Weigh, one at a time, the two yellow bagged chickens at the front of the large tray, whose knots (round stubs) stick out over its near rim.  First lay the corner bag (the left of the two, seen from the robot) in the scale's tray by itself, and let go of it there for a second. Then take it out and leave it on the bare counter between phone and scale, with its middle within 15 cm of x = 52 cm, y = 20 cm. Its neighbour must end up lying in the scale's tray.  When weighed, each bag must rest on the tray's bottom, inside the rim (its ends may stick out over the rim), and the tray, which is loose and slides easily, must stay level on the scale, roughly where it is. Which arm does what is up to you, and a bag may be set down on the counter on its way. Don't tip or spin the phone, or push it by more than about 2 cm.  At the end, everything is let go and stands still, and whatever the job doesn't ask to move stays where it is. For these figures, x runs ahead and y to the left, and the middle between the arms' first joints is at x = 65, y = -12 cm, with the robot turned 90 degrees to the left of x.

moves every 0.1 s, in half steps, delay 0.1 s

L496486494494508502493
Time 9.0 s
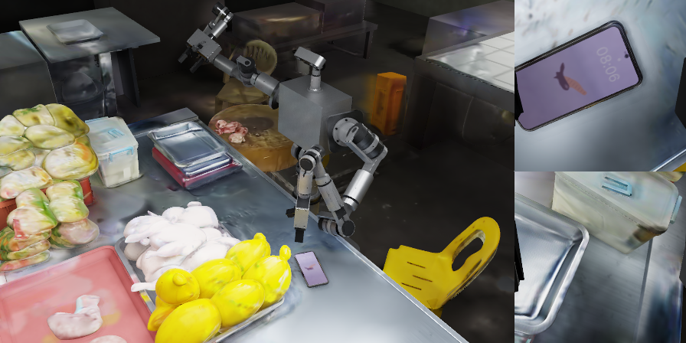C535 R416699754433560455428463558072e423703813 L539774549497600503517497599072e575759540

L496472482488514504493
L491454472480524506500e513442460
L489440466474532507500e519426448
L491436460470534509500
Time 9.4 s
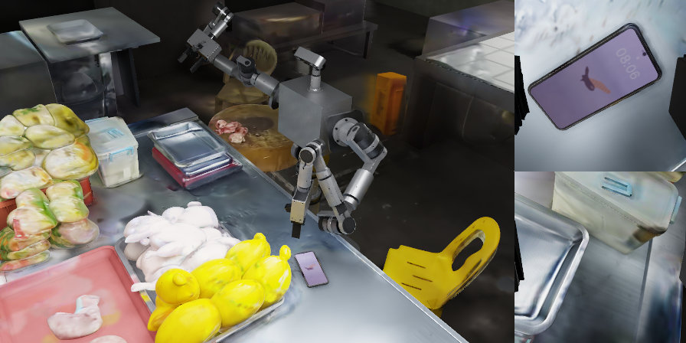C535 R416699754433560455428463558072e423703813 L537767546494600494533508594066e574752536

L489436464472534509500
L487438462472530507500e521432466
L485442462470528507500e533428465
L487456452464518503500
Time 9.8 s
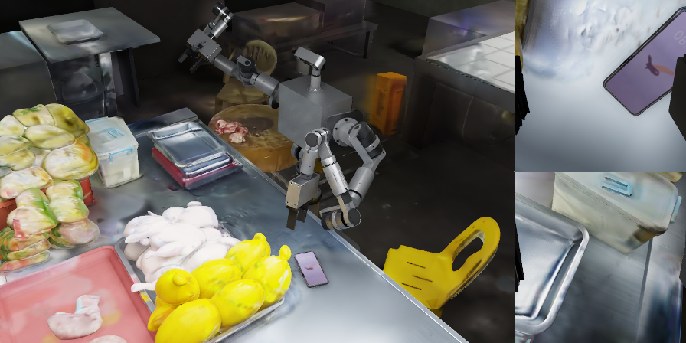C535 R416699754433560455428463558072e423703813 L534754539484596476555529578066e576739530

L481468450462510503500
L479484447460500499500
L477496443458490497500e504474496
L481500454464490497500e502480496
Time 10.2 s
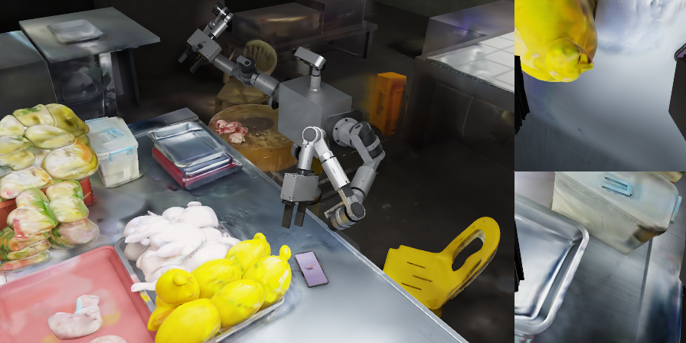C535 R416700754433560455428463558072e423703813 L529749529481585451559550563066e577732527

L491500464472492497500
L496500480486494500500
L502500494
L504498496
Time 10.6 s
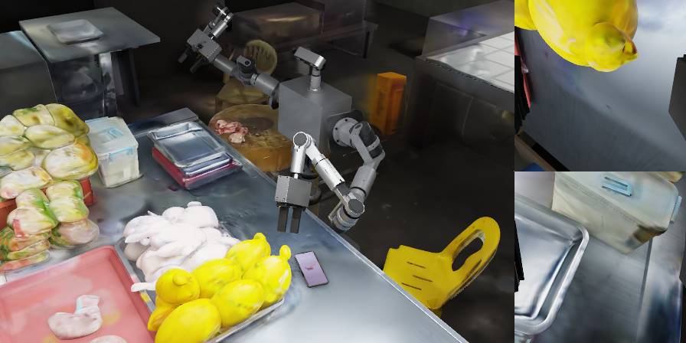C535 R416700754433560455428463558072e423703813 L526749524484576437558559556066e577730527

L504498496
L504498496
L504500496
hold
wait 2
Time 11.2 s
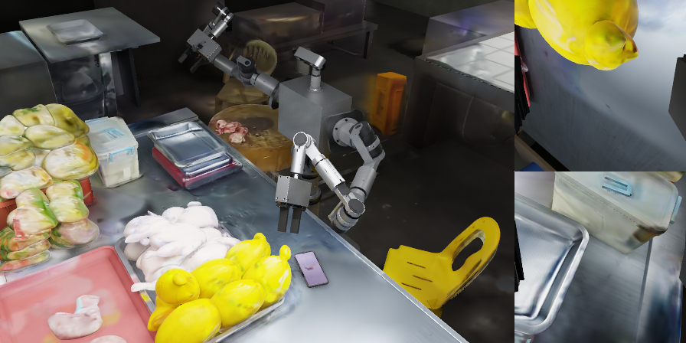C535 R416700754433560455428463558072e423703813 L526749524485576437558559557066e578730527

hold
L498522484
L497542468
L503550462
L503548464
L501542468
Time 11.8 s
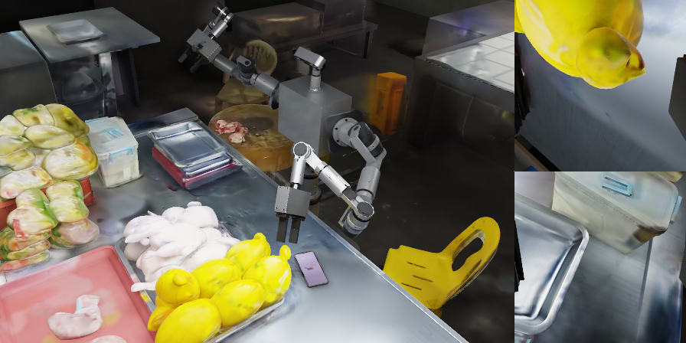C535 R416700754433560455428463558072e423703813 L525757518483576437557559557066e585732526

L499536470e522522503
L499528476e514522504
L498524484
L500512492500500498460
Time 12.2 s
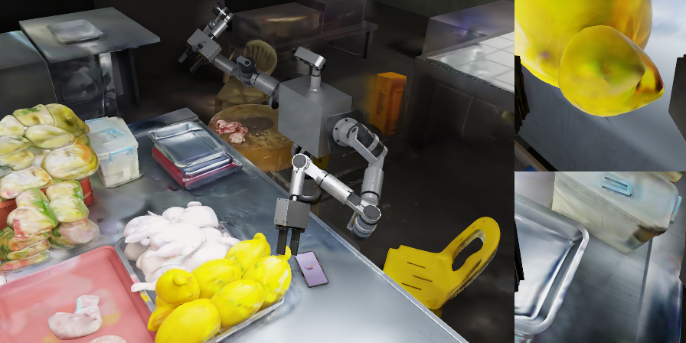C535 R416700754433560455428463558072e423703813 L525764512484576437557559557066e590735525

L502502496500500498460
L500498498500500500460
L500500500500500500463
L500500500500500498464
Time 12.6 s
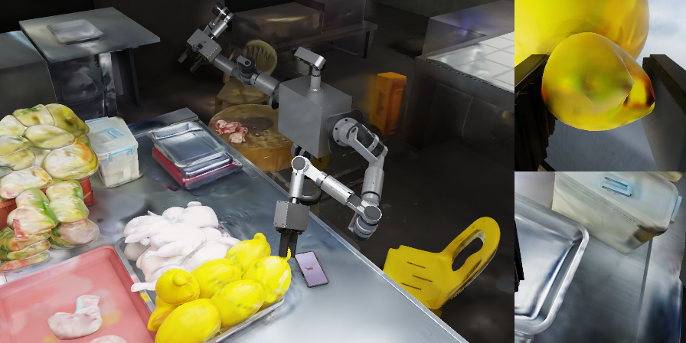C535 R416700754433560455428463558072e423703813 L525765511485576437557559557037e591735525

L500500500500500498464
hold
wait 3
L502486502
L506472504
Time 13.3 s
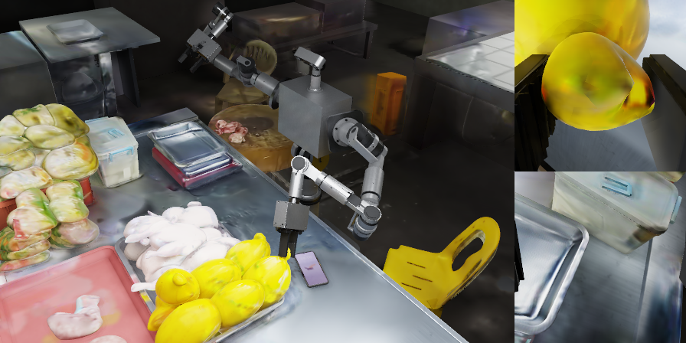C535 R416700754433560455428463558072e423703813 L525764511486576437557558557037e590735525

L508452506
L512438508
L508422510500500502465
L506412512500500504466
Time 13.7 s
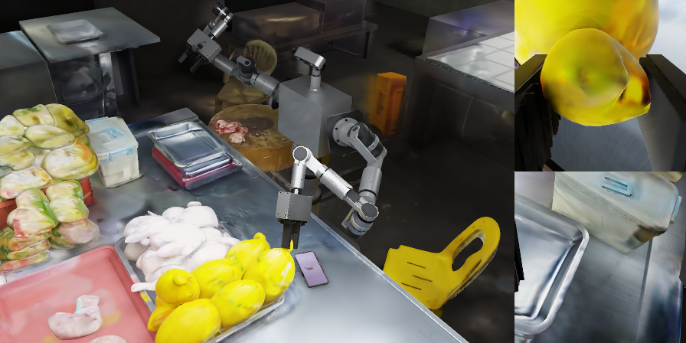C535 R416700754433560455428463558072e423703813 L527755513487577437559557557034e586731525

L502400516500500504468e444466507
L500392516500500502469e436454510
L494390520500500506469
L498388518500500506469
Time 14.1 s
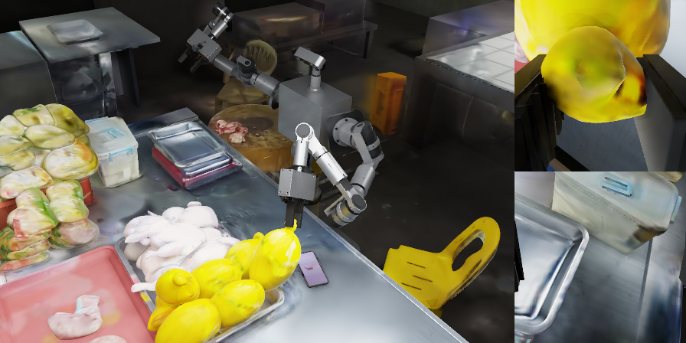C535 R416700754433560455428463558072e423703813 L529737515488577437561556557031e577724526

L485404534502508504490
L471420549502514504490
L454446571504526504490e463442521
L440464589506536504490e467448521
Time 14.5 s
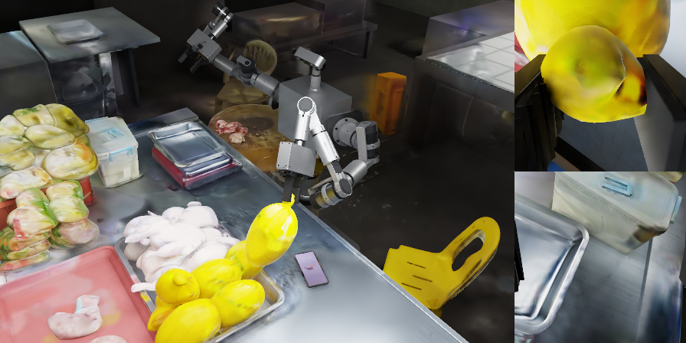C535 R416700754433560455428463558072e423703813 L525716525481577440565556551031e564711531

L438474593506538504490
L434476600506540504490
L432478602508540504490
L432478602508540502490e469466529
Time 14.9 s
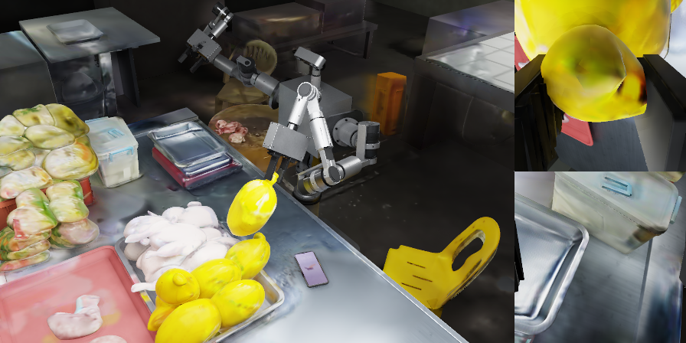C535 R416700754433560455428463558072e423703813 L511711545463580452577555532031e555703537

L433482604508542502490e471470529
L438482601506540504490
L437488605506538506490
L439490607508536508490
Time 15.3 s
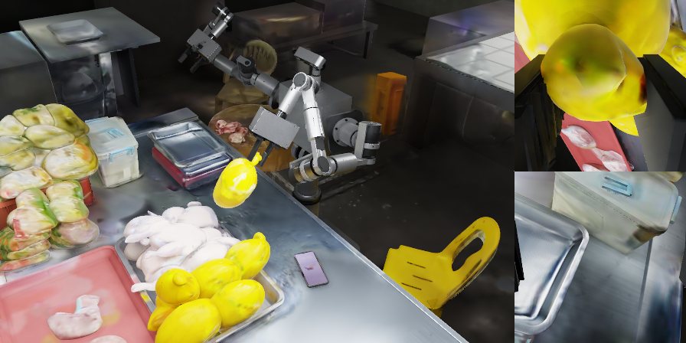C535 R416700754433560455428463558072e423703813 L497708567449581470583555509031e547699544

L443496607508536508490
L443500609508536510490
L445506611508534512490
L447510613508532514490
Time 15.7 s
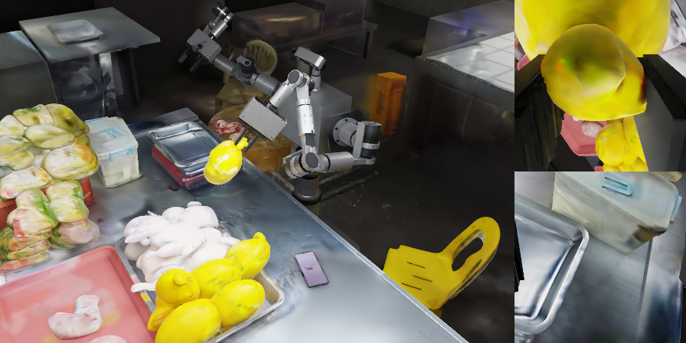C535 R416700754433560455428463558072e423703813 L486707587440579488580559490031e541700551

L449514613508530514490
L451514609508528512490
L447516611508528512490e467542545
L445518609508524512490e467544547
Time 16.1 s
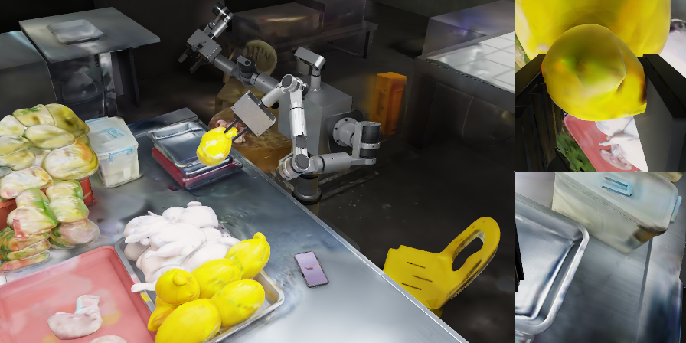C535 R416700754433560455428463558072e423703813 L475710612431572508569568474031e535706557

L443524609510520512490
L441526605510518510490
L440528603508514508490
L439528605508512508490
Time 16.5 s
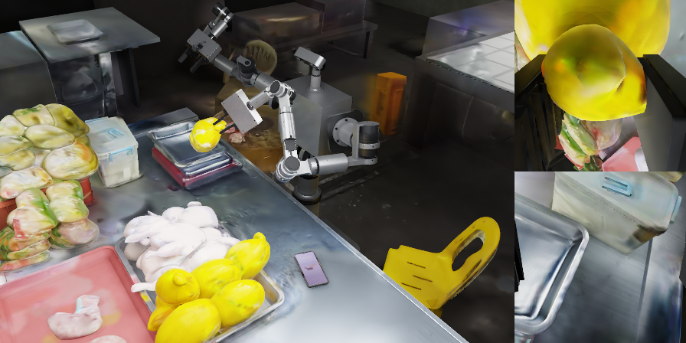C535 R416700754433560455428463558072e423703813 L461716638428564526556576466031e528715569

L438530601510508508490
L438534599510506508490
L438536601510506508490
L436536598510504506490
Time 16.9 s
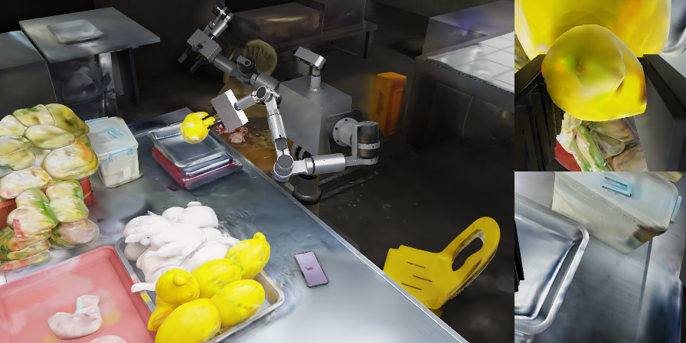C535 R416700754433560455428463558072e423703813 L448722659426557535548581467031e524721581

L436536598510504506490
L436534600510504506490
L442536591510504506490e493494556
L448538585508504506490e495486550
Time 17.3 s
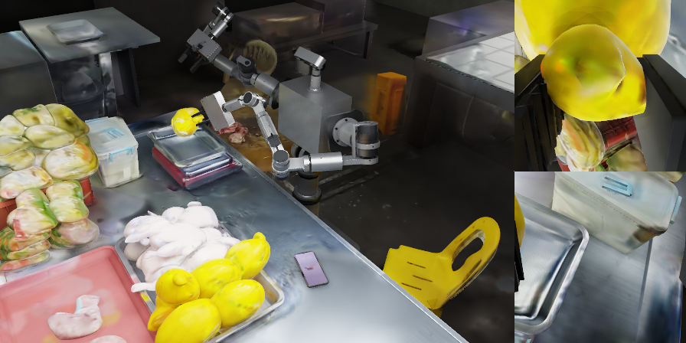C535 R416700754433560455428463558072e423703813 L435729678425552540542585470031e522725594

L461540559506502504490
L475544545
L481548532
L485550524e500494512
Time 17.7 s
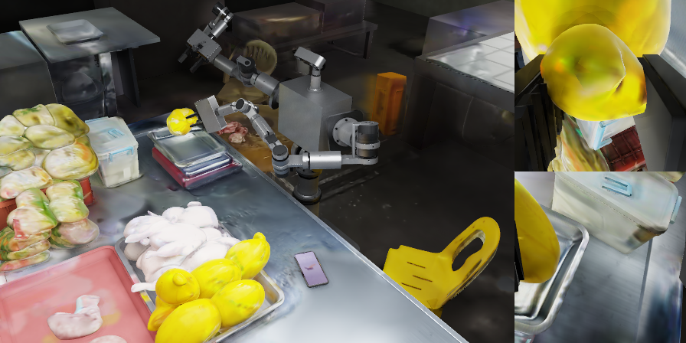C535 R416700754433560455428463558072e423703813 L426739692424547544538588472031e522726603

L490542518e498486504
L490534510
L492524510
L494518508
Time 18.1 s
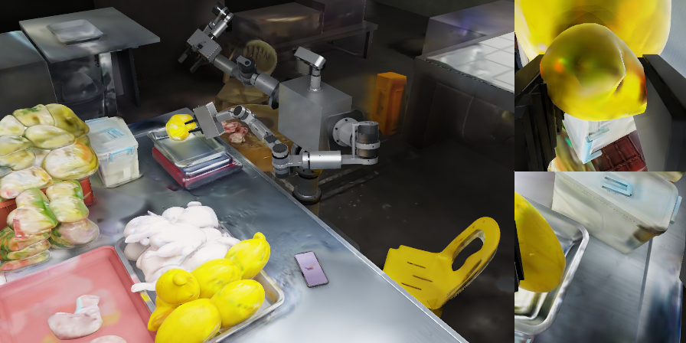C535 R416700754433560455428463558072e423703813 L424747695424547544538588472031e522726605

L498508504e498484498
Le498480494
hold
hold
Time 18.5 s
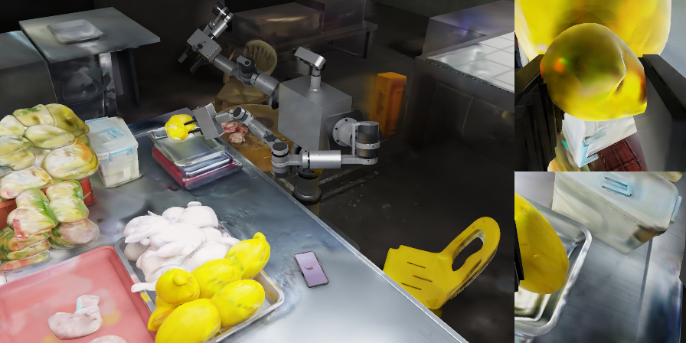C535 R416700754433560455428463558072e423703813 L423749696423547544539588474031e522724606

hold
L502506500500500500514
L504514496500500500511
L506518494500500500514
L506518494500500500505e498490484
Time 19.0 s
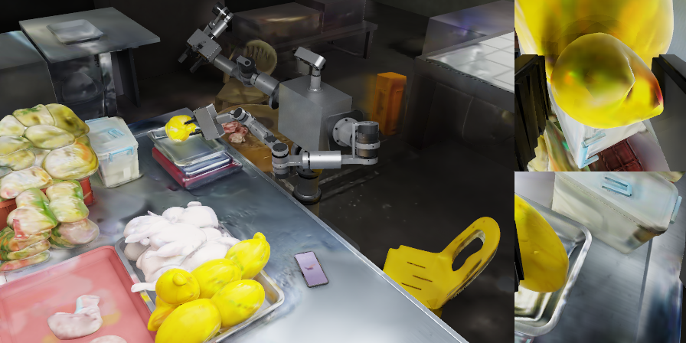C535 R416700754433560455428463558072e423703813 L424750696423547544538588473047e522725605

L510526490e499492478
L512532482
L512538480
L514540482
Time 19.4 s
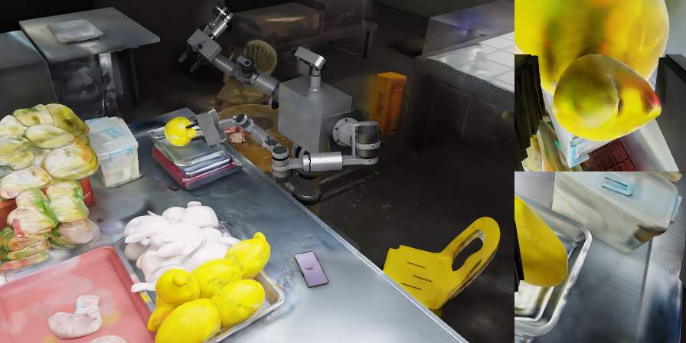C535 R416700754433560455428463558072e423703813 L426755694423546545537589473051e522726600

L514540482502500498507
L512538482502500498507e505510476
L512536484e503506478
L512534484
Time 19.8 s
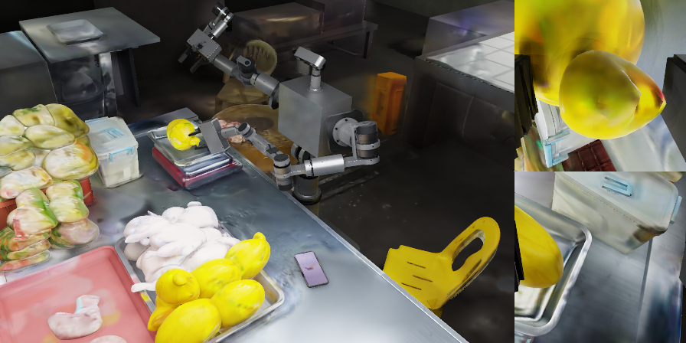C535 R416700754433560455428463558072e423703813 L429764690424546545538588474057e524731596

L512536484
L512536484
L506524490
L502506498
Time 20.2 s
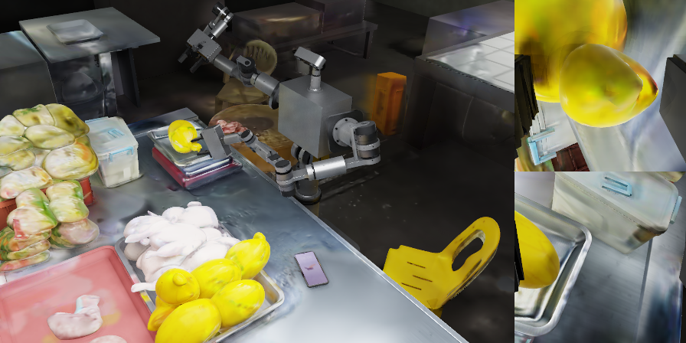C535 R416700754433560455428463558072e423703813 L431769688424546546538589474057e525735592

hold
hold
L518494488
L537484477
L541472473
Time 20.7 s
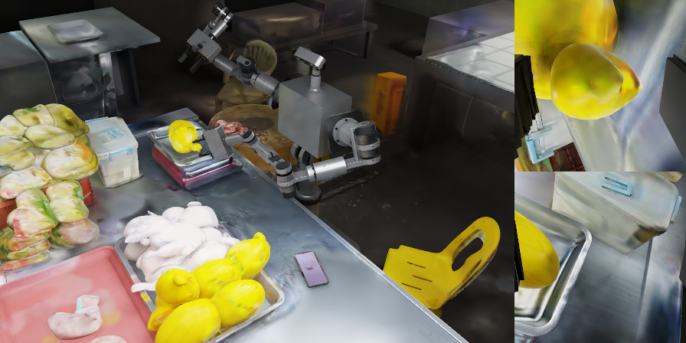C535 R416700754433560455428463558072e423703813 L434769686424546545538589473057e526735590

L541464475
L528470481514494490500
L518480484528488481500
L508494490541484469500
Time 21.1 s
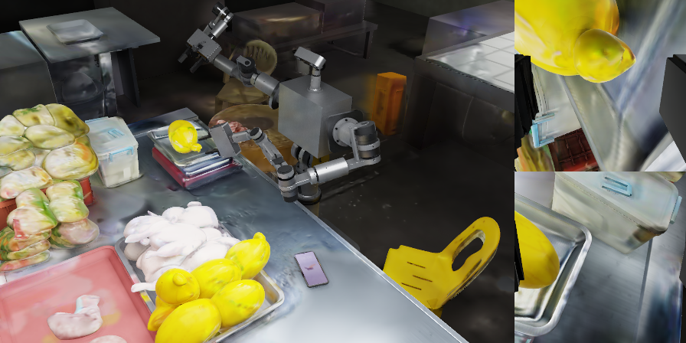C535 R416700754433560455428463558072e423703813 L442763682425547546543588480057e527735582

L502504494551482459500e510522488
L498506494555480457500
L498506494555478457500
L498506496555478457500
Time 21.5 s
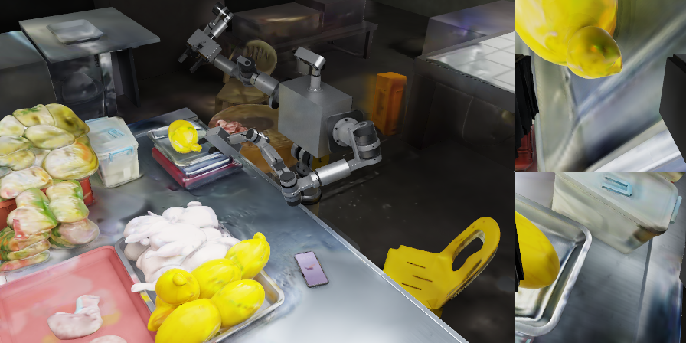C535 R416700754433560455428463558072e423703813 L442764680432549554567572519057e530740579

L496506494553478459500
L498506494555480459500
L498506496555480459500
L498508494553480457515
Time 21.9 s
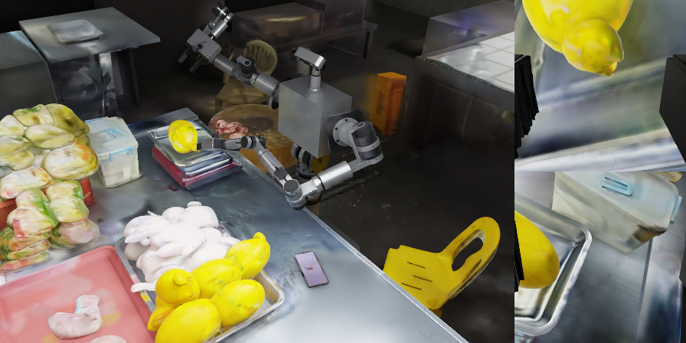C535 R416700754433560455428463558072e423703813 L442765679437545564578534553057e533748578

L498506496551482459515
L496510500529488477500
L496514504506496494500
L498508504e498494496
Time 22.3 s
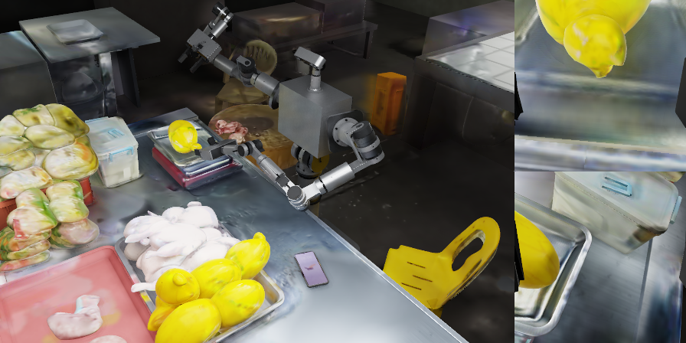C535 R416700754433560455428463558072e423703813 L441766678440540569576500566072e536755579

Le498492492
hold
hold
hold
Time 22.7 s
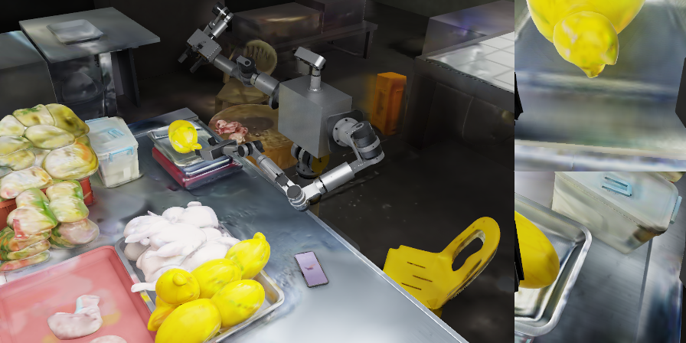C535 R416700754433560455428463558072e423703813 L441767680440540569576500565072e536754580

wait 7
L482500510500504500500
L464502517502508502500
L459502521502506502500
L465506523
L473508525
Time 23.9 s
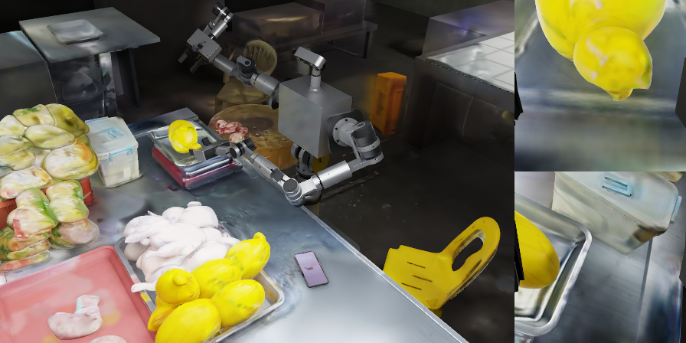C535 R416700754433560455428463558072e423703813 L434768682442539572578500563072e532749583

L479512528e481474526
L485510522e484474518
L488508514
L494504508500502500460
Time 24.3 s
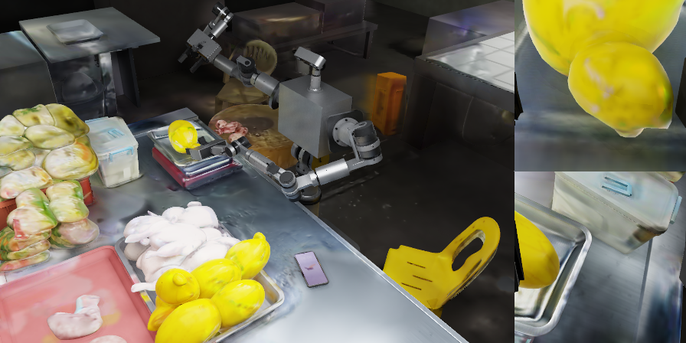C535 R416700754433560455428463558072e423703813 L430770686442539572578500563072e529745588

L500500504500502500460
L500500500500500500460
L500500500500500500462
L500500500500500500465
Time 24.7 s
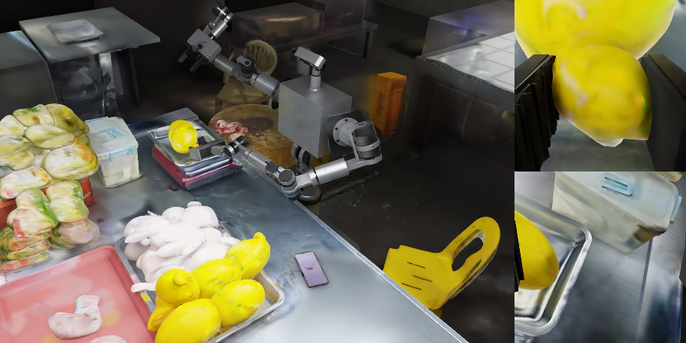C535 R416700754433560455428463558072e423703813 L430771688443539572579500562036e529745590

L500500500500500500465
L500500500500500500465
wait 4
L500492504486500506490
L502482508470500511490
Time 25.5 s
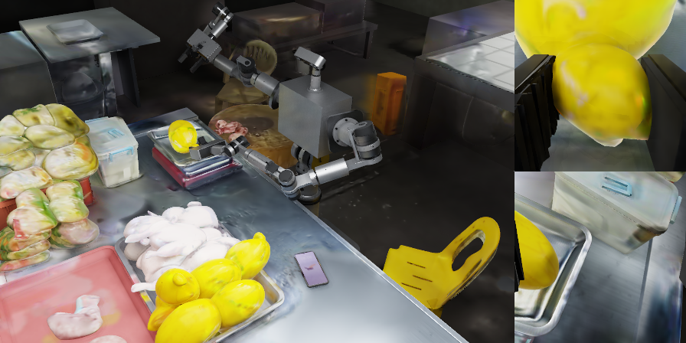C535 R416700754433560455428463558072e423703813 L430771688443540572579501562036e528743591

L502468516451506525490
L502460520439508533490
L503460522439510541490e477424531
L505462524441514545490e483432530
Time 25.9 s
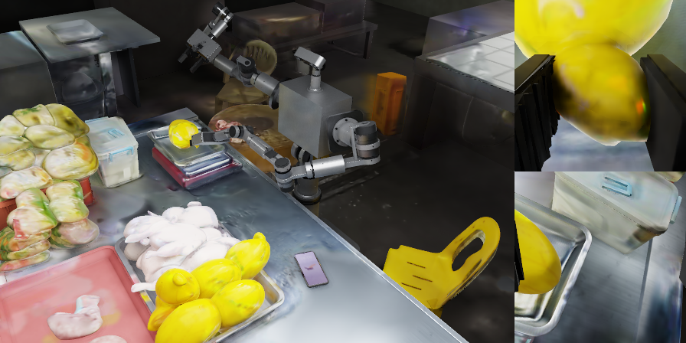C535 R416700754433560455428463558072e423703813 L430765691436553556577536553035e524732595

L503468522441516545490
L503466524443518545490
L501468524443520543490
L501468524443524543490
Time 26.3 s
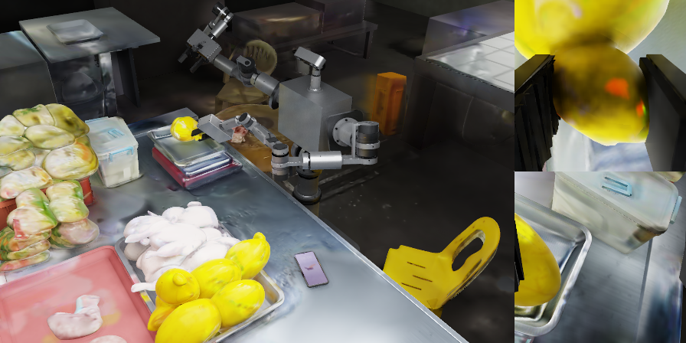C535 R416700754433560455428463558072e423703813 L431758696425551542563575520034e522721602

L504450514459518531490
L504436504476510517490e500434508
L502420496490504508490e502426500
L502406494
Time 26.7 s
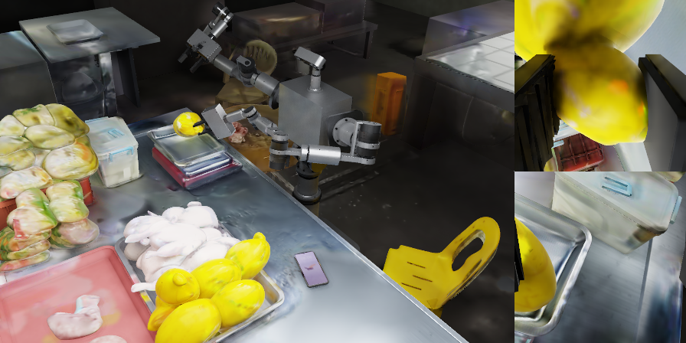C535 R416700754433560455428463558072e423703813 L433752698421548537548587490033e521712605

L512414480502502502490
L521426468502504500490
L542456437500512498490
L560478411500518498490
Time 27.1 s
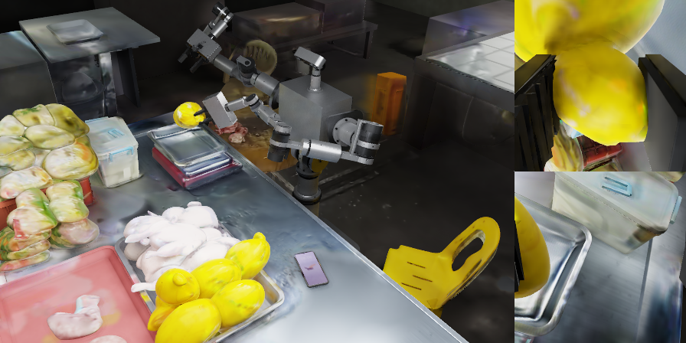C535 R416700754433560455428463558072e423703813 L437735692422548540547587486033e523699596

L567492394498520498490
L569494394498520498490
L569496396498520498490
L569498390500520498490e571516372
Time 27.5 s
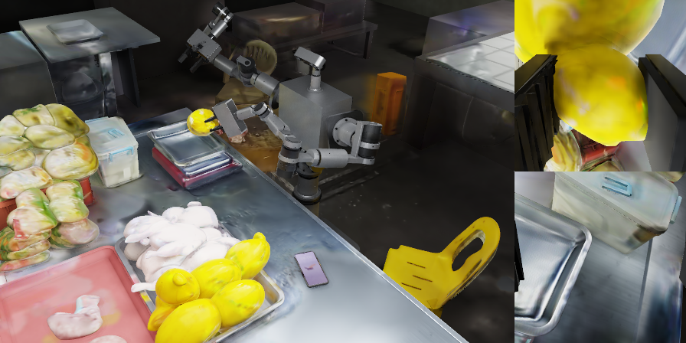C535 R416700754433560455428463558072e423703813 L452734672431551551545586475033e531698568

L569504396500520498490e579524384
L568510398500520496490
L568514400500518498490
L571518396502518498490
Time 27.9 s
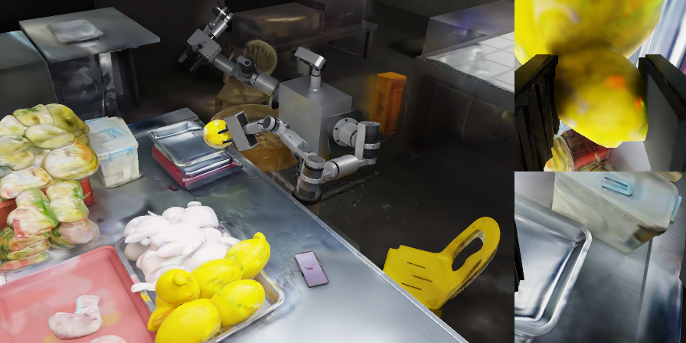C535 R416700754433560455428463558072e423703813 L467736650442553562541585466033e549701544

L570526398502518498490e604548424
L568528398502516498490e602568436
L566534406504516496490
L564538412504516496490
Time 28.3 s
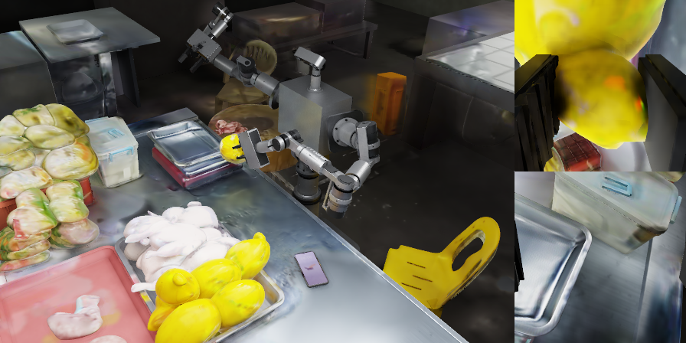C535 R416700754433560455428463558072e423703813 L483742629452553570534584459033e570709529

L556546427504510496490
L545552443504506496490
L537564461e550546491
L531572475502500498490e542548495
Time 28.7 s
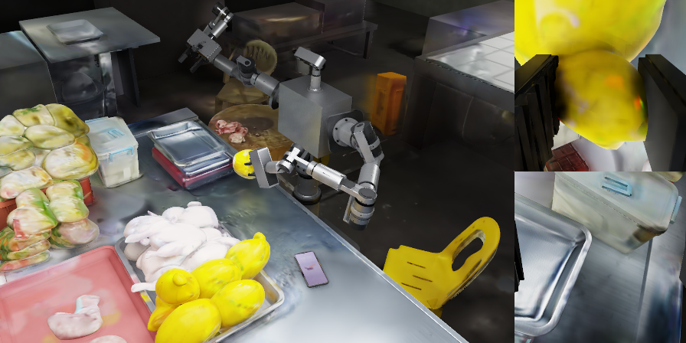C535 R416700754433560455428463558072e423703813 L494752615459553574531585457033e586717524

L526576483
L524578489
L524578491
L526580489
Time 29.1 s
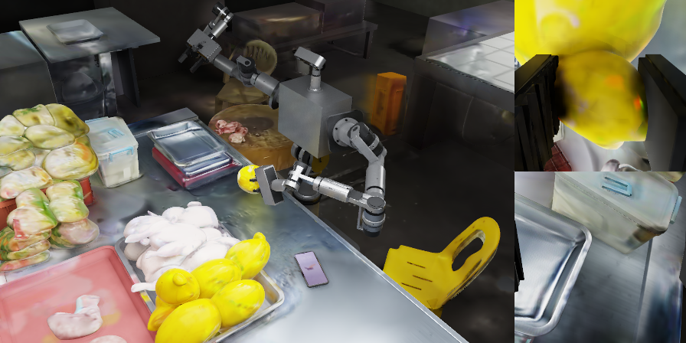C535 R416700754433560455428463558072e423703813 L499768610458553574531585457033e593725523

L520570490
L516560494e518542508
L512548490508486484490e518528504
L510538488515474468490
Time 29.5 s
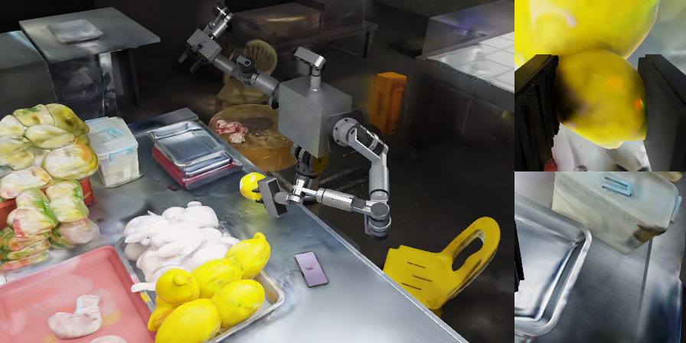C535 R416700754433560455428463558072e423703813 L500779609456550574536586463034e598731524

L508532484517466458490
L506528484519460454490
L506526482523460453490
L506524482525460451490
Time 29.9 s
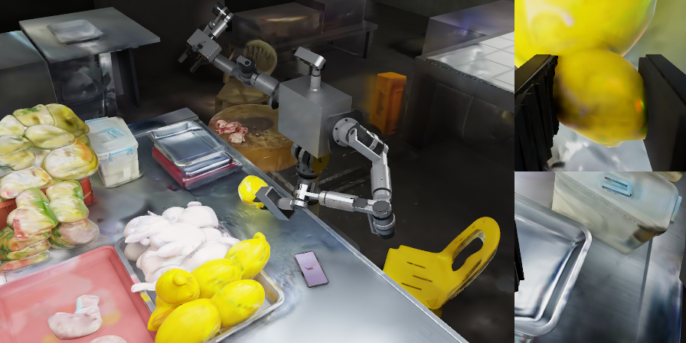C535 R416700754433560455428463558072e423703813 L503786607454554571569572490034e599728523

L502524484531462451490
L500522486533464453490e506524504
L502524488535464451490e508530506
L502526488537464453490
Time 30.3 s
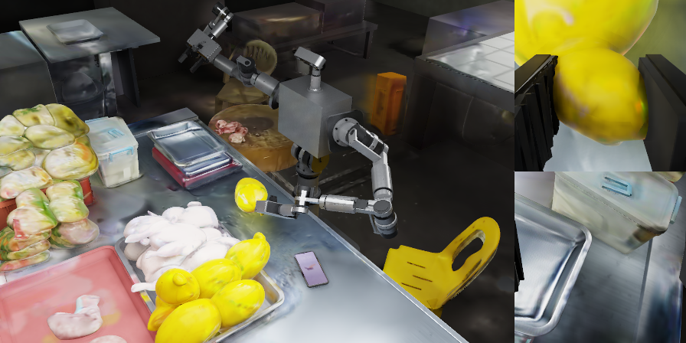C535 R416700754433560455428463558072e423703813 L505792603456555570589538526034e600729524

L502532488545470461490
L502538486551474467490
L500522494530484481539
L500506498508496494539
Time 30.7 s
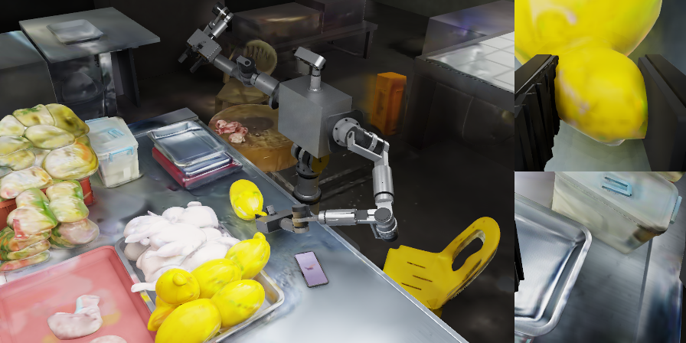C535 R416700754433560455428463558072e423703813 L505798601455545577587504549033e603737526

L502500500500500500526
hold
hold
hold
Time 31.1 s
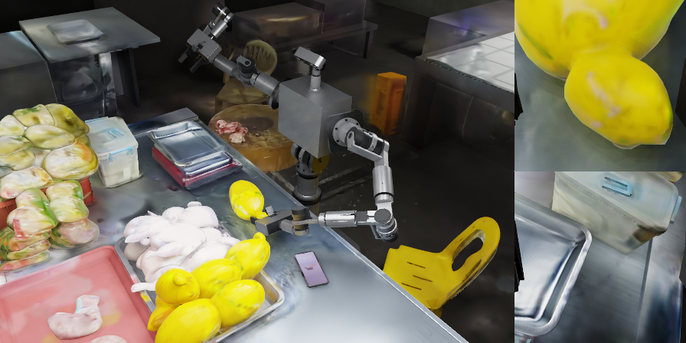C535 R416700754433560455428463558072e423703813 L504798600453543577586500552072e603739526

hold
hold
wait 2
L500482492490500496500
L502464484482498490500
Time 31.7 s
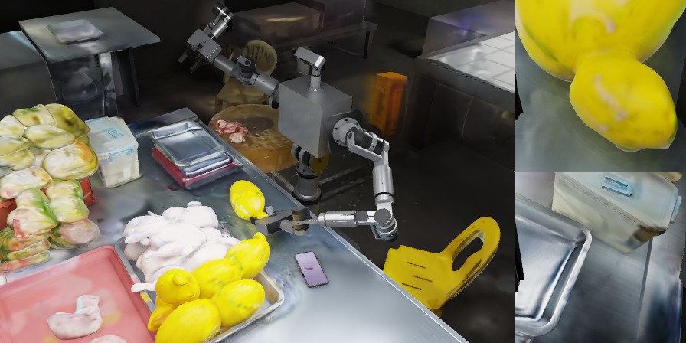C535 R416700754433560455428463558072e423703813 L505798600454545577586499552072e602736526

L505436472468496483500
L507418464461496477500
L505430458461488473500
L507458460467478467500
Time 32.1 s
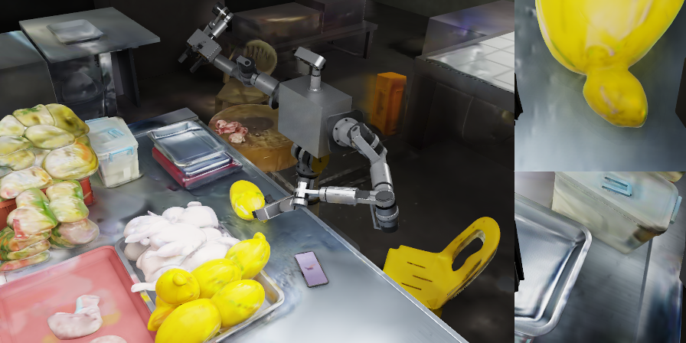C535 R416700754433560455428463558072e423703813 L507786595461568562582496556072e599717522

L513500462475462455500e462482503
L515532464481448448500e444506505
L507532460481438456475
L503520450477432465475
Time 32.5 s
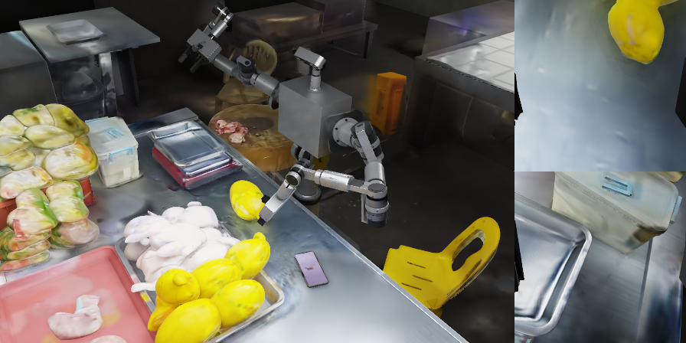C535 R416700754433560455428463558072e423703813 L510787585474589537554482582064e591711523

L501510446473430473493
L497506446472428479500e446512513
L493496444470426487500e444518515
L491492446470424493500
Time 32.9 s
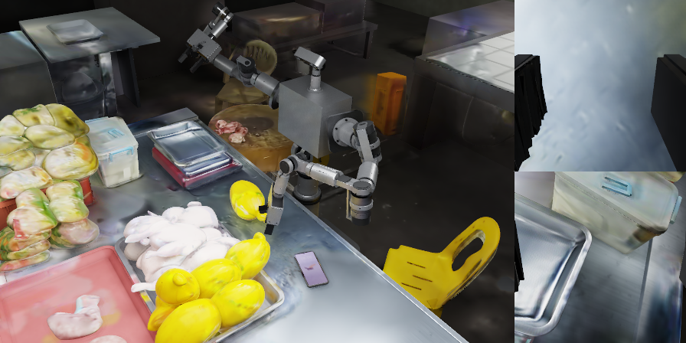C535 R416700754433560455428463558072e423703813 L512790573482598504498496600049e580710525

L487480450472426507500
L485468450470426517500
L487464454471428521500e453520521
L485462456473428525500e447530525
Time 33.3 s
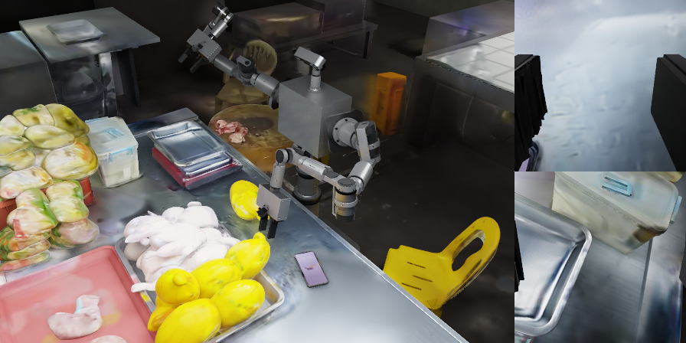C535 R416700754433560455428463558072e423703813 L509785561483594471441514580049e569711529

L487458466475430533500
L489450470475434539500
L491446474477438545500
L493444478477438549500e455534531
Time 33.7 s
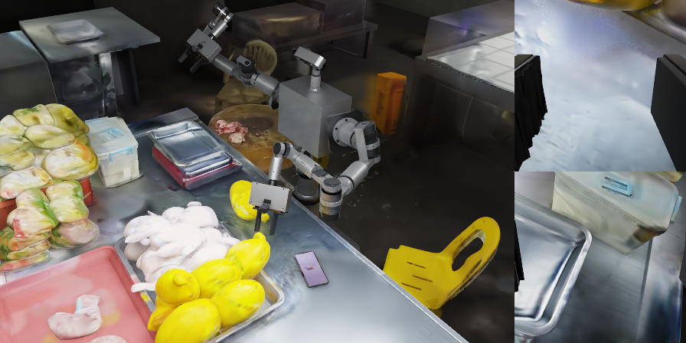C535 R416700754433560455428463558072e423703813 L507775552483581444406504535049e558715535

L496442486479442554500e457552535
L500446492481446558500
L500456496485458544500
L498466498489470532500e477568533
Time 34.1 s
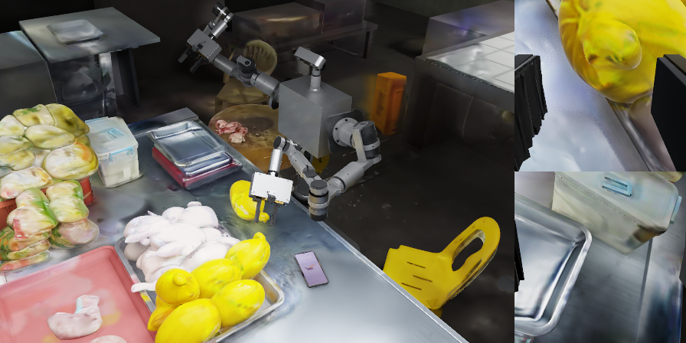C535 R416700754433560455428463558072e423703813 L507762548482563424406467495049e550722541

L498484500496486518500e492562520
L502508504
hold
hold
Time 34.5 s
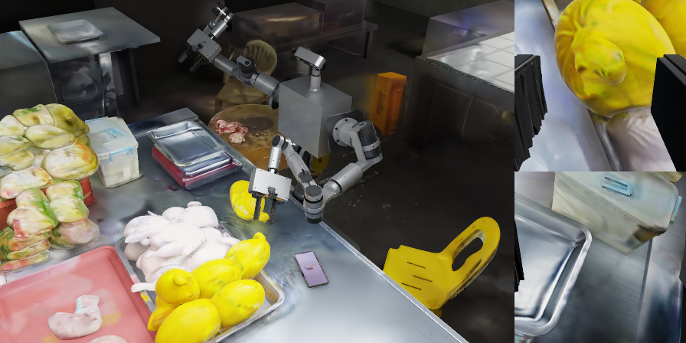C535 R416700754433560455428463558072e423703813 L506760549483559421411457488049e548730545

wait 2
L494516484500496502500
L487532468502492504500
L489532464502494502500e524536491
L493528466e524544493
L497528470
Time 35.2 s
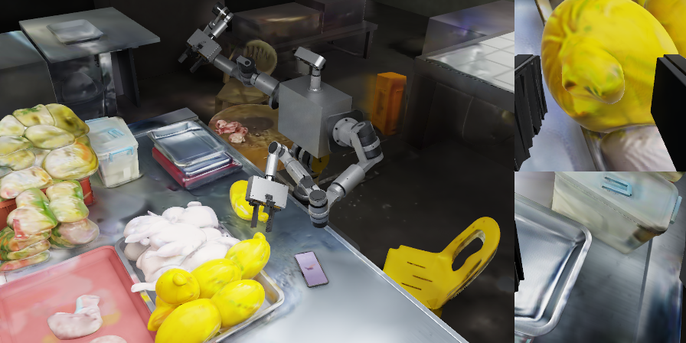C535 R416700754433560455428463558072e423703813 L504765542484559421412455484049e552733543

L497524470
L499516476e518530498
L500512482e514538504
L500512494500498500460
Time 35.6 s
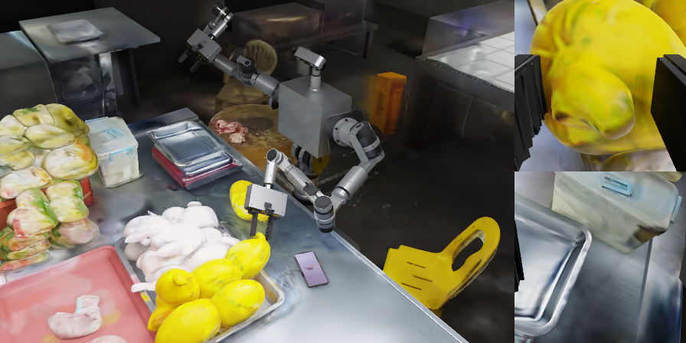C535 R416700754433560455428463558072e423703813 L503768537484559421412455484049e556738541

L500504498500498500460
L500500500500500500465
L500500500500500500466
L500500500500500500466
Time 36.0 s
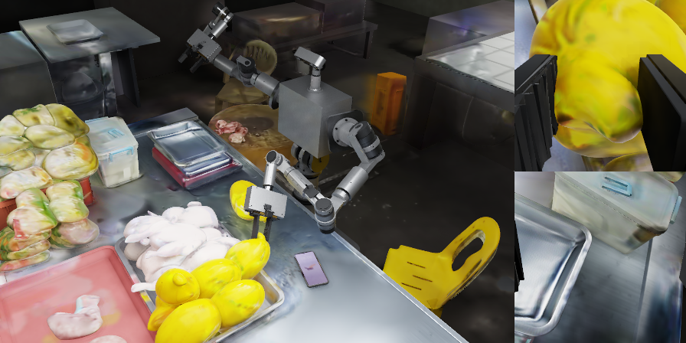C535 R416700754433560455428463558072e423703813 L503769536485559420412455484034e557740541

L500500500500500500466
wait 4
L498490498506500494490
L494480496512500488490
L490466492518502480490
L488456490525502475490e478472505
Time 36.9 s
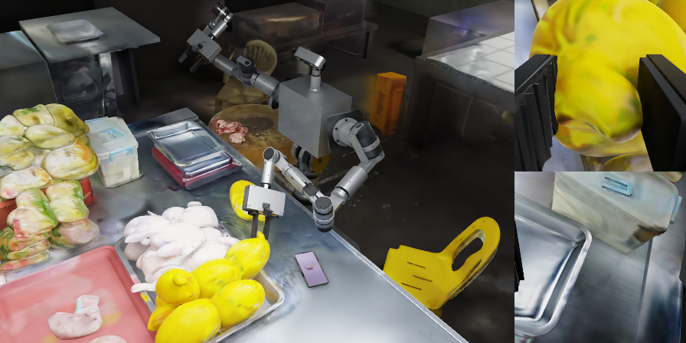C535 R416700754433560455428463558072e423703813 L502767535489565425410461480034e555737541

L486452488529502473490e474466507
L486454490529500477490
L490442496525500479490
L494434500522500481490
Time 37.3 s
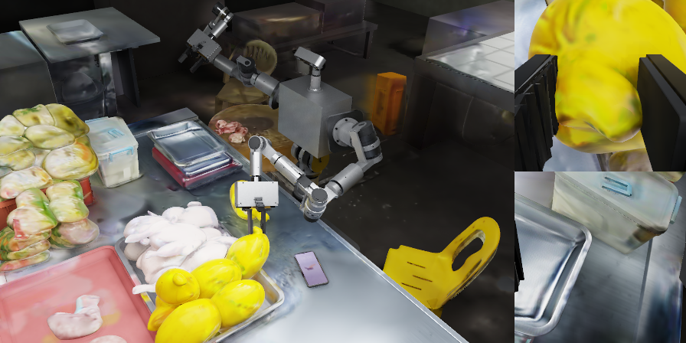C535 R416700754433560455428463558072e423703813 L500759533502578438405482476034e551730542

L498420510516500488468
L502410520512500490469
L503408524512502490469
L505412526512506492490
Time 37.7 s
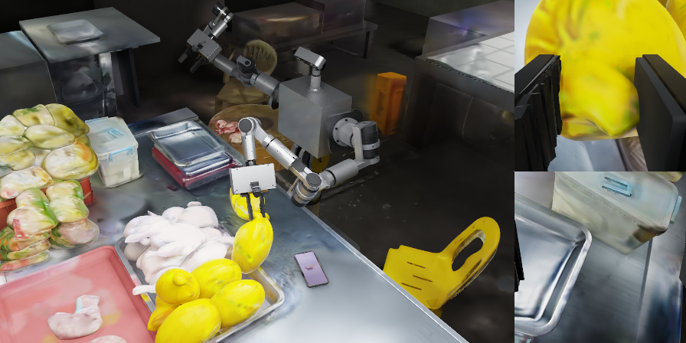C535 R416700754433560455428463558072e423703813 L501744535512585449404498474031e544717546

L505426534510518494490
Re500500500 L501460524506514498490e500464504
L501464528506518500490
Re500500500 L504474518504514500490e506470498
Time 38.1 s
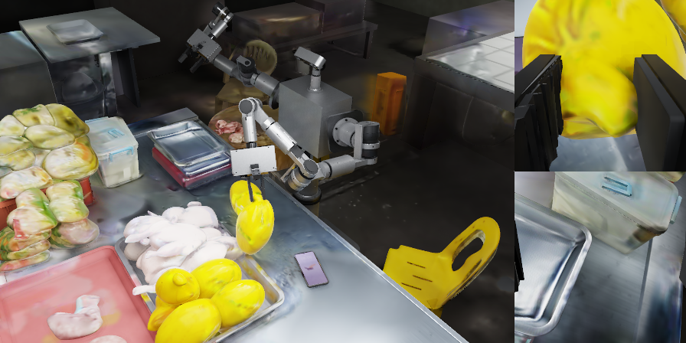C535 R416700754433560455428463558072e423703813 L501730542512588454401504483030e541707549

L501474532504524502490
L507466550506542502490
L505462562508550504490
L504464564508550504490e510468496
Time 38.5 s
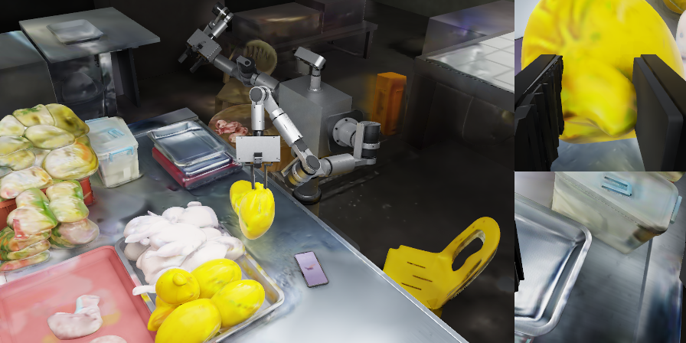C535 R416700754433560455428463558072e423703813 L503723551500590457401505510029e542702549

L500468566506550504490e512462496
L496468566504550504490
L488476572502550504490
L482480576502550506490
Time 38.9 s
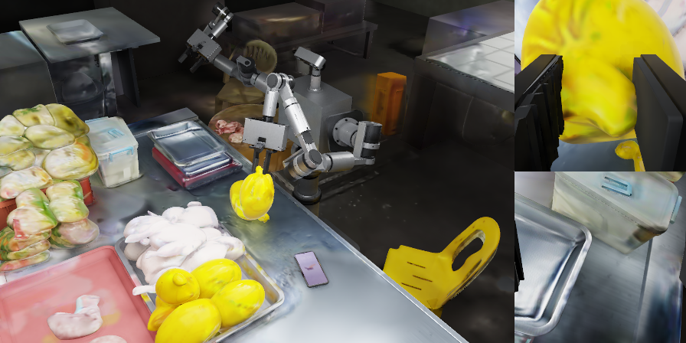C535 R416700754433560455428463558072e423703813 L503717565483592464412502547029e543696550

L474484579500550506490e492480518
L470488581496548508490e490482520
L470490581496548508490
L468490585496550508490
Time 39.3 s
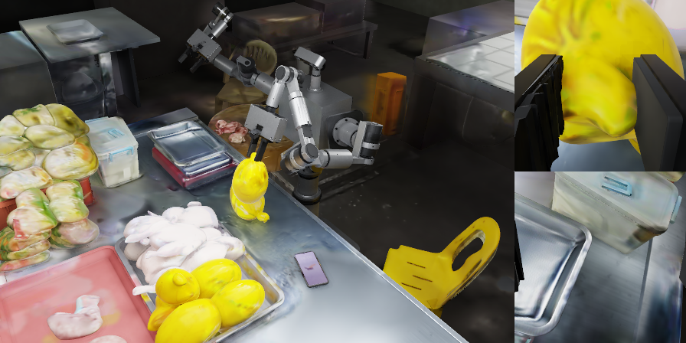C535 R416700754433560455428463558072e423703813 L497714583467591473436499576029e540693554

L466490585496550508490
L466490585496550508490
L464492587496546510490
L462492587498544512490
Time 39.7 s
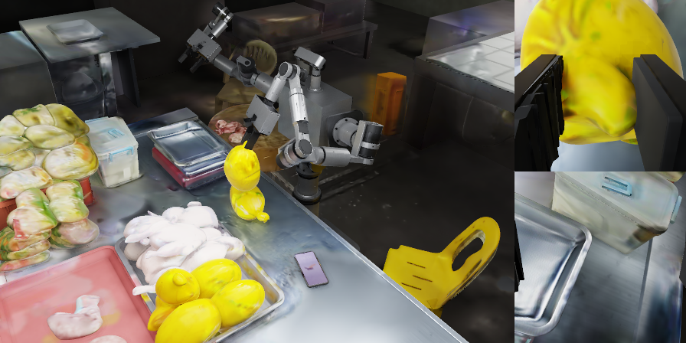C535 R416700754433560455428463558072e423703813 L490713601454588486469499595029e536693560

L460494589498542512490
L456494591500540512490
L452494593502538514490
L450496595502534516490
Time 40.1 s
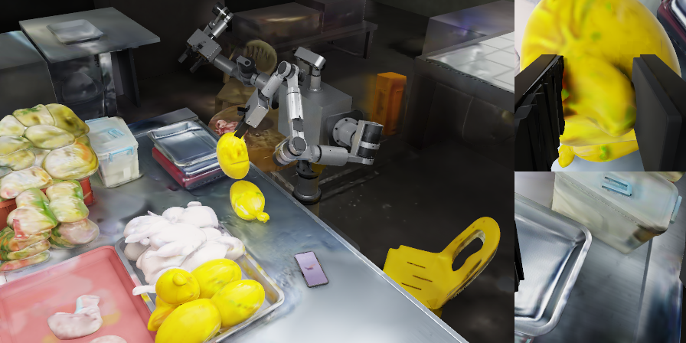C535 R416700754433560455428463558072e423703813 L481712621444583502501498600029e532695566

L446498597504532518490
L444498599504530520490
L444500597504528520490
L440500601508528520490
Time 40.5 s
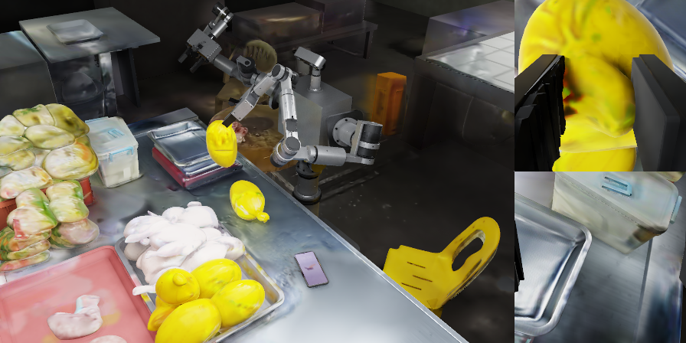C535 R416700754433560455428463558072e423703813 L469711642436574519526498597028e528699573

L438500601508526520490
L438500601506526520490
L438502597506524520490
L440504595508522518490
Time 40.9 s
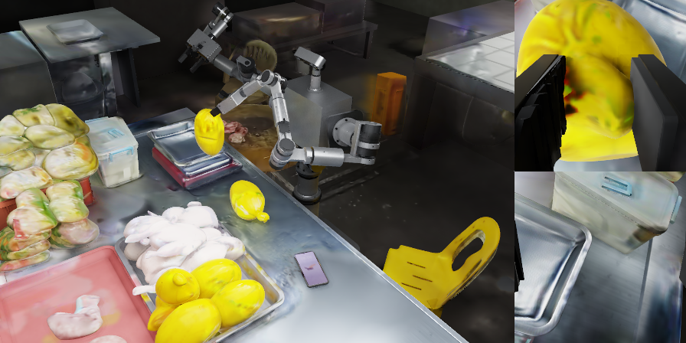C535 R416700754433560455428463558072e423703813 L456711664431562537546499589027e524705581

L440510587508518516490
L440514579506512514490
L440520569504506512490
L440522563506502510490
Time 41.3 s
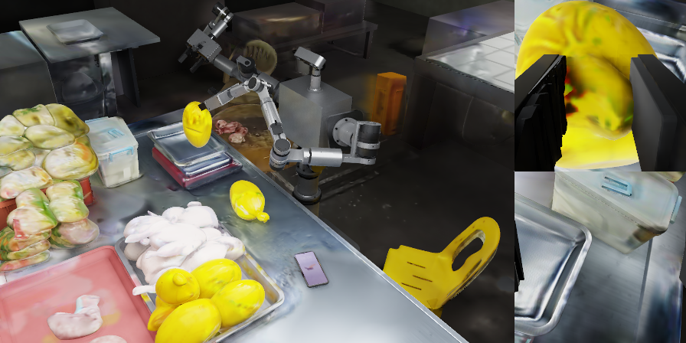C535 R416700754433560455428463558072e423703813 L443714681429552547555500583027e522711590

L443524559506502508490e497500542
L441526557506502508490e497492544
L439526555504500510490
L443526559504500508490
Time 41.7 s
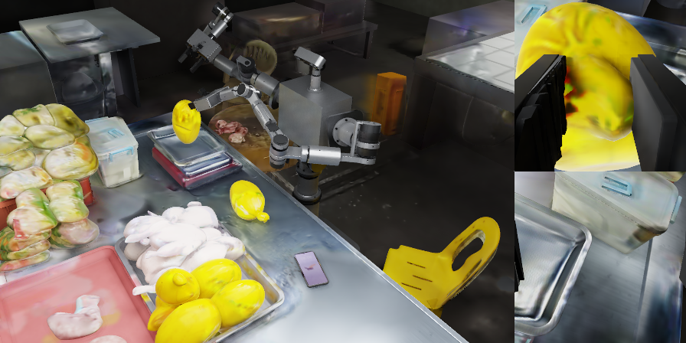C535 R416700754433560455428463558072e423703813 L431719692427546551557499582027e521712599

L453522553504500506490
L459516543504500506490e505484550
L469512531e505478536
L478506519500500504490
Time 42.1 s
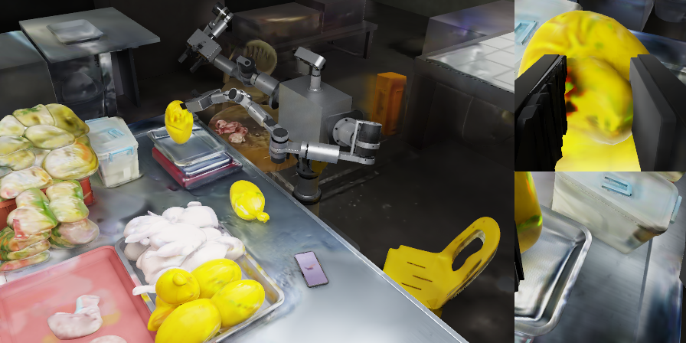C535 R416700754433560455428463558072e423703813 L420724704424540552557499582027e522712612

L490502510
L498498506
L500496500
hold
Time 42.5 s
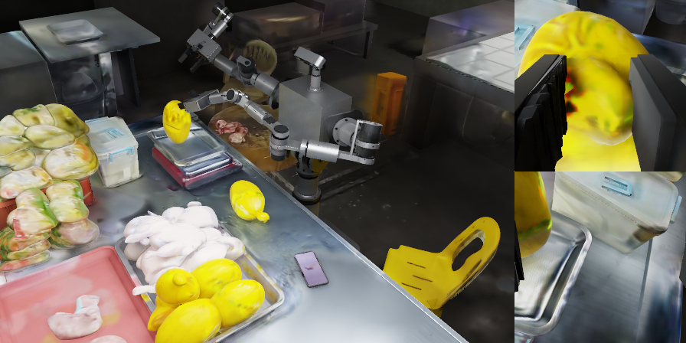C535 R416700754433560455428463558072e423703813 L418725705424539552557500582027e522711616

hold
hold
hold
hold
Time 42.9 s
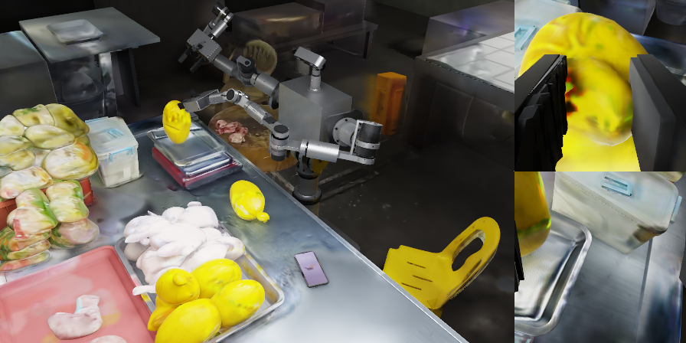C535 R416700754433560455428463558072e423703813 L417725705424539552556500583026e522711615

L498512500
L498526500500498502490
L512536490504498506490
L524542483506500508490e494534436
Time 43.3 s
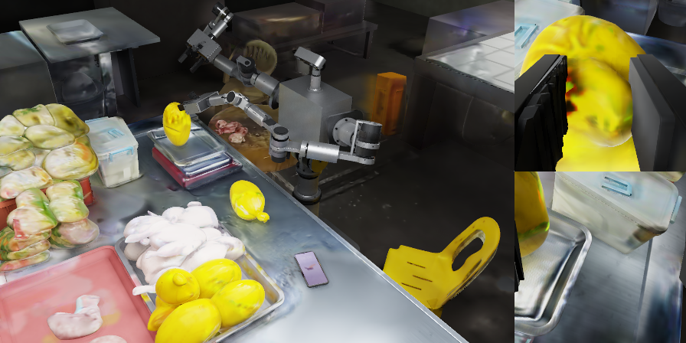C535 R416700754433560455428463558072e423703813 L418727705423537552556501583026e522714613

L531544473506500508490e498540430
L535546469504500510490
L535544469504500510490
L537548469506500508490
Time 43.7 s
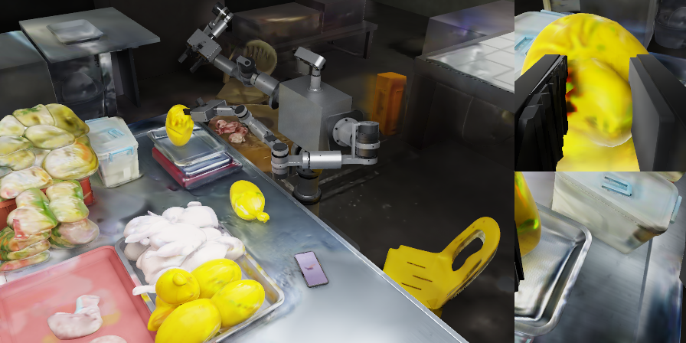C535 R416700754433560455428463558072e423703813 L424730700420525554556501583026e522724600

L537552469
L537552471502500500490e517546456
L535546473e517536458
L535546471
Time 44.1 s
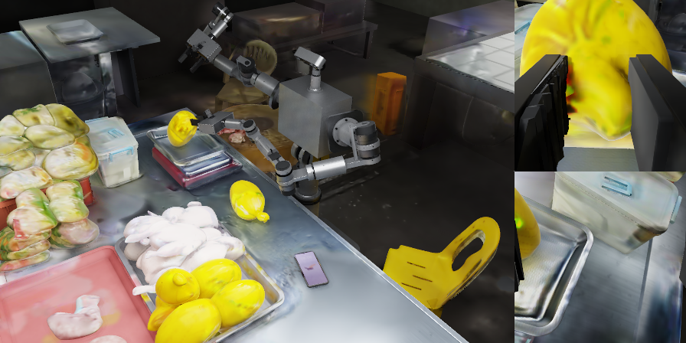C535 R416700754433560455428463558072e423703813 L432740694419522555556500583026e526737591

L535548473
L535548473
L533552475496498494490
L529554477494498492490e511508472
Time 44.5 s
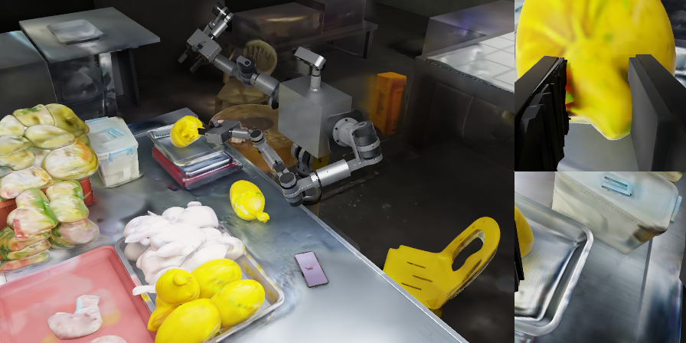C535 R416700754433560455428463558072e423703813 L440749689419522555556500583025e530744584

L526556483494500492490e509502476
L520560484492502490490
L514552488492500490490
L510540490494500492490
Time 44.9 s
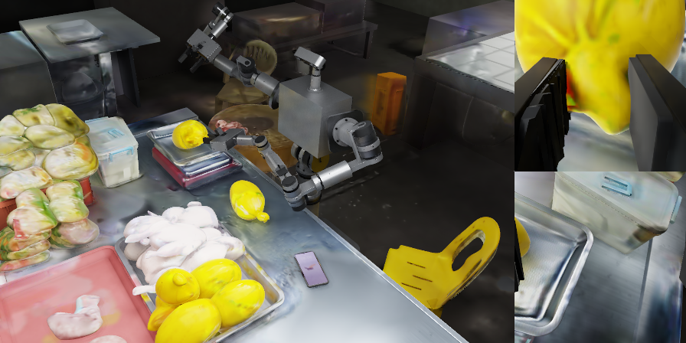C535 R416700754433560455428463558072e423703813 L444759686421529554556500583025e531745580

L506522496
L504510498
L502506500
L502506500
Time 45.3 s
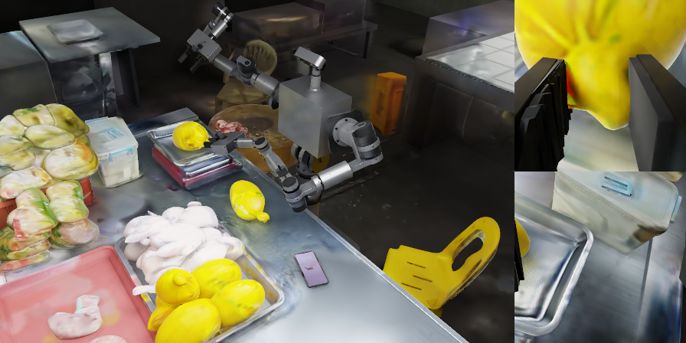C535 R416700754433560455428463558072e423703813 L445762685422532553556499583025e532745579

L502506500
L500506500
L500504498
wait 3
L500500500500500500533
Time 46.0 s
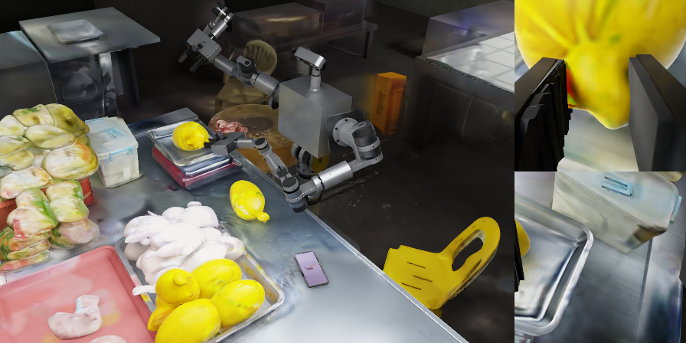C535 R416700754433560455428463558072e423703813 L445763685422532553556500583025e532745579

L500500500500500500533
L500500500500500500520
hold
hold
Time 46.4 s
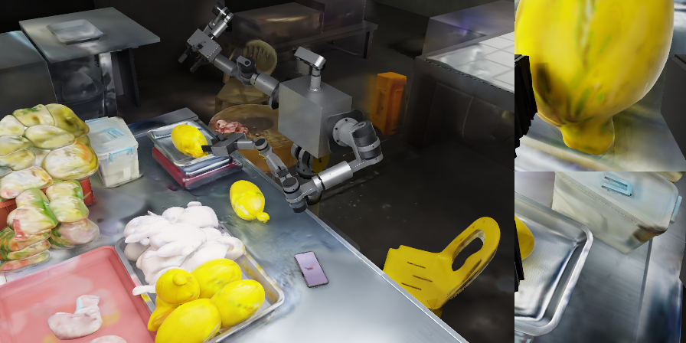C535 R416700754433560455428463558072e423703813 L445765684422534553556500583058e532745579

hold
L522486485
L545474469
L549466459
L551464455
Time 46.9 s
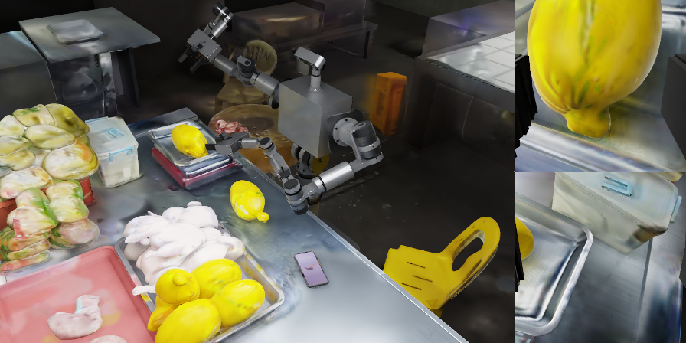C535 R416700754433560455428463558072e423703813 L451760681422533553556501583058e533744574

L551450447
L549438439
L539444451e521486456
L529460465e517498472
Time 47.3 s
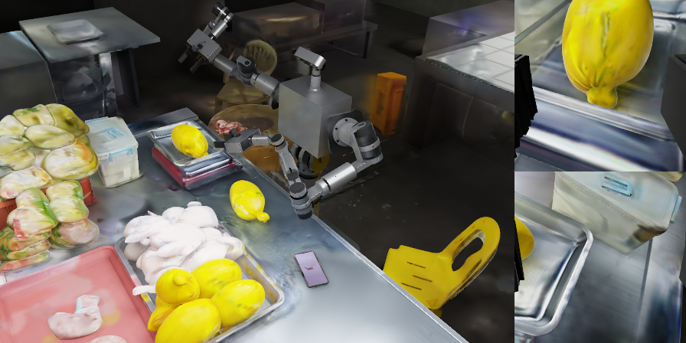C535 R416700754433560455428463558072e423703813 L461751671422534553556500583058e537739563

L516480484
L504496496
L500500500
hold
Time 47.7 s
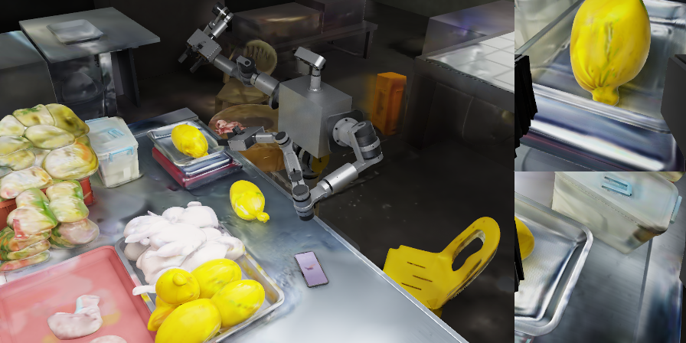C535 R416700754433560455428463558072e423703813 L465746666422533553556500583058e539739559

hold
hold
hold
hold
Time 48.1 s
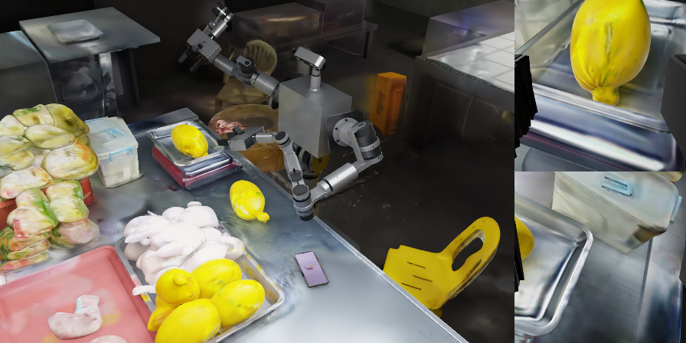C535 R416700754433560455428463558072e423703813 L465746666422533553556500583058e539739559

hold
hold
hold
hold
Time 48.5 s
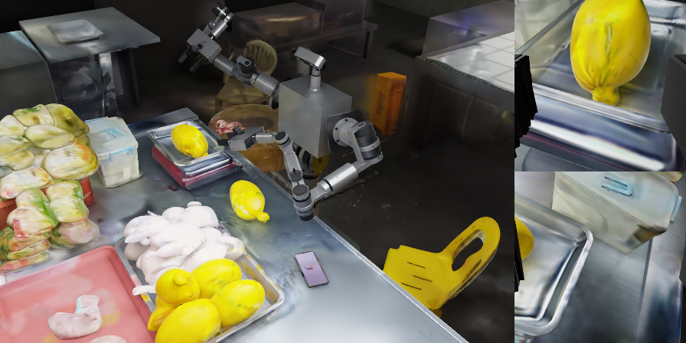C535 R416700754433560455428463558072e423703813 L465746666422533553556500583058e539739559

hold
hold
hold
hold
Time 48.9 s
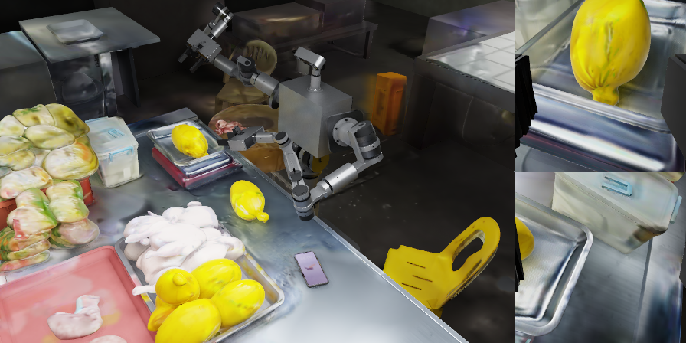C535 R416700754433560455428463558072e423703813 L465746666422533553556500583058e539739559

done
